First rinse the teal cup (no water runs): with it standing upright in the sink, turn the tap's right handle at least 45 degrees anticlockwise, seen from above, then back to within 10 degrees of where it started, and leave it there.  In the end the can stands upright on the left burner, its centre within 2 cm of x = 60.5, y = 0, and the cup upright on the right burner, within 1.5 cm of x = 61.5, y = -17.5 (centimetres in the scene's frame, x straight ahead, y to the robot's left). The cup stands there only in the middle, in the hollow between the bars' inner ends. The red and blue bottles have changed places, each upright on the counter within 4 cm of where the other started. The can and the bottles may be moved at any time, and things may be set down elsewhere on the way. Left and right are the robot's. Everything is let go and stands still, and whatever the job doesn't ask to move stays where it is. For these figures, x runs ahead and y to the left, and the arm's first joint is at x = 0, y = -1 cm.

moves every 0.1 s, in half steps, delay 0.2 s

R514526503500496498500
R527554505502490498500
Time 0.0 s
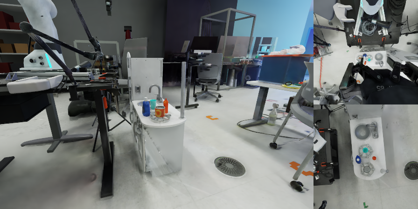C518 R431438492495600496476502597086e320352465

R529562506502488498500
R535576507502484498500
R542580506504482499500
R546584507504478499500
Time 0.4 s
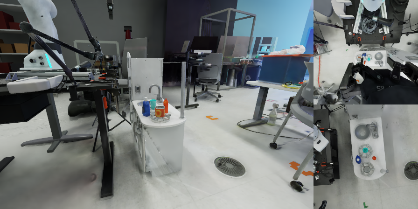C518 R434445493496600497473502596086e324350466

R535568507504482499500
R537570509504480499500
R539572510505478497500
R543580510505476497500
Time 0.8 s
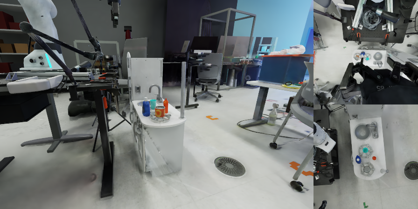C518 R440457494497600498465500594086e333348468

R535568509505480497500
R537572509505478497493
R538574512507476497493
R542582514507474497495
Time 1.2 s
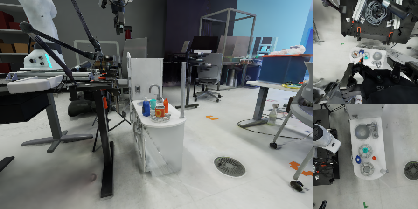C518 R446468494499600500455500590084e343347470

R534568513507478497500
R538572514507478497500
R542574514509474498500
R548580516509472498500
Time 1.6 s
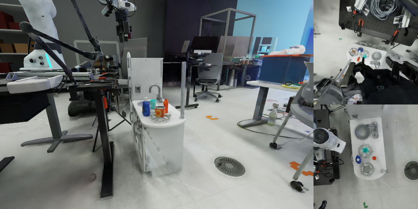C518 R450479495501600502446499584079e354347472

R542566512507478497500
R546570513507476497500
R550574514507474495500
R554582515507472495500
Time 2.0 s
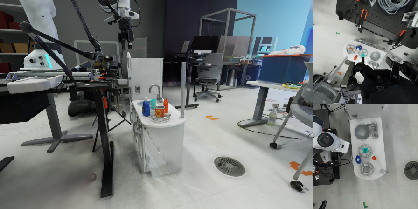C518 R455489496502600506436497577079e365349475

R546568513505478497500
R550572514505476497500
R554576517507474495500
R558584517507470495500
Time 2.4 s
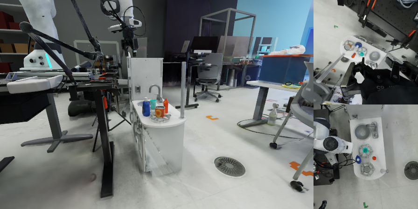C518 R459499497503600508428496569079e375353479

R549572510507476495500
R551576508507476495500
R553578510507476495500
R559584512507474495500
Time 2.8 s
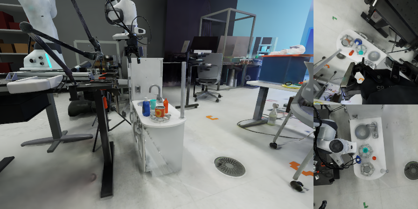C518 R465509499503599512420496559079e387359481

R551570512507478495500
R553576512507478495500
R555580513507478493500
R558586514509476494500
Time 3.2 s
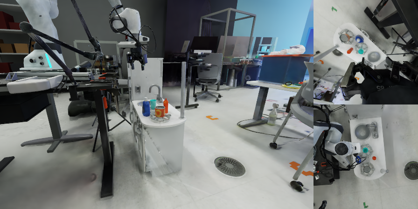C518 R470520500503599514413496549079e398366481

R551572512509480496500
R551576510509480496500
R555578511507478493500
R558586514507476493500
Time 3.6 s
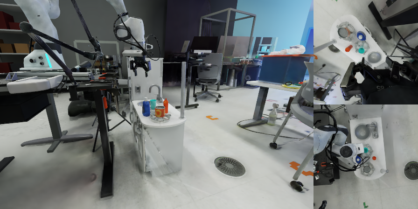C518 R475531501503598517408496539079e407375478

R551572512505480495500
R553578510505480495500
R555580511505480493500
R557584511507480493500
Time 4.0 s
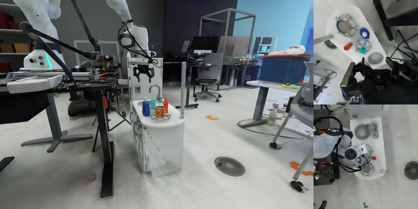C518 R481543503502598520404496529079e416387476

R547568509505484495500
R546562507505486495500
R543554508505488495500
R539548510505488495500
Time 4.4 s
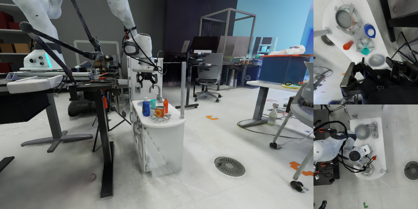C518 R485552504502597522402497522079e420396474

R535542509505490497500
R529534506503490496500
R526528505502492498500
R522524504502492498500
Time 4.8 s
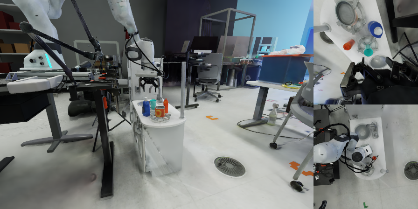C518 R489558505503597524402499518079e423403473

R520522504502492498500
R518522503504492499500
R517522505504492501500
R516520503504494501500
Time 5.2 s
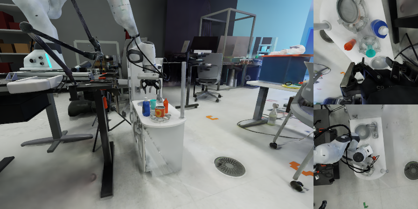C518 R492562505504597524401500515079e424407473

R512514502
R507508504
R506504503
R506502503
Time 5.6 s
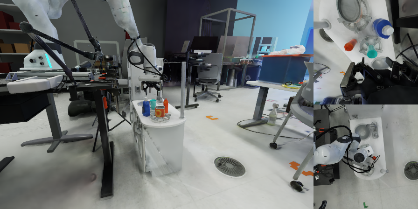C518 R493564505504597525401500515079e425410473

R504500503
hold
hold
hold
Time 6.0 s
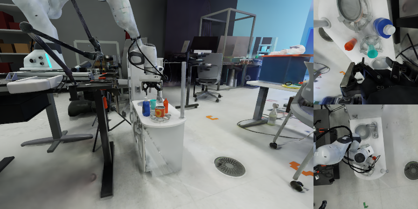C518 R493564505503597525401500514079e425410472

hold
hold
hold
hold
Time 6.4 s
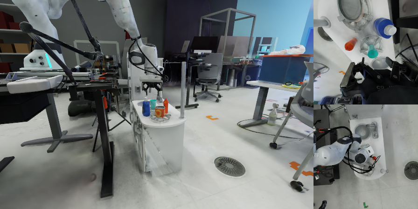C518 R493564505503597526401499513079e425411472

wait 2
R504518501
R506538503
R507552505
R508562510
R508562512
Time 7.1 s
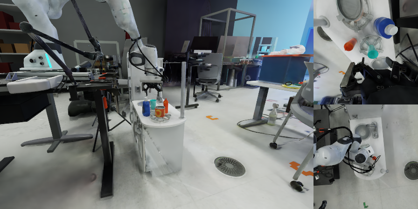C518 R493567506502596526401499513079e426414472

R509556514
R511548514
R513540515
R512532513
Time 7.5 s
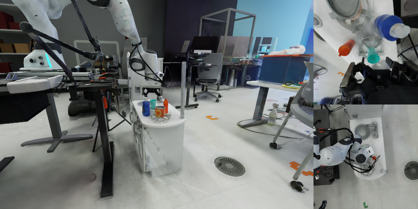C518 R493574507501596527401498513079e427420472

R510528510
R509520506
R509512504
R508504502496500497460
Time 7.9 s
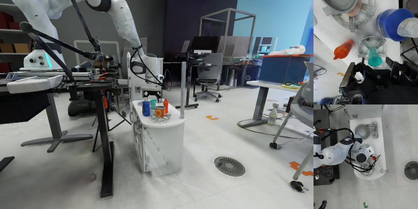C518 R494579508502596527401498512079e427425473

R506500501496500497460
R504500501496500497460
R504500503496500497460
R504500503496500497460
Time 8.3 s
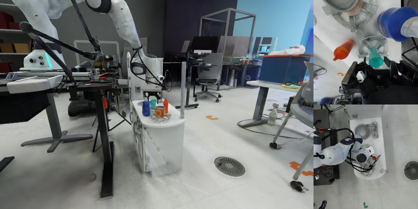C518 R494579508502596527401499512059e427426473

R504500503496500497460
R496476499496500499460
R490454498496502499460
R478428516496502499460
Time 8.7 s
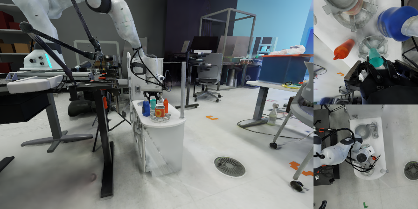C518 R494579508502596527401499512048e427425473

R466406536
R457422561
R450446580
R451470572
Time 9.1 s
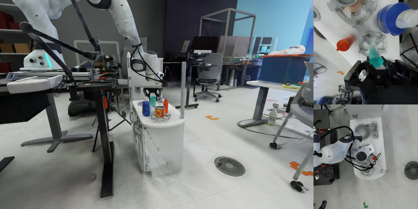C518 R494571513502596527401499511048e427420476

R454492570498506500490
R456504569498506500490
R465504552498508500490
R466510557498508500490
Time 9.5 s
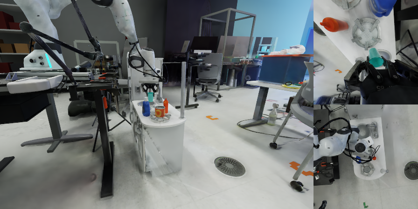C518 R488569525502597526400499509048e426416482

R467516563498508500490
R475516546498508498490
R476526548498508498490
R478538549498508498490
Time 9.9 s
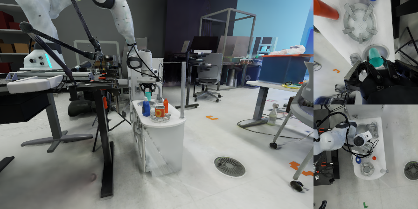C518 R483571535501597526400499509048e425416488

R484550548498508498490
R491562547498508498490
R499568538498508498490
R506572532498508498490
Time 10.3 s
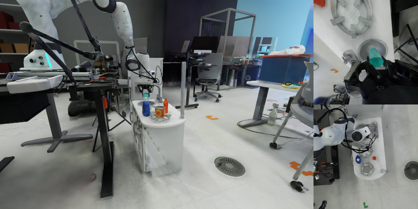C518 R478575543501597526400498509048e424420493

R512570523499510496490
R517566518499508496490
R516548511499508496490
R517544509499508496490
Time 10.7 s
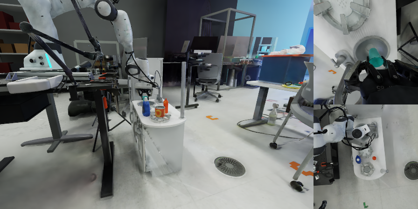C518 R476584548500597526400498509048e423429497

R517538507500508498490
R515532507500508498490
R513530505498508498490
R509528506498506500490
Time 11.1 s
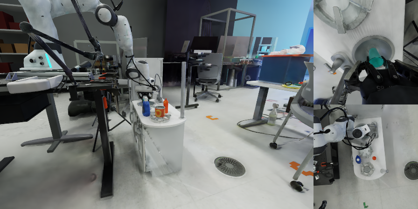C518 R477590550501597526400499510048e423436499

R507526507498506500490
R507522505
R506522503
R506522503
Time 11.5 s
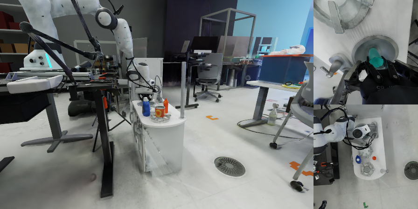C518 R478594551502597526401500510048e422440500

R504520501
R504516501
R504512499
R502508498
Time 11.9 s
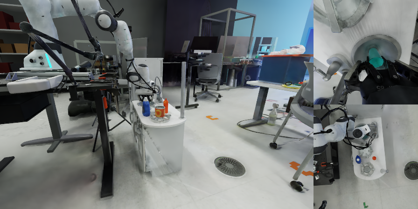C518 R478596551503596526401500510048e421442500

R503506496
R501504496
R501504496
hold
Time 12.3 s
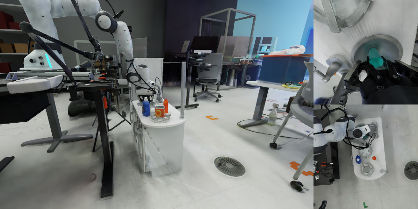C518 R479597552503596526401500511048e421443500

hold
hold
hold
hold
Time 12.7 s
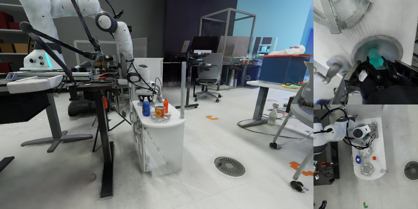C518 R479597551503597525401500512048e421444501

hold
hold
hold
hold
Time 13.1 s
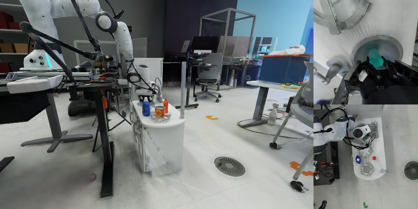C518 R479597551503597525401499513048e421444501

R500498502500498500532
R500498502500498500532
R500498502500498500532
R500498500500500500525
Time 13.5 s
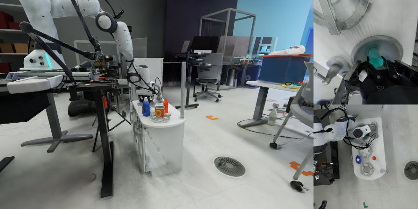C518 R479597551503597525401499513051e421444501

R494472489500500500517
R486444477500500500508
R491402464498498498500
R495364452499498496500
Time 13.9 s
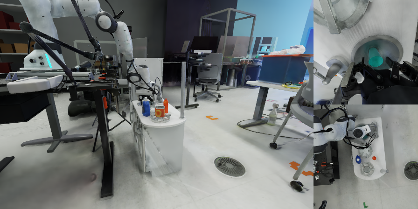C518 R479597551503597525401499513079e421442501

R529352445494496489500
R554356441489492484500
R569390448485490483468
R573428459485490483468
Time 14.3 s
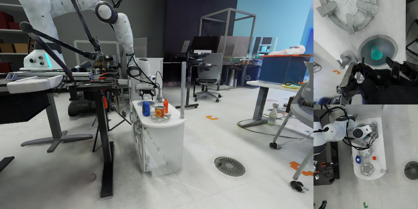C518 R484583547506597524401503513080e423431500

R567462472487490485471
R544484484490492490480
R543494488491494492489
R543498488491494494500
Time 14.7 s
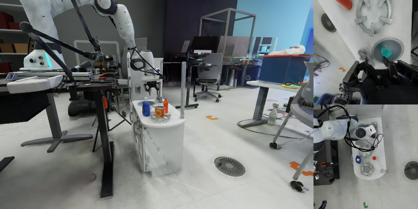C518 R497571541515597518401513509050e422422501

R547500489493496495500
R543504490493498495500
R534506492495498495500
R526510493
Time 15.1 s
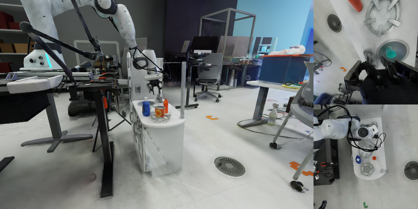C518 R503569540517597515402516507047e422423502

R522510494
R522510494
R522508492496500497500
R522506492
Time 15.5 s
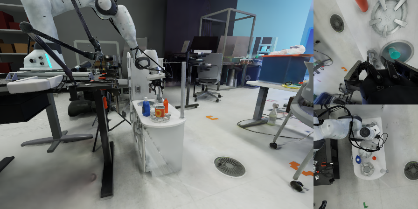C518 R507569540518597514402518506047e422425503

R520508492
R513508494
R507510493
R503510494
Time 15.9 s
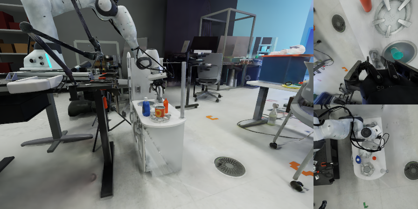C518 R510568540519597514402519505047e422426503

R501510494
R501508494
R500508492
R499506494
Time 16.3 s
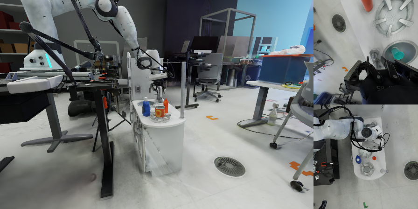C518 R510569540519597514402519505047e422427503

R501504494
hold
hold
hold
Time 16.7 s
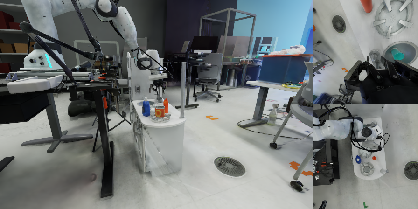C518 R510570539520597513402519505047e422427503

hold
hold
hold
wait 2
R497500504
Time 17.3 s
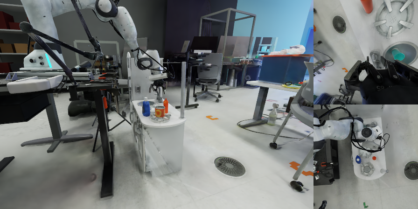C518 R511570539520597513402519505047e422428502

R497500504
R501524506502504500484
R507546507502508500484
R511560508502506500477
R515566509500504500486
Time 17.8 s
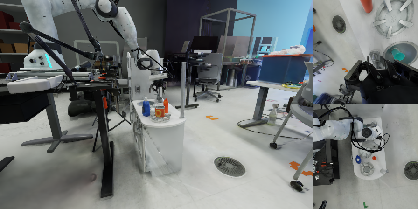C518 R510571539519597513402519507036e422430502

R515550509500502498492
R517532509
R517516507499494496500
R517506507497486495500
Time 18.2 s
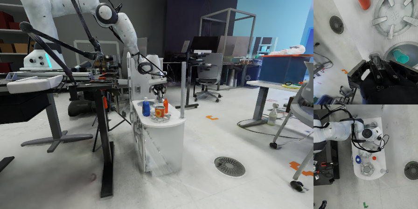C518 R511579539519597513402518508021e421437502

R519500508493472495500
R519500506491460494500
R521502506491452494500
R521504506491448494500
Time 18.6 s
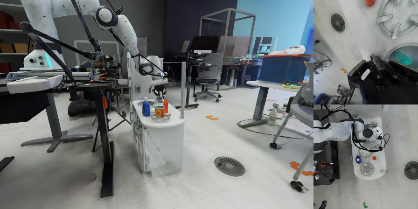C518 R513579540520597512402520498021e421440502

R520504510491446492500
R522504512489444492500
R519504516489444492500
R519504518489444492500
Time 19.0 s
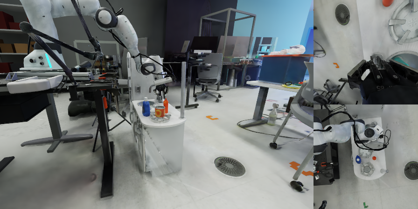C518 R515579541520597512405522476021e421442500

R518504520491442492500
R516504522491442492500
R514506523491446492500
R512506523491450492500
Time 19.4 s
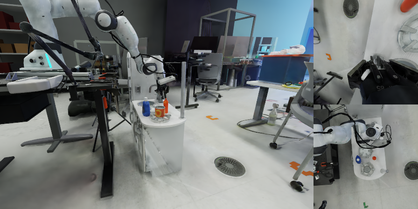C518 R517579543519597512418523447021e421445498

R508506520495464493500
R505504515499478496500
R504504513500486498500
R502502511500490498500
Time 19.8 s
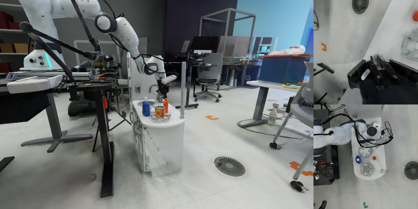C518 R519579544520597512430523433021e421448498

R500502510500492500500
R500502510
R498502510
R498502508
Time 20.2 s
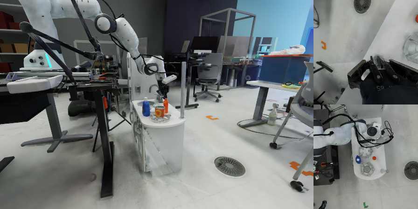C518 R519579544520597512432523431021e421449498

R499502506
hold
hold
hold
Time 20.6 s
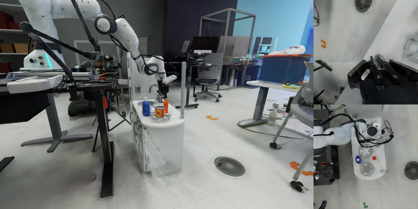C518 R519580545520597513433523429021e421449498

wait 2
R497500495504514501500
R494500489506528503500
R491500484509542506500
R488498479509550506500
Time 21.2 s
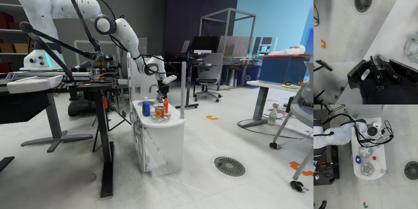C518 R519580545520597513431523431021e420450498

R484498477509554506500
R482494476509556504500
R480490478509556506500
R476486479507558505500
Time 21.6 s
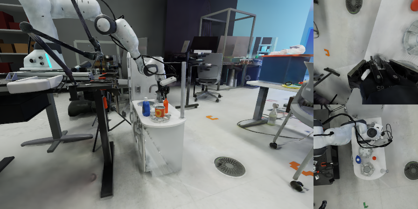C518 R518581544519597514417523449021e421449498

R472486478507558507500
R469486480507556507500
R473486482505542505500
R470486486505542505500
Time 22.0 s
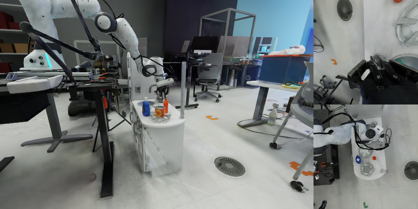C518 R516582542520597514406523474021e421447499

R468486488505544505500
R472486488503536505500
R471486490501532504500
R473486491501530504500
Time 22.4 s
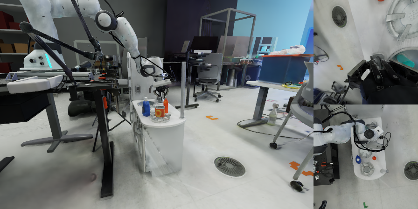C518 R514581541520597515402520496021e421444500

R480486488500524502500
R487484485500516500500
R491484482498512498500
R493484482498508498500
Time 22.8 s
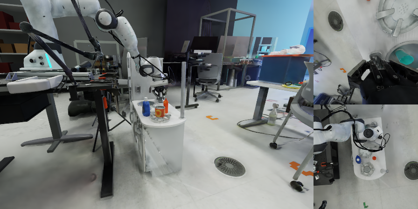C518 R512582542518597514402518505021e421443501

R493484482498508498500
R495484483498508498500
R491488484498506500500
R484496487
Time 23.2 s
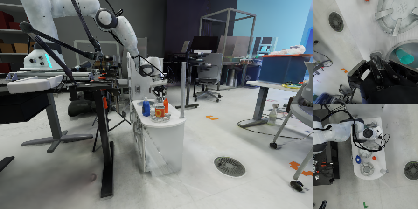C518 R513580542520597515402519507021e421441501

R482506490
R483510495
R488510498
R496508499
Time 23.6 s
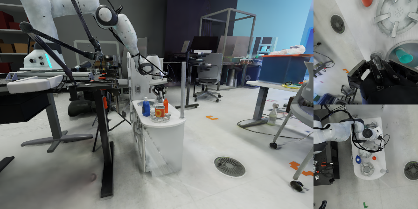C518 R512579540520597513402519509021e421438502

R500504502
R504502503
R504502503
R504502503
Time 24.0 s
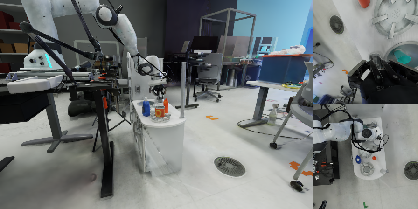C518 R511579540520597513402519509021e421438502

R504502503
R504502503
R504502503
R504502503
R504502503
R504502501
hold
R502504500
R500504500
R500504500
R500504500
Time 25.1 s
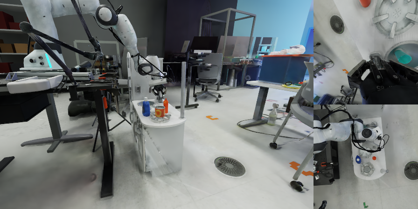C518 R511579540520597513402519509021e421438502

hold
hold
hold
hold
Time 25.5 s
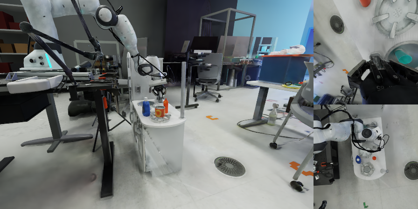C518 R511580540520597513402519509021e421439502

hold
hold
hold
R494472478500502502519
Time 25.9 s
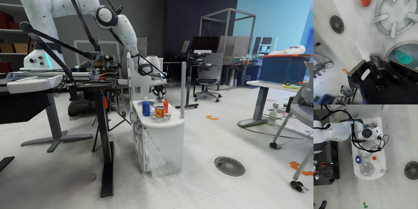C518 R511580540520597513402519509021e421439502

R490446457501504504519
R494438429503506507540
R495434409504508509535
R493438401506508511527
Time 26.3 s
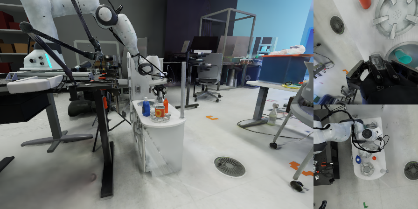C518 R512577537520597513402519511041e422436499

R485452422504506511519
R482460427506506511510
R479462429506506513500
R483462421507508514500
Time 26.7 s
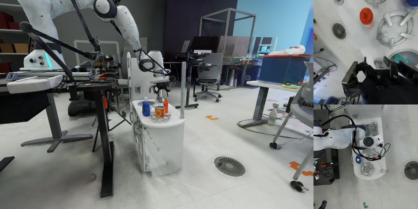C518 R515571523517598514403515517068e425429491

R484466434506506511500
R487462430506506511500
R488462428506508511500
R488462426508508512500
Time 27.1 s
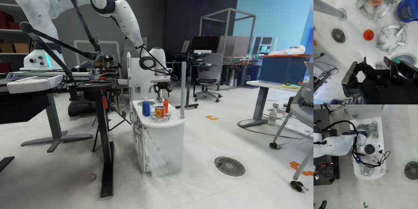C518 R516569513513598515403510522067e426426484

R486466444506506509500
R485468450506504509500
R485470460505502507500
R486472467505502507500
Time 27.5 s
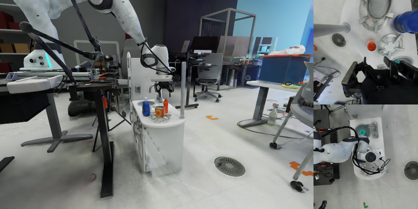C518 R517566500510598517404505527067e427423476

R488474469505502507500
R489476475503502505500
R490478480
R491480484
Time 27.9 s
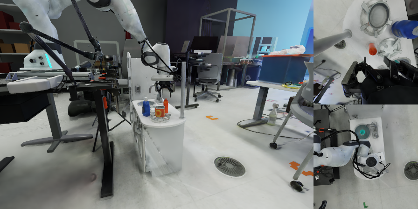C518 R517564495507598518404502529067e427422473

R493480486504500503500
R493480486
R495480485
R494480487
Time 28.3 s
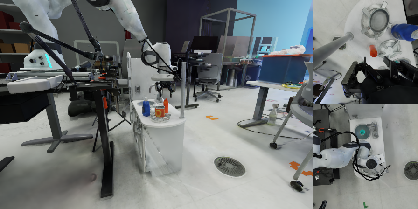C518 R517563492507598518405501530067e427421471

R495482493
R494484499
R493484503
R493486503
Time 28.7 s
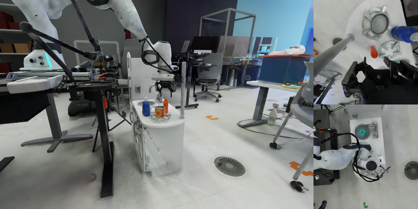C518 R518563490507598518405501530067e427421470

R493486503
R492486500
R492490498
R490494498
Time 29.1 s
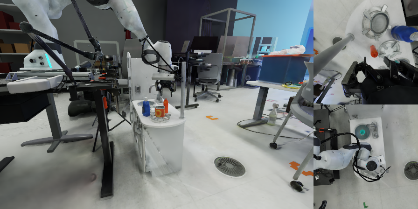C518 R518562491507598519405501530067e427420470

R492498498
R494500501
hold
hold
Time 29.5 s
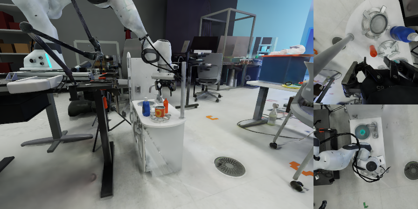C518 R517561491506598520404500529067e427419470

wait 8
R504520503
R505538505
R506556509500500500500
R510572512
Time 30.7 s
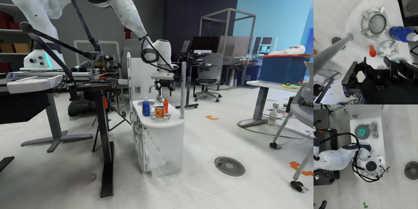C518 R516561491506598520404500529067e427420470

R513576515
R517576516
R520568514
R522562512
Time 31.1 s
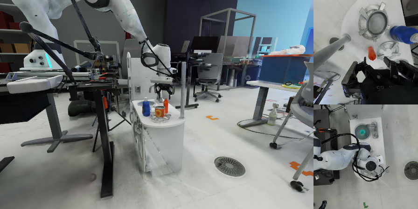C518 R515569492504598520405498530067e427425470

R520556512
R518550510
R517544509
R515540507
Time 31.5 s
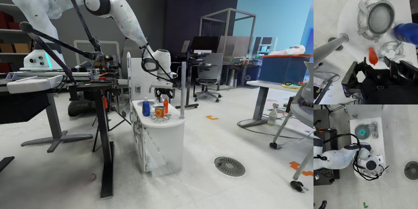C518 R516574493505598521405499530067e427432471

R513532507
R511524504
R510516502498500500460
R508510502498500502460
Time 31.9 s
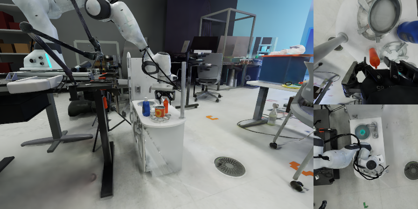C518 R517578494506598521405499530067e427436472

R506510501498500502460
R504510501498500502460
R502512502498500502460
R502512502498500502462
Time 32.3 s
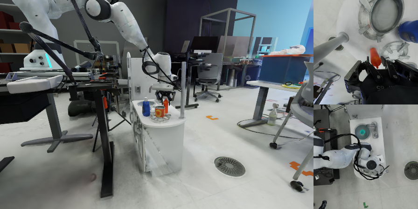C518 R517578494506598521405500530042e427436472

R495488503498500502465
R489464502498500502465
R500448520498500502465
R509436538
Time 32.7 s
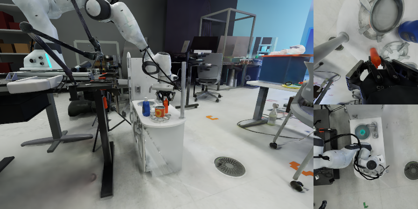C518 R518577494507598521405500530034e427435472

R517450560
R518468575
R507488577497500506490
R500500573497502506490
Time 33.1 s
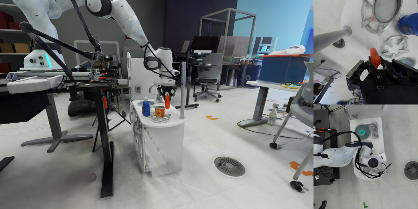C518 R521569501507597521404501529034e427431475

R492514560495502503490
R489524547495502503490
R491526527496502501490
R498534512494502501490
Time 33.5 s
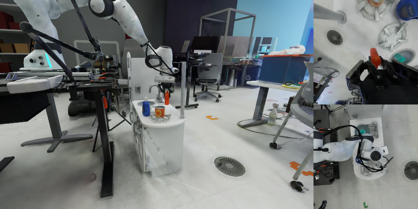C518 R520568512506597522404499529034e427431480

R502540502494504499490
R506538499494504499490
R508540500494504499490
R511536498494502499490
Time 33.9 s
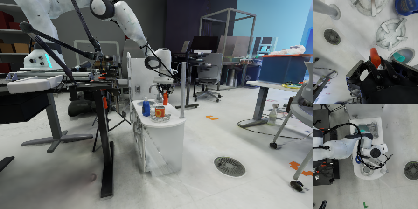C518 R518571516505597522404498528034e427433482

R511534498
R509530496
R509530496
R507530495
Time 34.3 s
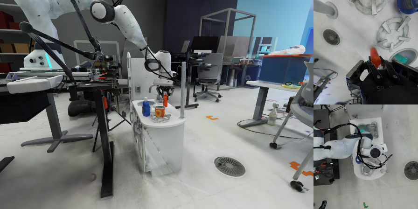C518 R518575516505597522404498529034e426437482

R507528495
R505524495
R505518495
R505514495
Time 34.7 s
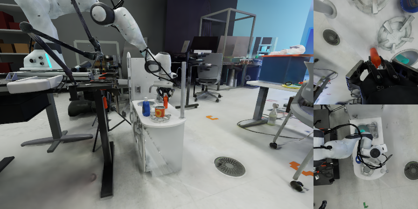C518 R519577516505597522404499529034e426440483

R505512495
R503510496
R501510496
R499510496
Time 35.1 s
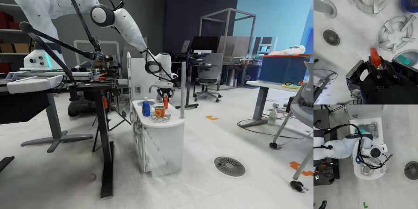C518 R519578516505598521404499529034e426441483

R497510495
R497510495
R495510495
R495510495
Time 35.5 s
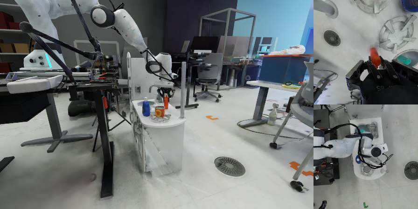C518 R520578516505598520404499529034e425442484

R495510495
R495510495
R495508495500500500533
R495508495500500500533
R495508495500500500533
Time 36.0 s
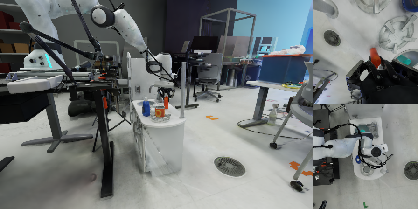C518 R520578516505598520404499529034e425443484

R496504497500500498527
R496466501502500498518
R494432501503502496510
R485388495502496498500
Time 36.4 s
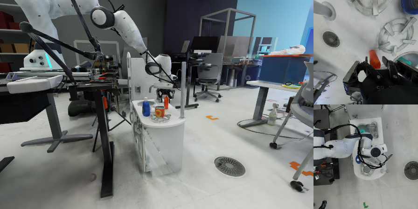C518 R519580515505598519404499529066e425442484

R471354490502490500500
R442352464499474504500
R414362440497460504500
R412402448499464506519
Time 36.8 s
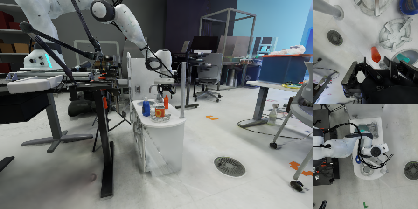C518 R521567514507598518404502527068e426431482

R403438444501460504519
R399462445501456504516
R412476458502462502507
R415478455502458500500
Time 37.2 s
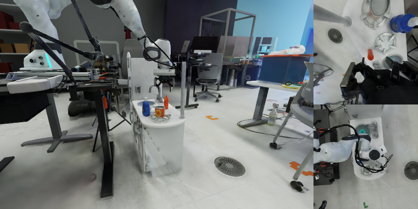C518 R514558506503599516401501512083e426417477

R416476451500454498500
R428474461502460498500
R423472458502460498500
R421470456502458498500
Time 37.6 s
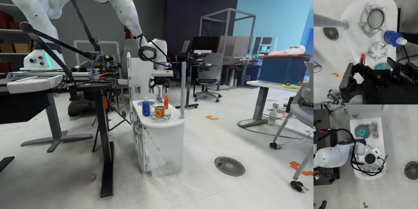C518 R504559496498599514400499491086e425412470

R423470458502460498500
R426470463502464498500
R432470470502470498500
R439470478504474499500
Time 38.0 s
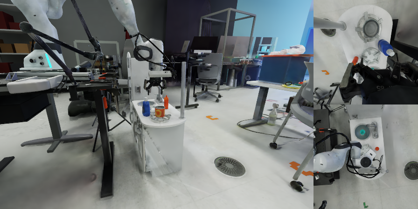C518 R497560489496599513403499476086e424408465

R446470483504478499500
R455470491504482499500
R460470494504484499500
R464470497505486497500
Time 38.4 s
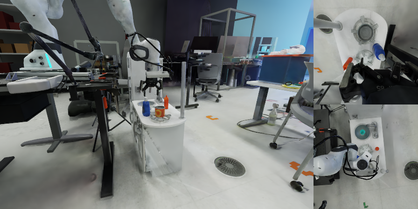C518 R491560483494599511406498467086e423406462

R466470497505488497500
R466470497505488497500
R466472495504488499500
R470472498504488499500
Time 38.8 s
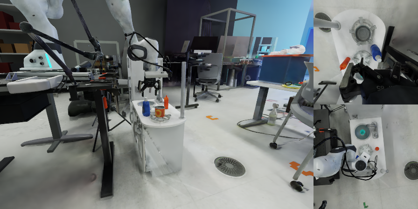C518 R488560481494599511407498463086e423404460

R475470503505490497500
R478470506505492497500
R480470508505492497500
R480470508504492499500
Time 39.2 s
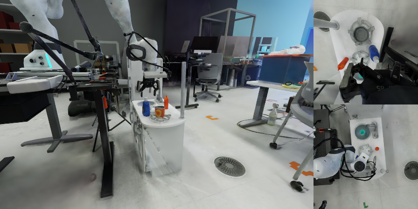C518 R487560480493599511408498462086e422404459

R482472509504494499500
R480476508504494499500
R478484506
R481494504
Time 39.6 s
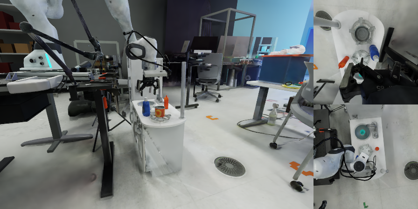C518 R487558480494599511408499460086e422402459

R487502504
R495506503
R502506502
R504504501
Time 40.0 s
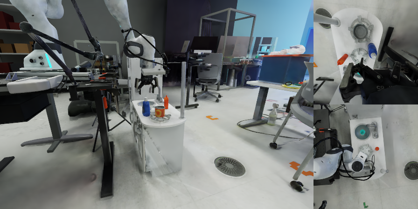C518 R484556480494599512409500458086e420399458

R506504501
R506504501
R506504501
R506504501
R506504501
R506504501
R504504501
R502506500
R502506502
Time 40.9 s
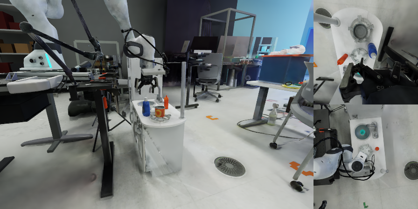C518 R484556480494599512409500458086e420399458

R500504502
R500504500
R500500500
hold
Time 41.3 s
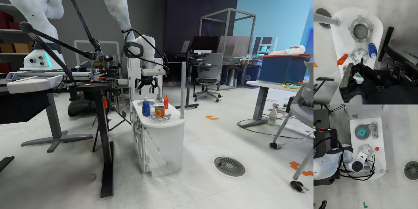C518 R484557481494599513409500458086e421400458

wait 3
R495518503
R493536505
R493554507
R497568506
R501570504
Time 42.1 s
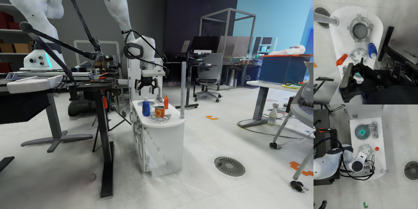C518 R483558481493599513409499458086e421402458

R504568503
R506560501
R506554499
R507544497
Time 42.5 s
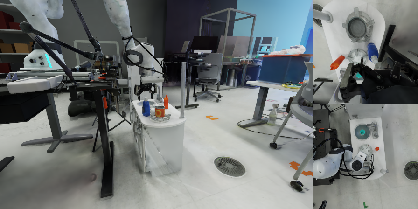C518 R482569483493599514409499459086e424409458

R507540497
R507532497
R507528497
R507520495
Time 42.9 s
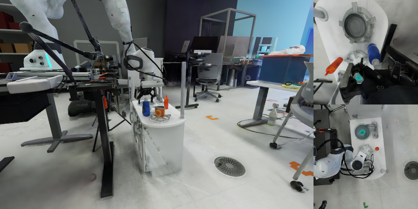C518 R482574484493599514409499459086e425414459

R505512493
R505506493496500497460
R504500493496500499460
R504500493496500499460
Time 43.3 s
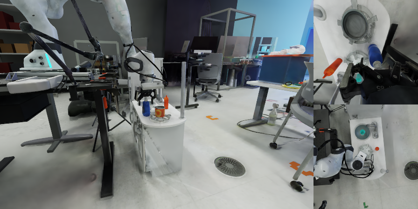C518 R482576484493599514409499459085e425416459

R502500492496500499460
R502502492496500499460
R500502492496500499460
R499502494496500499460
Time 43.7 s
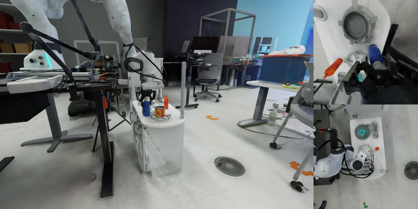C518 R482576484493599514409500459052e425417459

R499502494496500499460
R493476493496500499460
R487452493496500499460
R496412497496510499490
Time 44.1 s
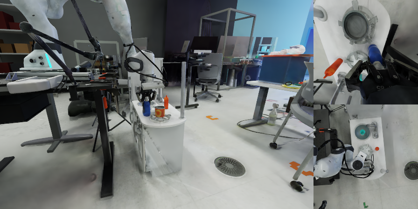C518 R483576484493599514409500459041e425416460

R504376501498518500490
R528372512498532502490
R543382521500544502490
R553412529501550506490
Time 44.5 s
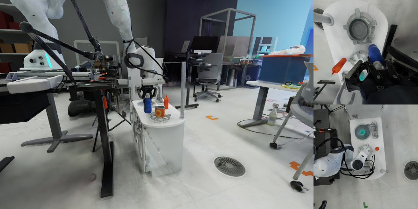C518 R487565483497599512406501466041e424409461

R561442534503552507490
R544468527503540507490
R553482523501540506490
R561488520501546506490
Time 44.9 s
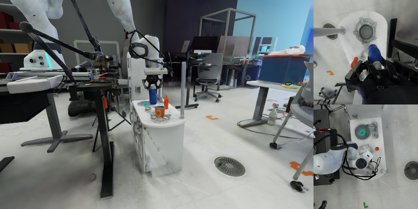C518 R496555487500599513401502487041e423403464

R579496524501550504490
R590502528501550504490
R573510524501540504490
R565536521501532504490
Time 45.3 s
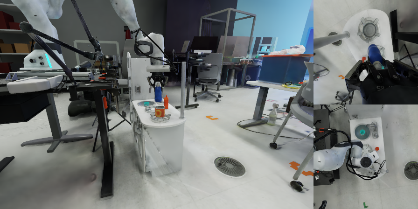C518 R507552491503599513401501512041e424406469

R560560518503526505490
R553566512503522505490
R540578506503516505490
R528580501501510504490
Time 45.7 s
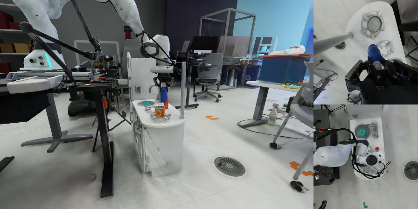C518 R515556494504599513403501526041e426414473

R518574500501506504490
R515552499502504502490
R511542498
R509534498
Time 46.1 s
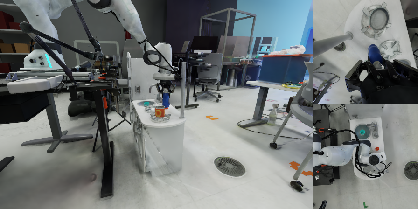C518 R518565495504599512404501528041e427424475

R507532497
R505530497
R503526496
R503524496
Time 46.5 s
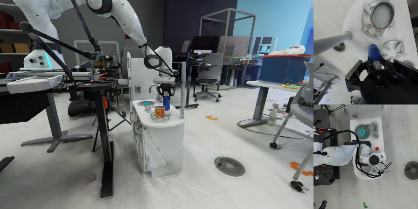C518 R519571495505599513404501529041e427430475

R503522494
R501522494
R501522494
R499516494
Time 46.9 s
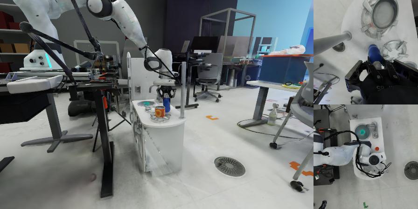C518 R519574495505599513404502529041e427433475

R499510494
R499506494
R499504494
R499504496
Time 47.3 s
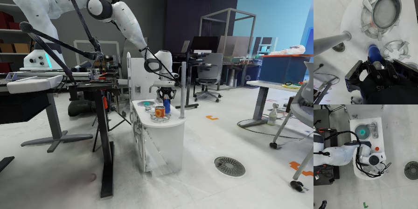C518 R519575495505599513404502529041e427435475

R499504496
R498502498
hold
hold
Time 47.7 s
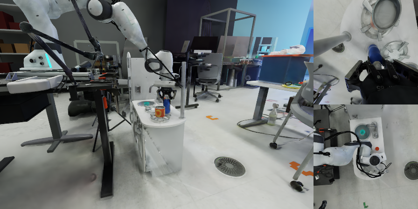C518 R519576495504599513404500529041e427436475

hold
hold
R498500500502500500540
R498500500502500500540
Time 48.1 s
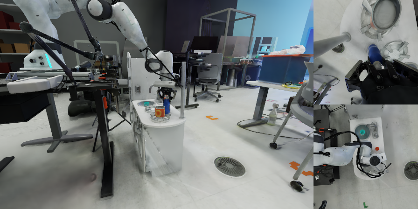C518 R519576495504599513405500530041e427436475

R498500500500500500540
R500498500500500500538
R494474499500500500530
R486450497500500500521
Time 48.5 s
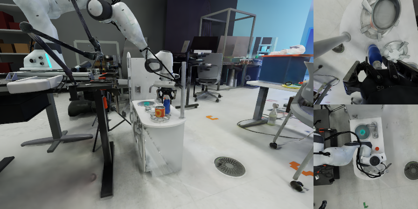C518 R519576495504599513405500530061e427436475

R485420501502500500513
R483394505502500500505
R482388521504500499500
R479392537506500499500
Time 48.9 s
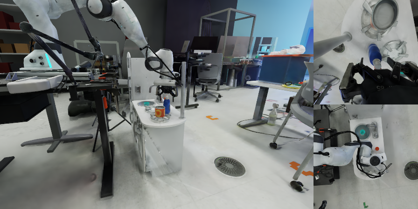C518 R520570495504599513405500530086e427431475

R477418555508500500481
R477444565508500500481
R478468549504502501484
R481484545504502501493
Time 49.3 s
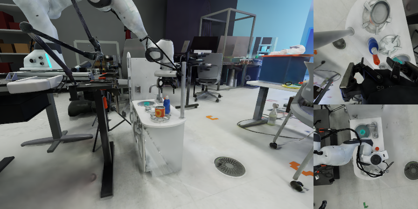C518 R521559500505599516404500529079e427421475

R485494544
R488494540
R493500537500504498500
R496506532
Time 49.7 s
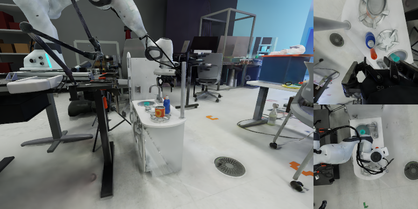C518 R519557507504598519404498528067e427420476

R497512526501504496500
R500514522
R504516519
R507516516
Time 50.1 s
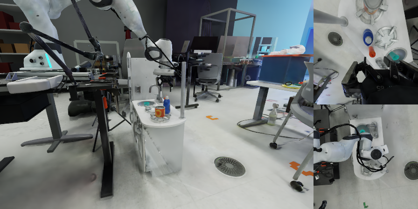C518 R518558510503598519404498528067e427420478

R509518514
R511516514501504496500
R512512513501504496500
R512506513501504494500
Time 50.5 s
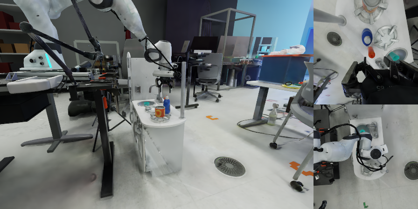C518 R517560511503598519404497528067e427422478

R510502512
R510500512
R506500509
R505500507
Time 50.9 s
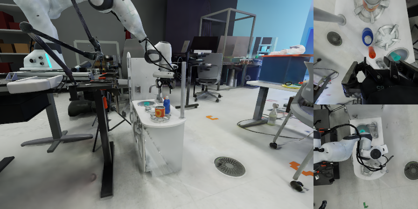C518 R518561512504598520404498529067e427423479

hold
hold
hold
hold
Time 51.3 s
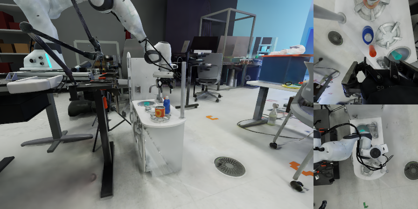C518 R519561513506598520405500530067e427424479

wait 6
R500520500
R502538502
R503554507
R506564511
R509564514
R511560514
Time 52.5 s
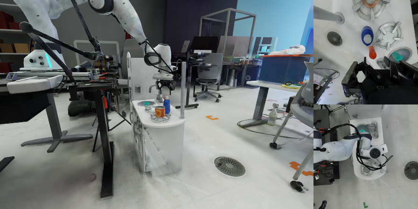C518 R518565513505598520405499531067e427427479

R514552513
R514546511
R515540509
R513536507
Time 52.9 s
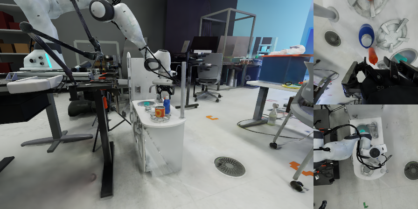C518 R518574515506598521405499531067e427436481

R509528506
R507524504
R506516501
R504508501497496504500
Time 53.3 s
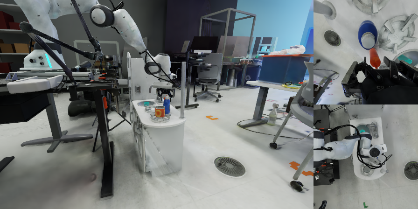C518 R519579516507598521405500531067e426443482

R502500498497496504460
R500494498497496504460
R498494498497496504460
R494496497497496506460
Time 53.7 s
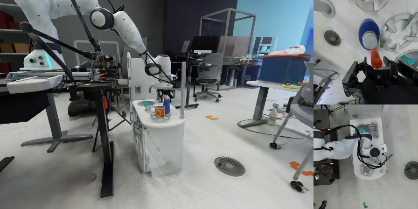C518 R520580517508597521405501531055e425445482

R494496497497496506460
R494496497497496506462
R489472496497496504466
R483450495497496504466
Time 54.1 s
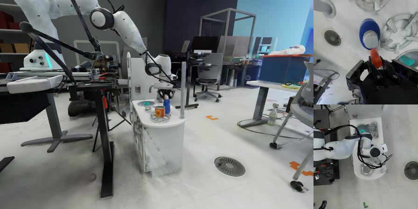C518 R520580517507598521405500531034e425444482

R481418494497496504466
R481392492
R468406477497492504490
R451428460497490504490
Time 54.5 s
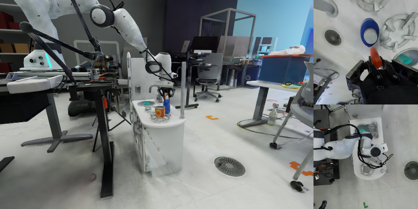C518 R521575517507598521405500530034e426440482

R426454441497484504490
R410468429499478504490
R411472436500478502490
R408468441502474502490
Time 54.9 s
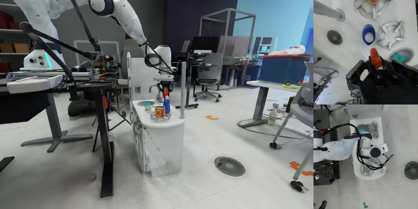C518 R517566511505598519403500526034e427427478

R405464445502472500490
R417464457502476500490
R415462455502474500490
R414462452502474500490
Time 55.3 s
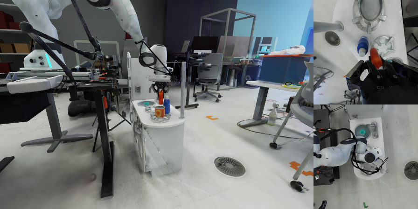C518 R508566502503598519402499518034e427420472

R427464465504478499490
R426466461504478499490
R423468458502476498490
R421478454502476498490
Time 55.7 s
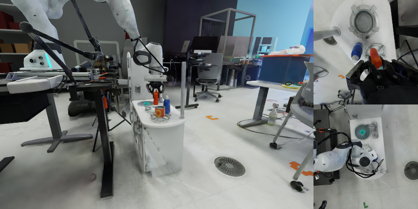C518 R499564495500598519400499510034e425413465

R419486454502476498490
R430502462504482499490
R438514472505484497490
R456524485505488497490
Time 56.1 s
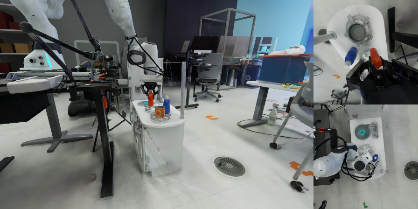C518 R489565485498598519400498500034e424410459

R470534498503490496490
R482526507503492496490
R492530509503494496490
R499528506503494496490
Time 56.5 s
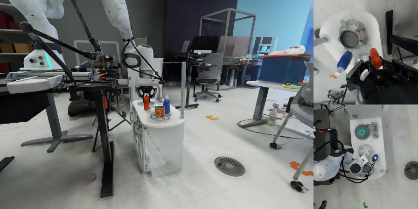C518 R483570483497598519400497498034e424411456

R503526505501494494490
R506524503501494494490
R506522503501492494490
R506520503501492496490
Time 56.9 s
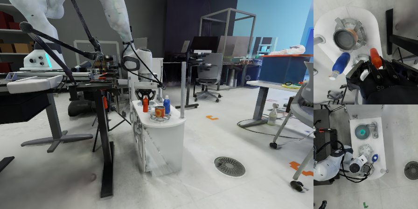C518 R482574483497598520400497498034e424415455

R507516504501494496490
R507516504501494496490
R507516505501494496490
R505516505501494496490
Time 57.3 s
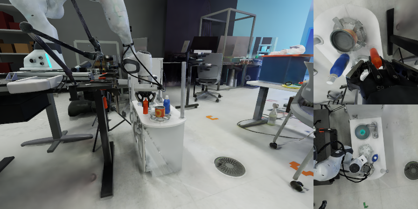C518 R482577483497598520400497498034e425417455

R505510505501492496490
R505506505501492496490
R505502505501492496490
R505500505501494496490
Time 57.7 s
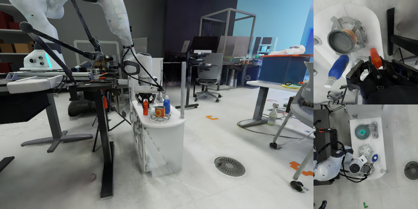C518 R482579483497598520400497498034e425420455

R503498505501494496490
R503498505501494496490
R503498505501494496490
R501498504
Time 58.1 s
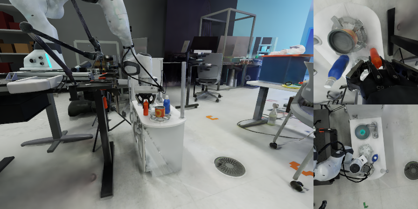C518 R482579483498598520400498497034e425420455

R499498504
R499498504
R497498504
R497498504
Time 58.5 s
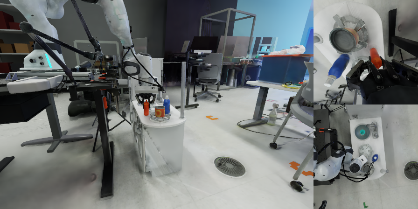C518 R483579483498598520400499495034e425420455

hold
hold
hold
hold
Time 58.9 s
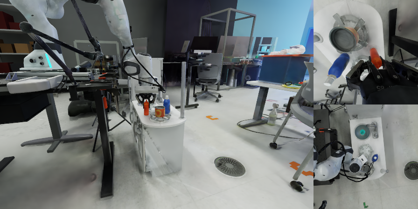C518 R483579483498598520400499495034e425420455

hold
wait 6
R500498500500500500534
R500496498500500500534
R500496498500500500534
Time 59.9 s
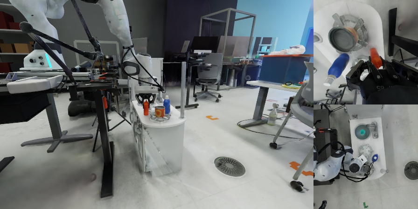C518 R483579483498598521400499495034e425420455

R500498498500500500527
R492468498500500500519
R486440499500500500510
R489412494500512502500
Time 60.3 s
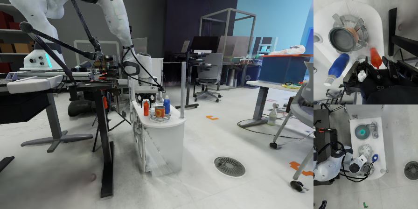C518 R483579483499598521400500495065e424418454

R492392488498522502500
R501402476497538504500
R506418469497550504500
R514450462497556504500
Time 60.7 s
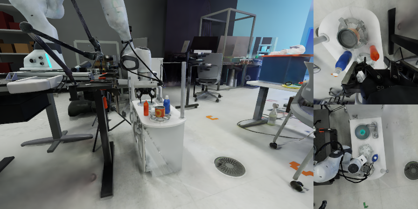C518 R483567482501598521400501502067e423411453

R521478457497560504500
R527500454497562504519
R535512456497562504519
R542516461497562504516
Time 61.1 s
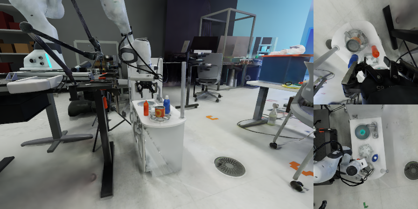C518 R486561477505598520403500525069e421404453

R549520467497562504508
R556524472496560501500
R562530475496560501500
R563532480496556501500
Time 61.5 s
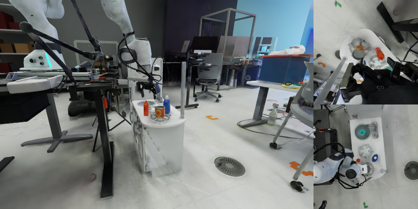C518 R490561470508598518414498551086e421405454

R560532483496550501500
R556530486496544501500
R545526490498534502500
R540522494498526502500
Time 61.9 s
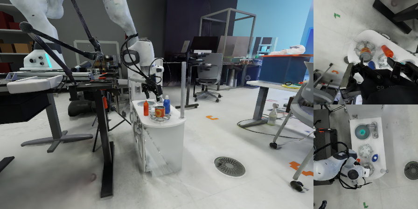C518 R496563467512598514429499571086e423408458

R536520495498522502500
R534520494498520502500
R531520496500520502500
R529520498499520504500
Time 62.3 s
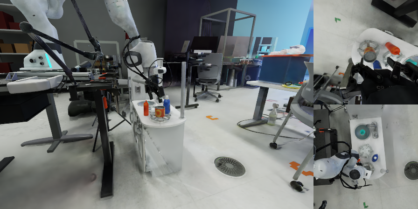C518 R501564465514598511439500579086e424411460

R527520499499516504500
R520518502499512504500
R515516505499510504500
R511514506499508504500
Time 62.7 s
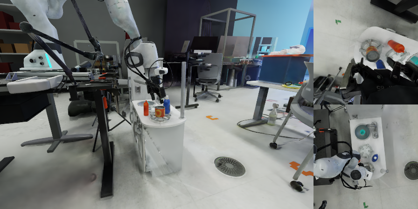C518 R503565464515598510443500582086e425412461

R511512504499506504500
R511512504499506504500
R509510504499506504500
R507510504
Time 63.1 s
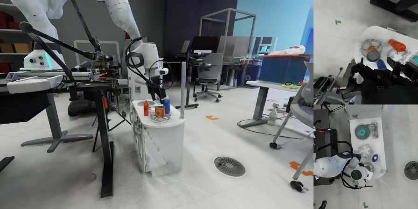C518 R504566464515598510445500583086e425413463

R504506503
hold
hold
R497498495
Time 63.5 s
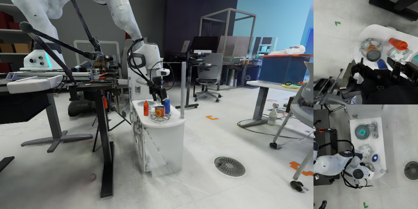C518 R505567465514599509446500584086e426415465

R496498497
hold
hold
hold
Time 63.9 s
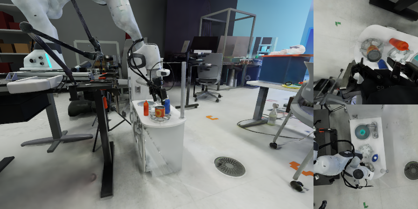C518 R505567464514599509446500584086e426416465

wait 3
R502516502
R503536505
R507552505
R513564507
R519566508
R521562508
R523554507
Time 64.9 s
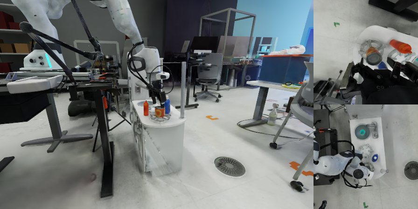C518 R504573465512599509447499584086e426420465

R523548507
R521540506
R519534508
R517524507
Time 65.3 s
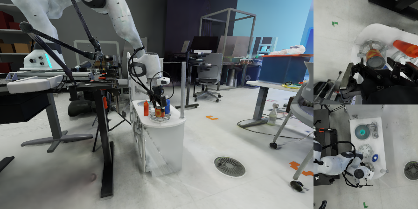C518 R505580465513599510447498585086e427427465

R515516507
R511508504498498498460
R509504504498496498460
R509504504498496498460
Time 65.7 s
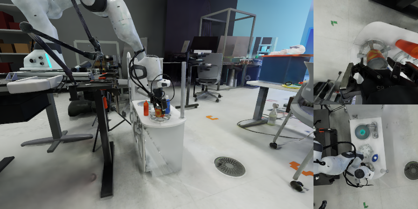C518 R506582465513599510447498585084e427430465

R507504504498496498460
R507504504498496498460
R507504505498496498460
R499480504498496498460
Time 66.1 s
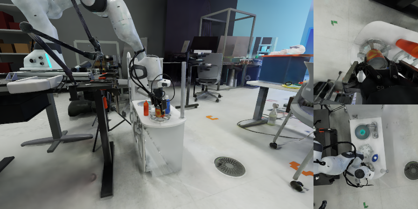C518 R506582465513599510447499585064e427430465

R493456505498498498460
R484424528498494498490
R475396552498492498490
R468406577498488500490
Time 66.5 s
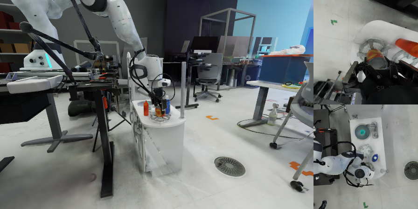C518 R507580466514599510446499584064e427427466

R461426592498488500490
R459450596498488500490
R463472564496492499490
R466482559496492499490
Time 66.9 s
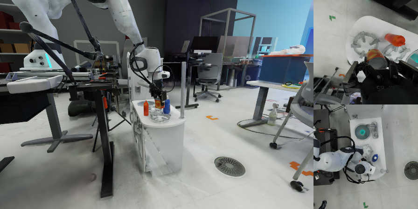C518 R505570480513598512441498581064e427419470

R468486561496492499490
R470484571496490497490
R477482557496492497490
R476488560496492497490
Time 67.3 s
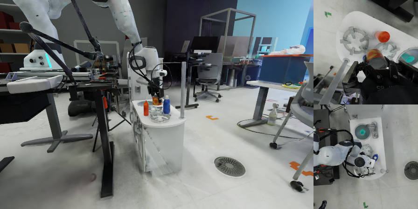C518 R501570489512598513437497578064e426416475

R475494564496492497490
R476496560496494497490
R477512555496496497490
R481526543
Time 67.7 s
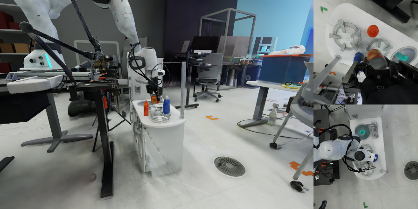C518 R498570501510599513433497574064e426416481

R486536530497500495490
R495542513497500495490
R504542503497500493490
R511536498497502493490
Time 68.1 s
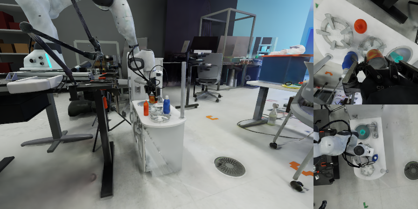C518 R494573508509599514432496573064e426418484

R515530499497502493490
R515524499497502493490
R515520499497500493490
R513520498497500493490
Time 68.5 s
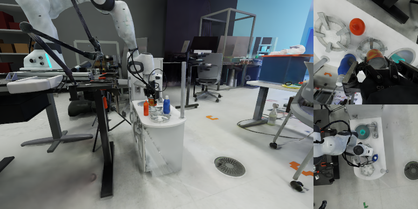C518 R493579508509599513432497573064e426422485

R513522498497500495490
R513520498497502495490
R511514498497502495490
R511510498497502495490
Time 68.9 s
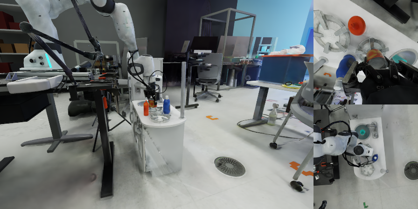C518 R494581508510599513432497573064e426425485

R511504498497500495490
R511502498497500495490
R509502498497500495490
R507502497
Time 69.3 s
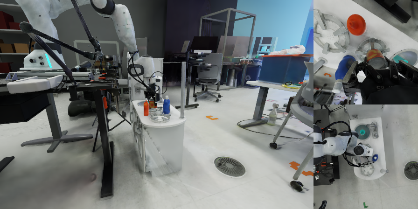C518 R494582508510599513432497573064e426426485

R507502497
R505502497
hold
hold
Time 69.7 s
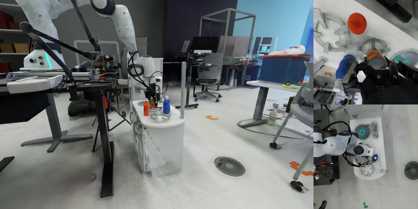C518 R495582508511599513432498573064e426426486

hold
hold
hold
R500500500500500500522
R500500500500500500522
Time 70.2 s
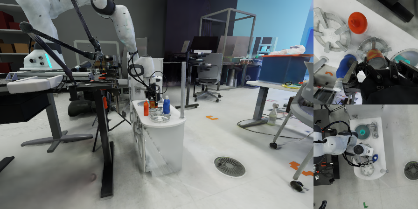C518 R495582508512599512432499573064e426427486

R500500500500500500522
R500500500500500500517
R492470500500500500508
R486442499
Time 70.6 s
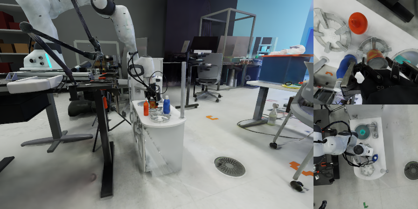C518 R495583508512599512432499573082e426426486

R478398506502494500500
R471360515502488502500
R459370541504476503500
R446396565506466503500
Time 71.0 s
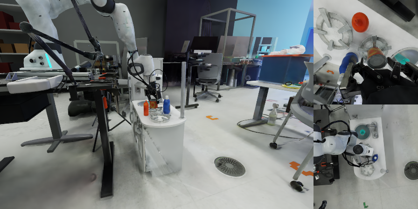C518 R496576508514598512431501572086e426421486

R437432569505464505500
R433472572505458505493
R435498573503454505493
R447506561504460503495
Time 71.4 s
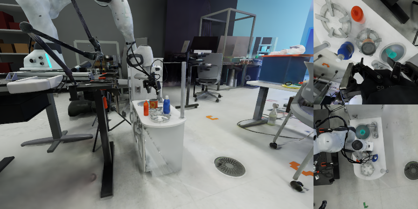C518 R493564519513598516421500562084e424411487

R453516564504458501500
R456522569504456501500
R463520562504460499500
R466528569506460499500
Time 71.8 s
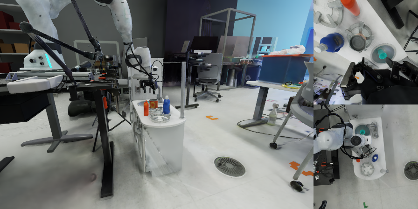C518 R486567529509598519411499545079e424412488

R472532572507460497500
R474534570507460497500
R482538562505466497500
R488538549504472499500
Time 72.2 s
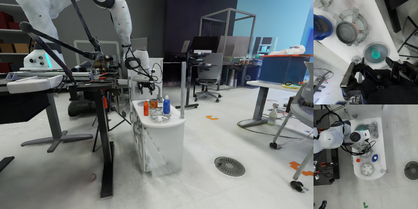C518 R481571537506597522405499530079e425416489

R494534540504478499500
R497530534504480499500
R499522526502484500500
R502518521502488500500
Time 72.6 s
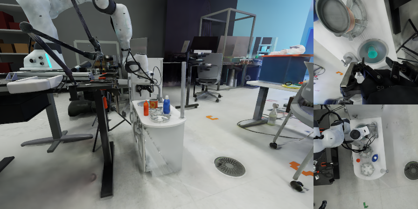C518 R478577544504597524402499518079e425422491

R503514517502490500500
R503514515502490500500
R501514515502492502500
R501514515502492502500
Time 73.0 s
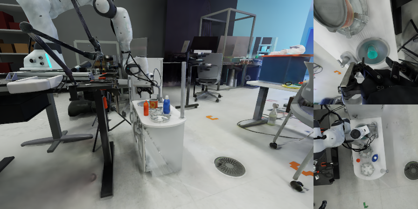C518 R478581546504597525401500516079e425426492

R501512515502492502500
R500506512502492502500
R500500512502494502500
R500496510502494502500
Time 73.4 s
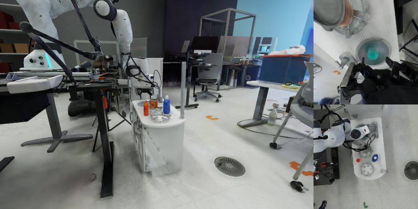C518 R478583546504597525401500515079e425429492

R498494510502494502500
R498494510502494502500
R496494507502494502500
R497496504
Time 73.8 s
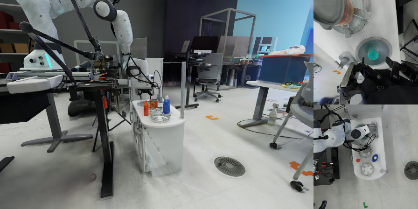C518 R478583547504597525401501515079e425430492

hold
R499498496
R501498496
R501498496
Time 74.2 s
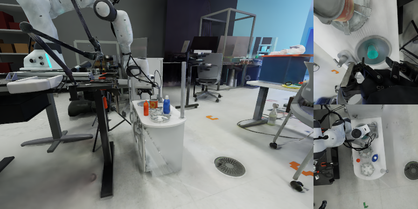C518 R478583548503597525401500512079e425430492

hold
hold
hold
hold
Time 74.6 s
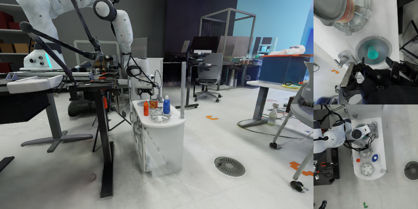C518 R478583547503597526401500512079e425430491

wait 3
R499518506
R500536510
R503550515
R509560518
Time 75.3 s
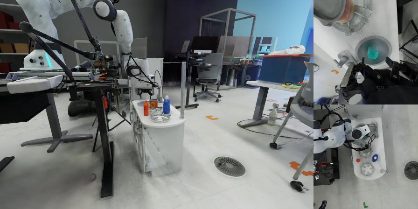C518 R478583547502597526401499512079e425430491

R512562521
R516560522
R516554522
R517548520
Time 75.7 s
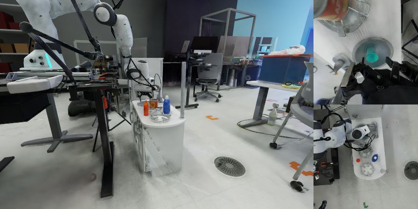C518 R477591549501596526401498512079e424437492

R515540517
R515534515
R514526511
R513518509
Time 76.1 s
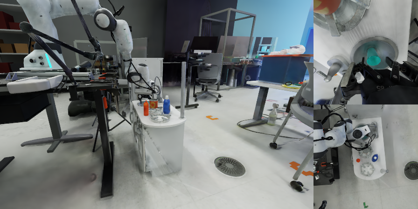C518 R477595550501596526401498513079e423442494

R511510506498500498460
R509506506498500498460
R507504505498500498460
R507504505498500498460
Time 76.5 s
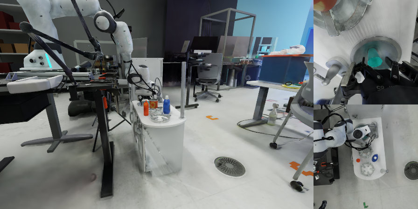C518 R478597551502596526401498513067e423445494

R505504505498500498460
R505504505498500498460
R499482496496500499460
R493458486496500499460
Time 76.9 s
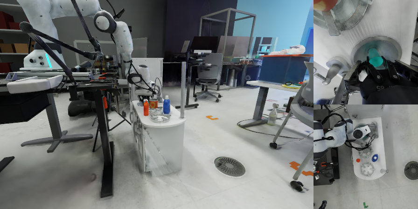C518 R478597551502596527401498513048e423444494

R489416471498500500460
R488378459
R486346446
R481326439
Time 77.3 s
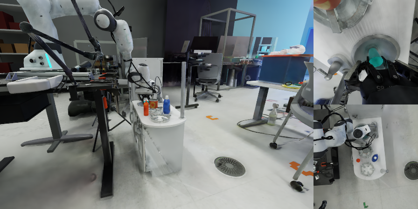C518 R478593551502596526401499512048e424440494

R473364450
R467362451498508502490
R463360450498514502490
R475358432498524502490
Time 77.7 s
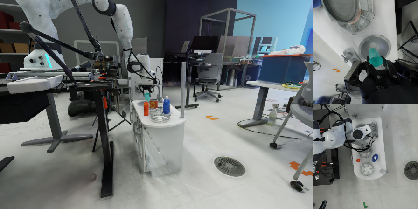C518 R480574546503596526401500512048e425421489

R487356412500530500490
R502392396500530500490
R511430390500530500490
R517462393500528500490
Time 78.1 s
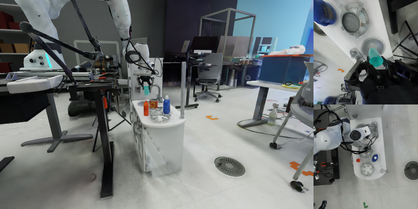C518 R481557538505597525402499521048e423405484

R508482428502522500490
R513494435502522500490
R521500437502524500490
R530504429502526498490
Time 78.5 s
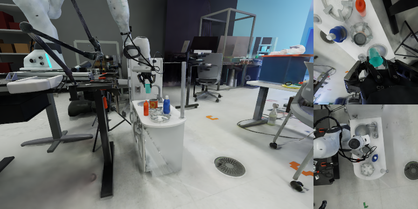C518 R484552523507597524405499531048e422399476

R526504442500522498490
R531510435500522498490
R536516430500524498490
R542520421500528498490
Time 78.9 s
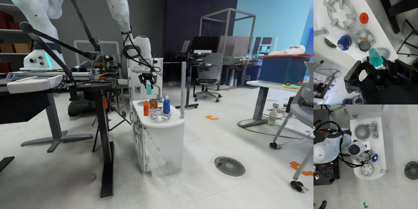C518 R488552512509597523409498541048e422400471

R535518434500522498490
R536518432500522498490
R537520428500524498490
R542520419500526498490
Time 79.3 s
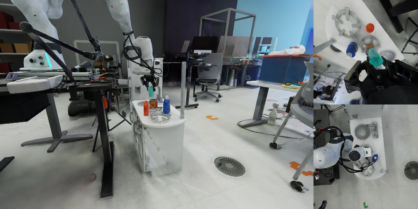C518 R492554503511597522413499549048e422401467

R533518435500522498490
R536518432500522498490
R537520428502524498490
R541522418502524498490
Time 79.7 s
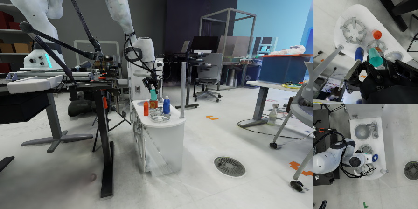C518 R497556492513597521418499557048e423404462

R534518433500520500490
R532524431500520500490
R534528431500520500490
R534530429502520500490
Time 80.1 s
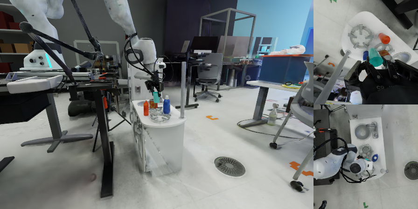C518 R502559481516597520424500565048e423408457

R527526444502516502490
R523532454502514502490
R519536465500512500490
R518538471500510500490
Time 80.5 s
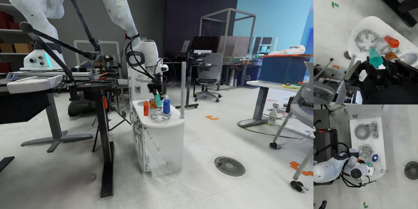C518 R505562472517597519428499569048e424413454

R516538472500510500490
R513530476500510500490
R510526482500508500490
R507524485500508500490
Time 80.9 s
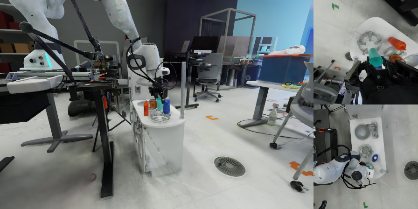C518 R507566470518597518430499571048e424417453

R506524489500506500490
R506524489
R504524489
R504520489
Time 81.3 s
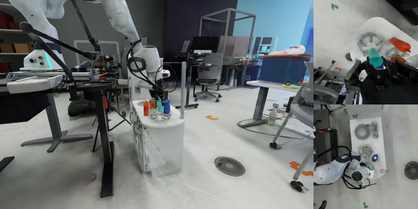C518 R507570469518597519431499572048e424420453

R504514491
R504510491
R504506491
R504504491
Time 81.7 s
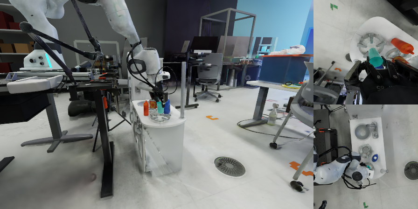C518 R507572469518597519431499572048e425422453

R504502491
R504502491
R502504492
R502504492
R501502496
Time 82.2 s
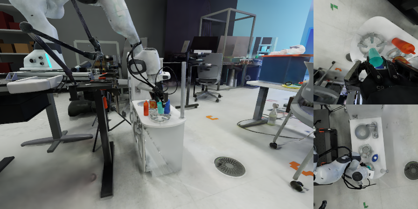C518 R508572468518597518431499573048e425423453

hold
hold
hold
R496508499
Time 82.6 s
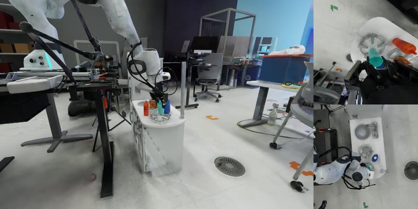C518 R508572468518597518432499574048e425423453

R494516499
R494522499
R496524497
R500520498
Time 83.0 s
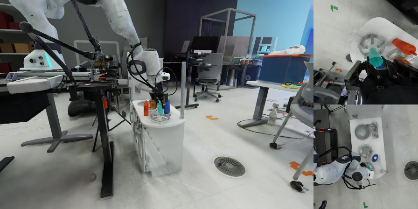C518 R507573468518597518432499573048e425424453

R504518499
R506518499
R506516499
R506516499
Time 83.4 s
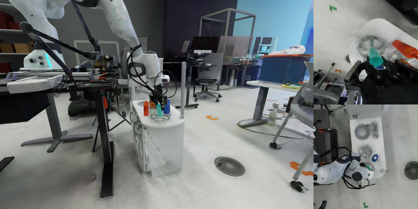C518 R507577467517597518432498573048e425426453

R504514499
R504510499
R504506501
R506502501
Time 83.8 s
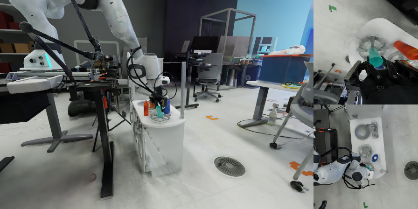C518 R507579467517597518432498574048e425428453

R504504501
R504502501
R502504500
R502504500
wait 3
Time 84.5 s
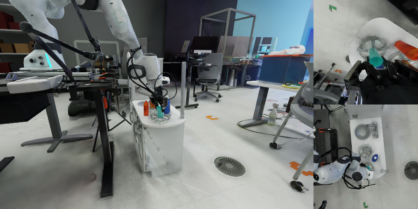C518 R507579467518597518432499574048e425429453

hold
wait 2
R500502502500500500539
R500502502500500500539
R500502502500500500539
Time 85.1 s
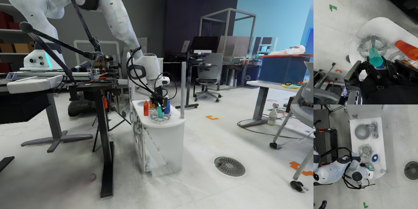C518 R507579467518597518432499574048e425429453

R500498502500498500532
R496464501500498500523
R490430500500498500515
R486390499500498502506
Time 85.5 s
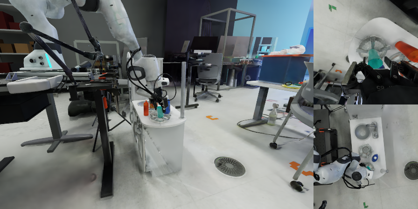C518 R507580467519597518432500574080e425429453

R476356499
R465346493
R454350487501502506500
R448376484502502509500
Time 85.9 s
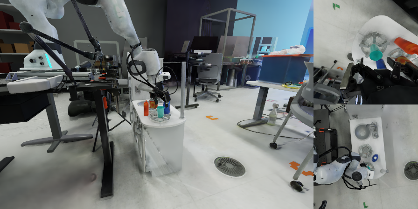C518 R510570467521596517431502573086e424422453

R448400484502504511500
R451434490504504511500
R456458497502504511500
R461472502504502511500
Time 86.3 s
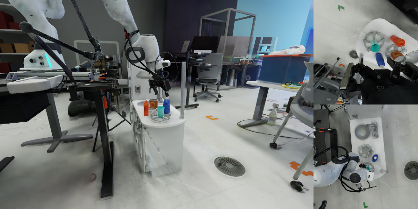C518 R509553464522596517431504572086e421407451

R464480505502502509500
R469480504502504509500
R471480502502504509500
R475478501503502507500
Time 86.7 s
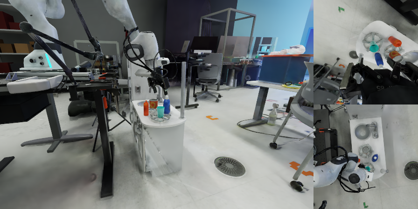C518 R507552464521596517431503572086e420404450

R484482499
R490488498
R496496499
hold
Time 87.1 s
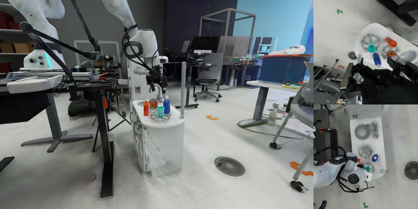C518 R504549464519597518432500573086e419401450

R504506503
R506506503
R506506501
R506506501
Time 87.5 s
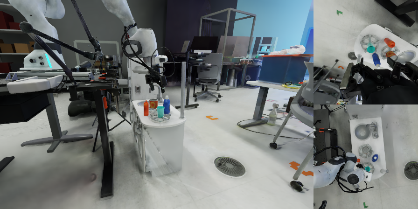C518 R503549464518597518432499573086e419400449

R506506499
R506506499
R506506499
R506506499
R506504499
R508504500
R506502499
R504502501
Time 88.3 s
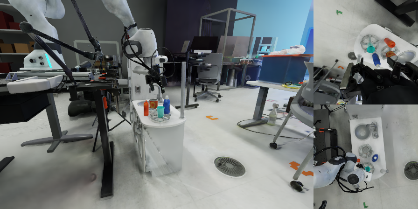C518 R503549464518597518432499573086e419401449

hold
hold
hold
hold
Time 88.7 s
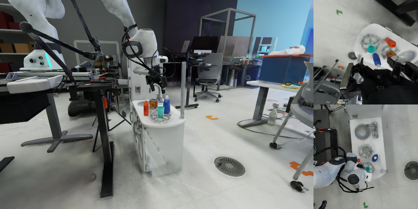C518 R504550464518597518432499573086e419401449

hold
hold
hold
hold
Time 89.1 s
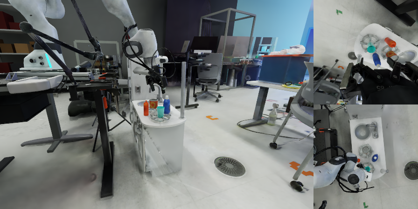C518 R504550464518597518432499573086e419401449

hold
hold
hold
hold
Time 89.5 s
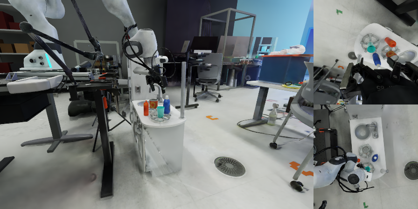C518 R504550465519597518432500573086e419401450

hold
hold
hold
hold
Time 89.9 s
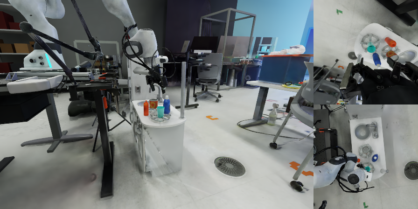C518 R504550464519597518432500573086e419401450

done
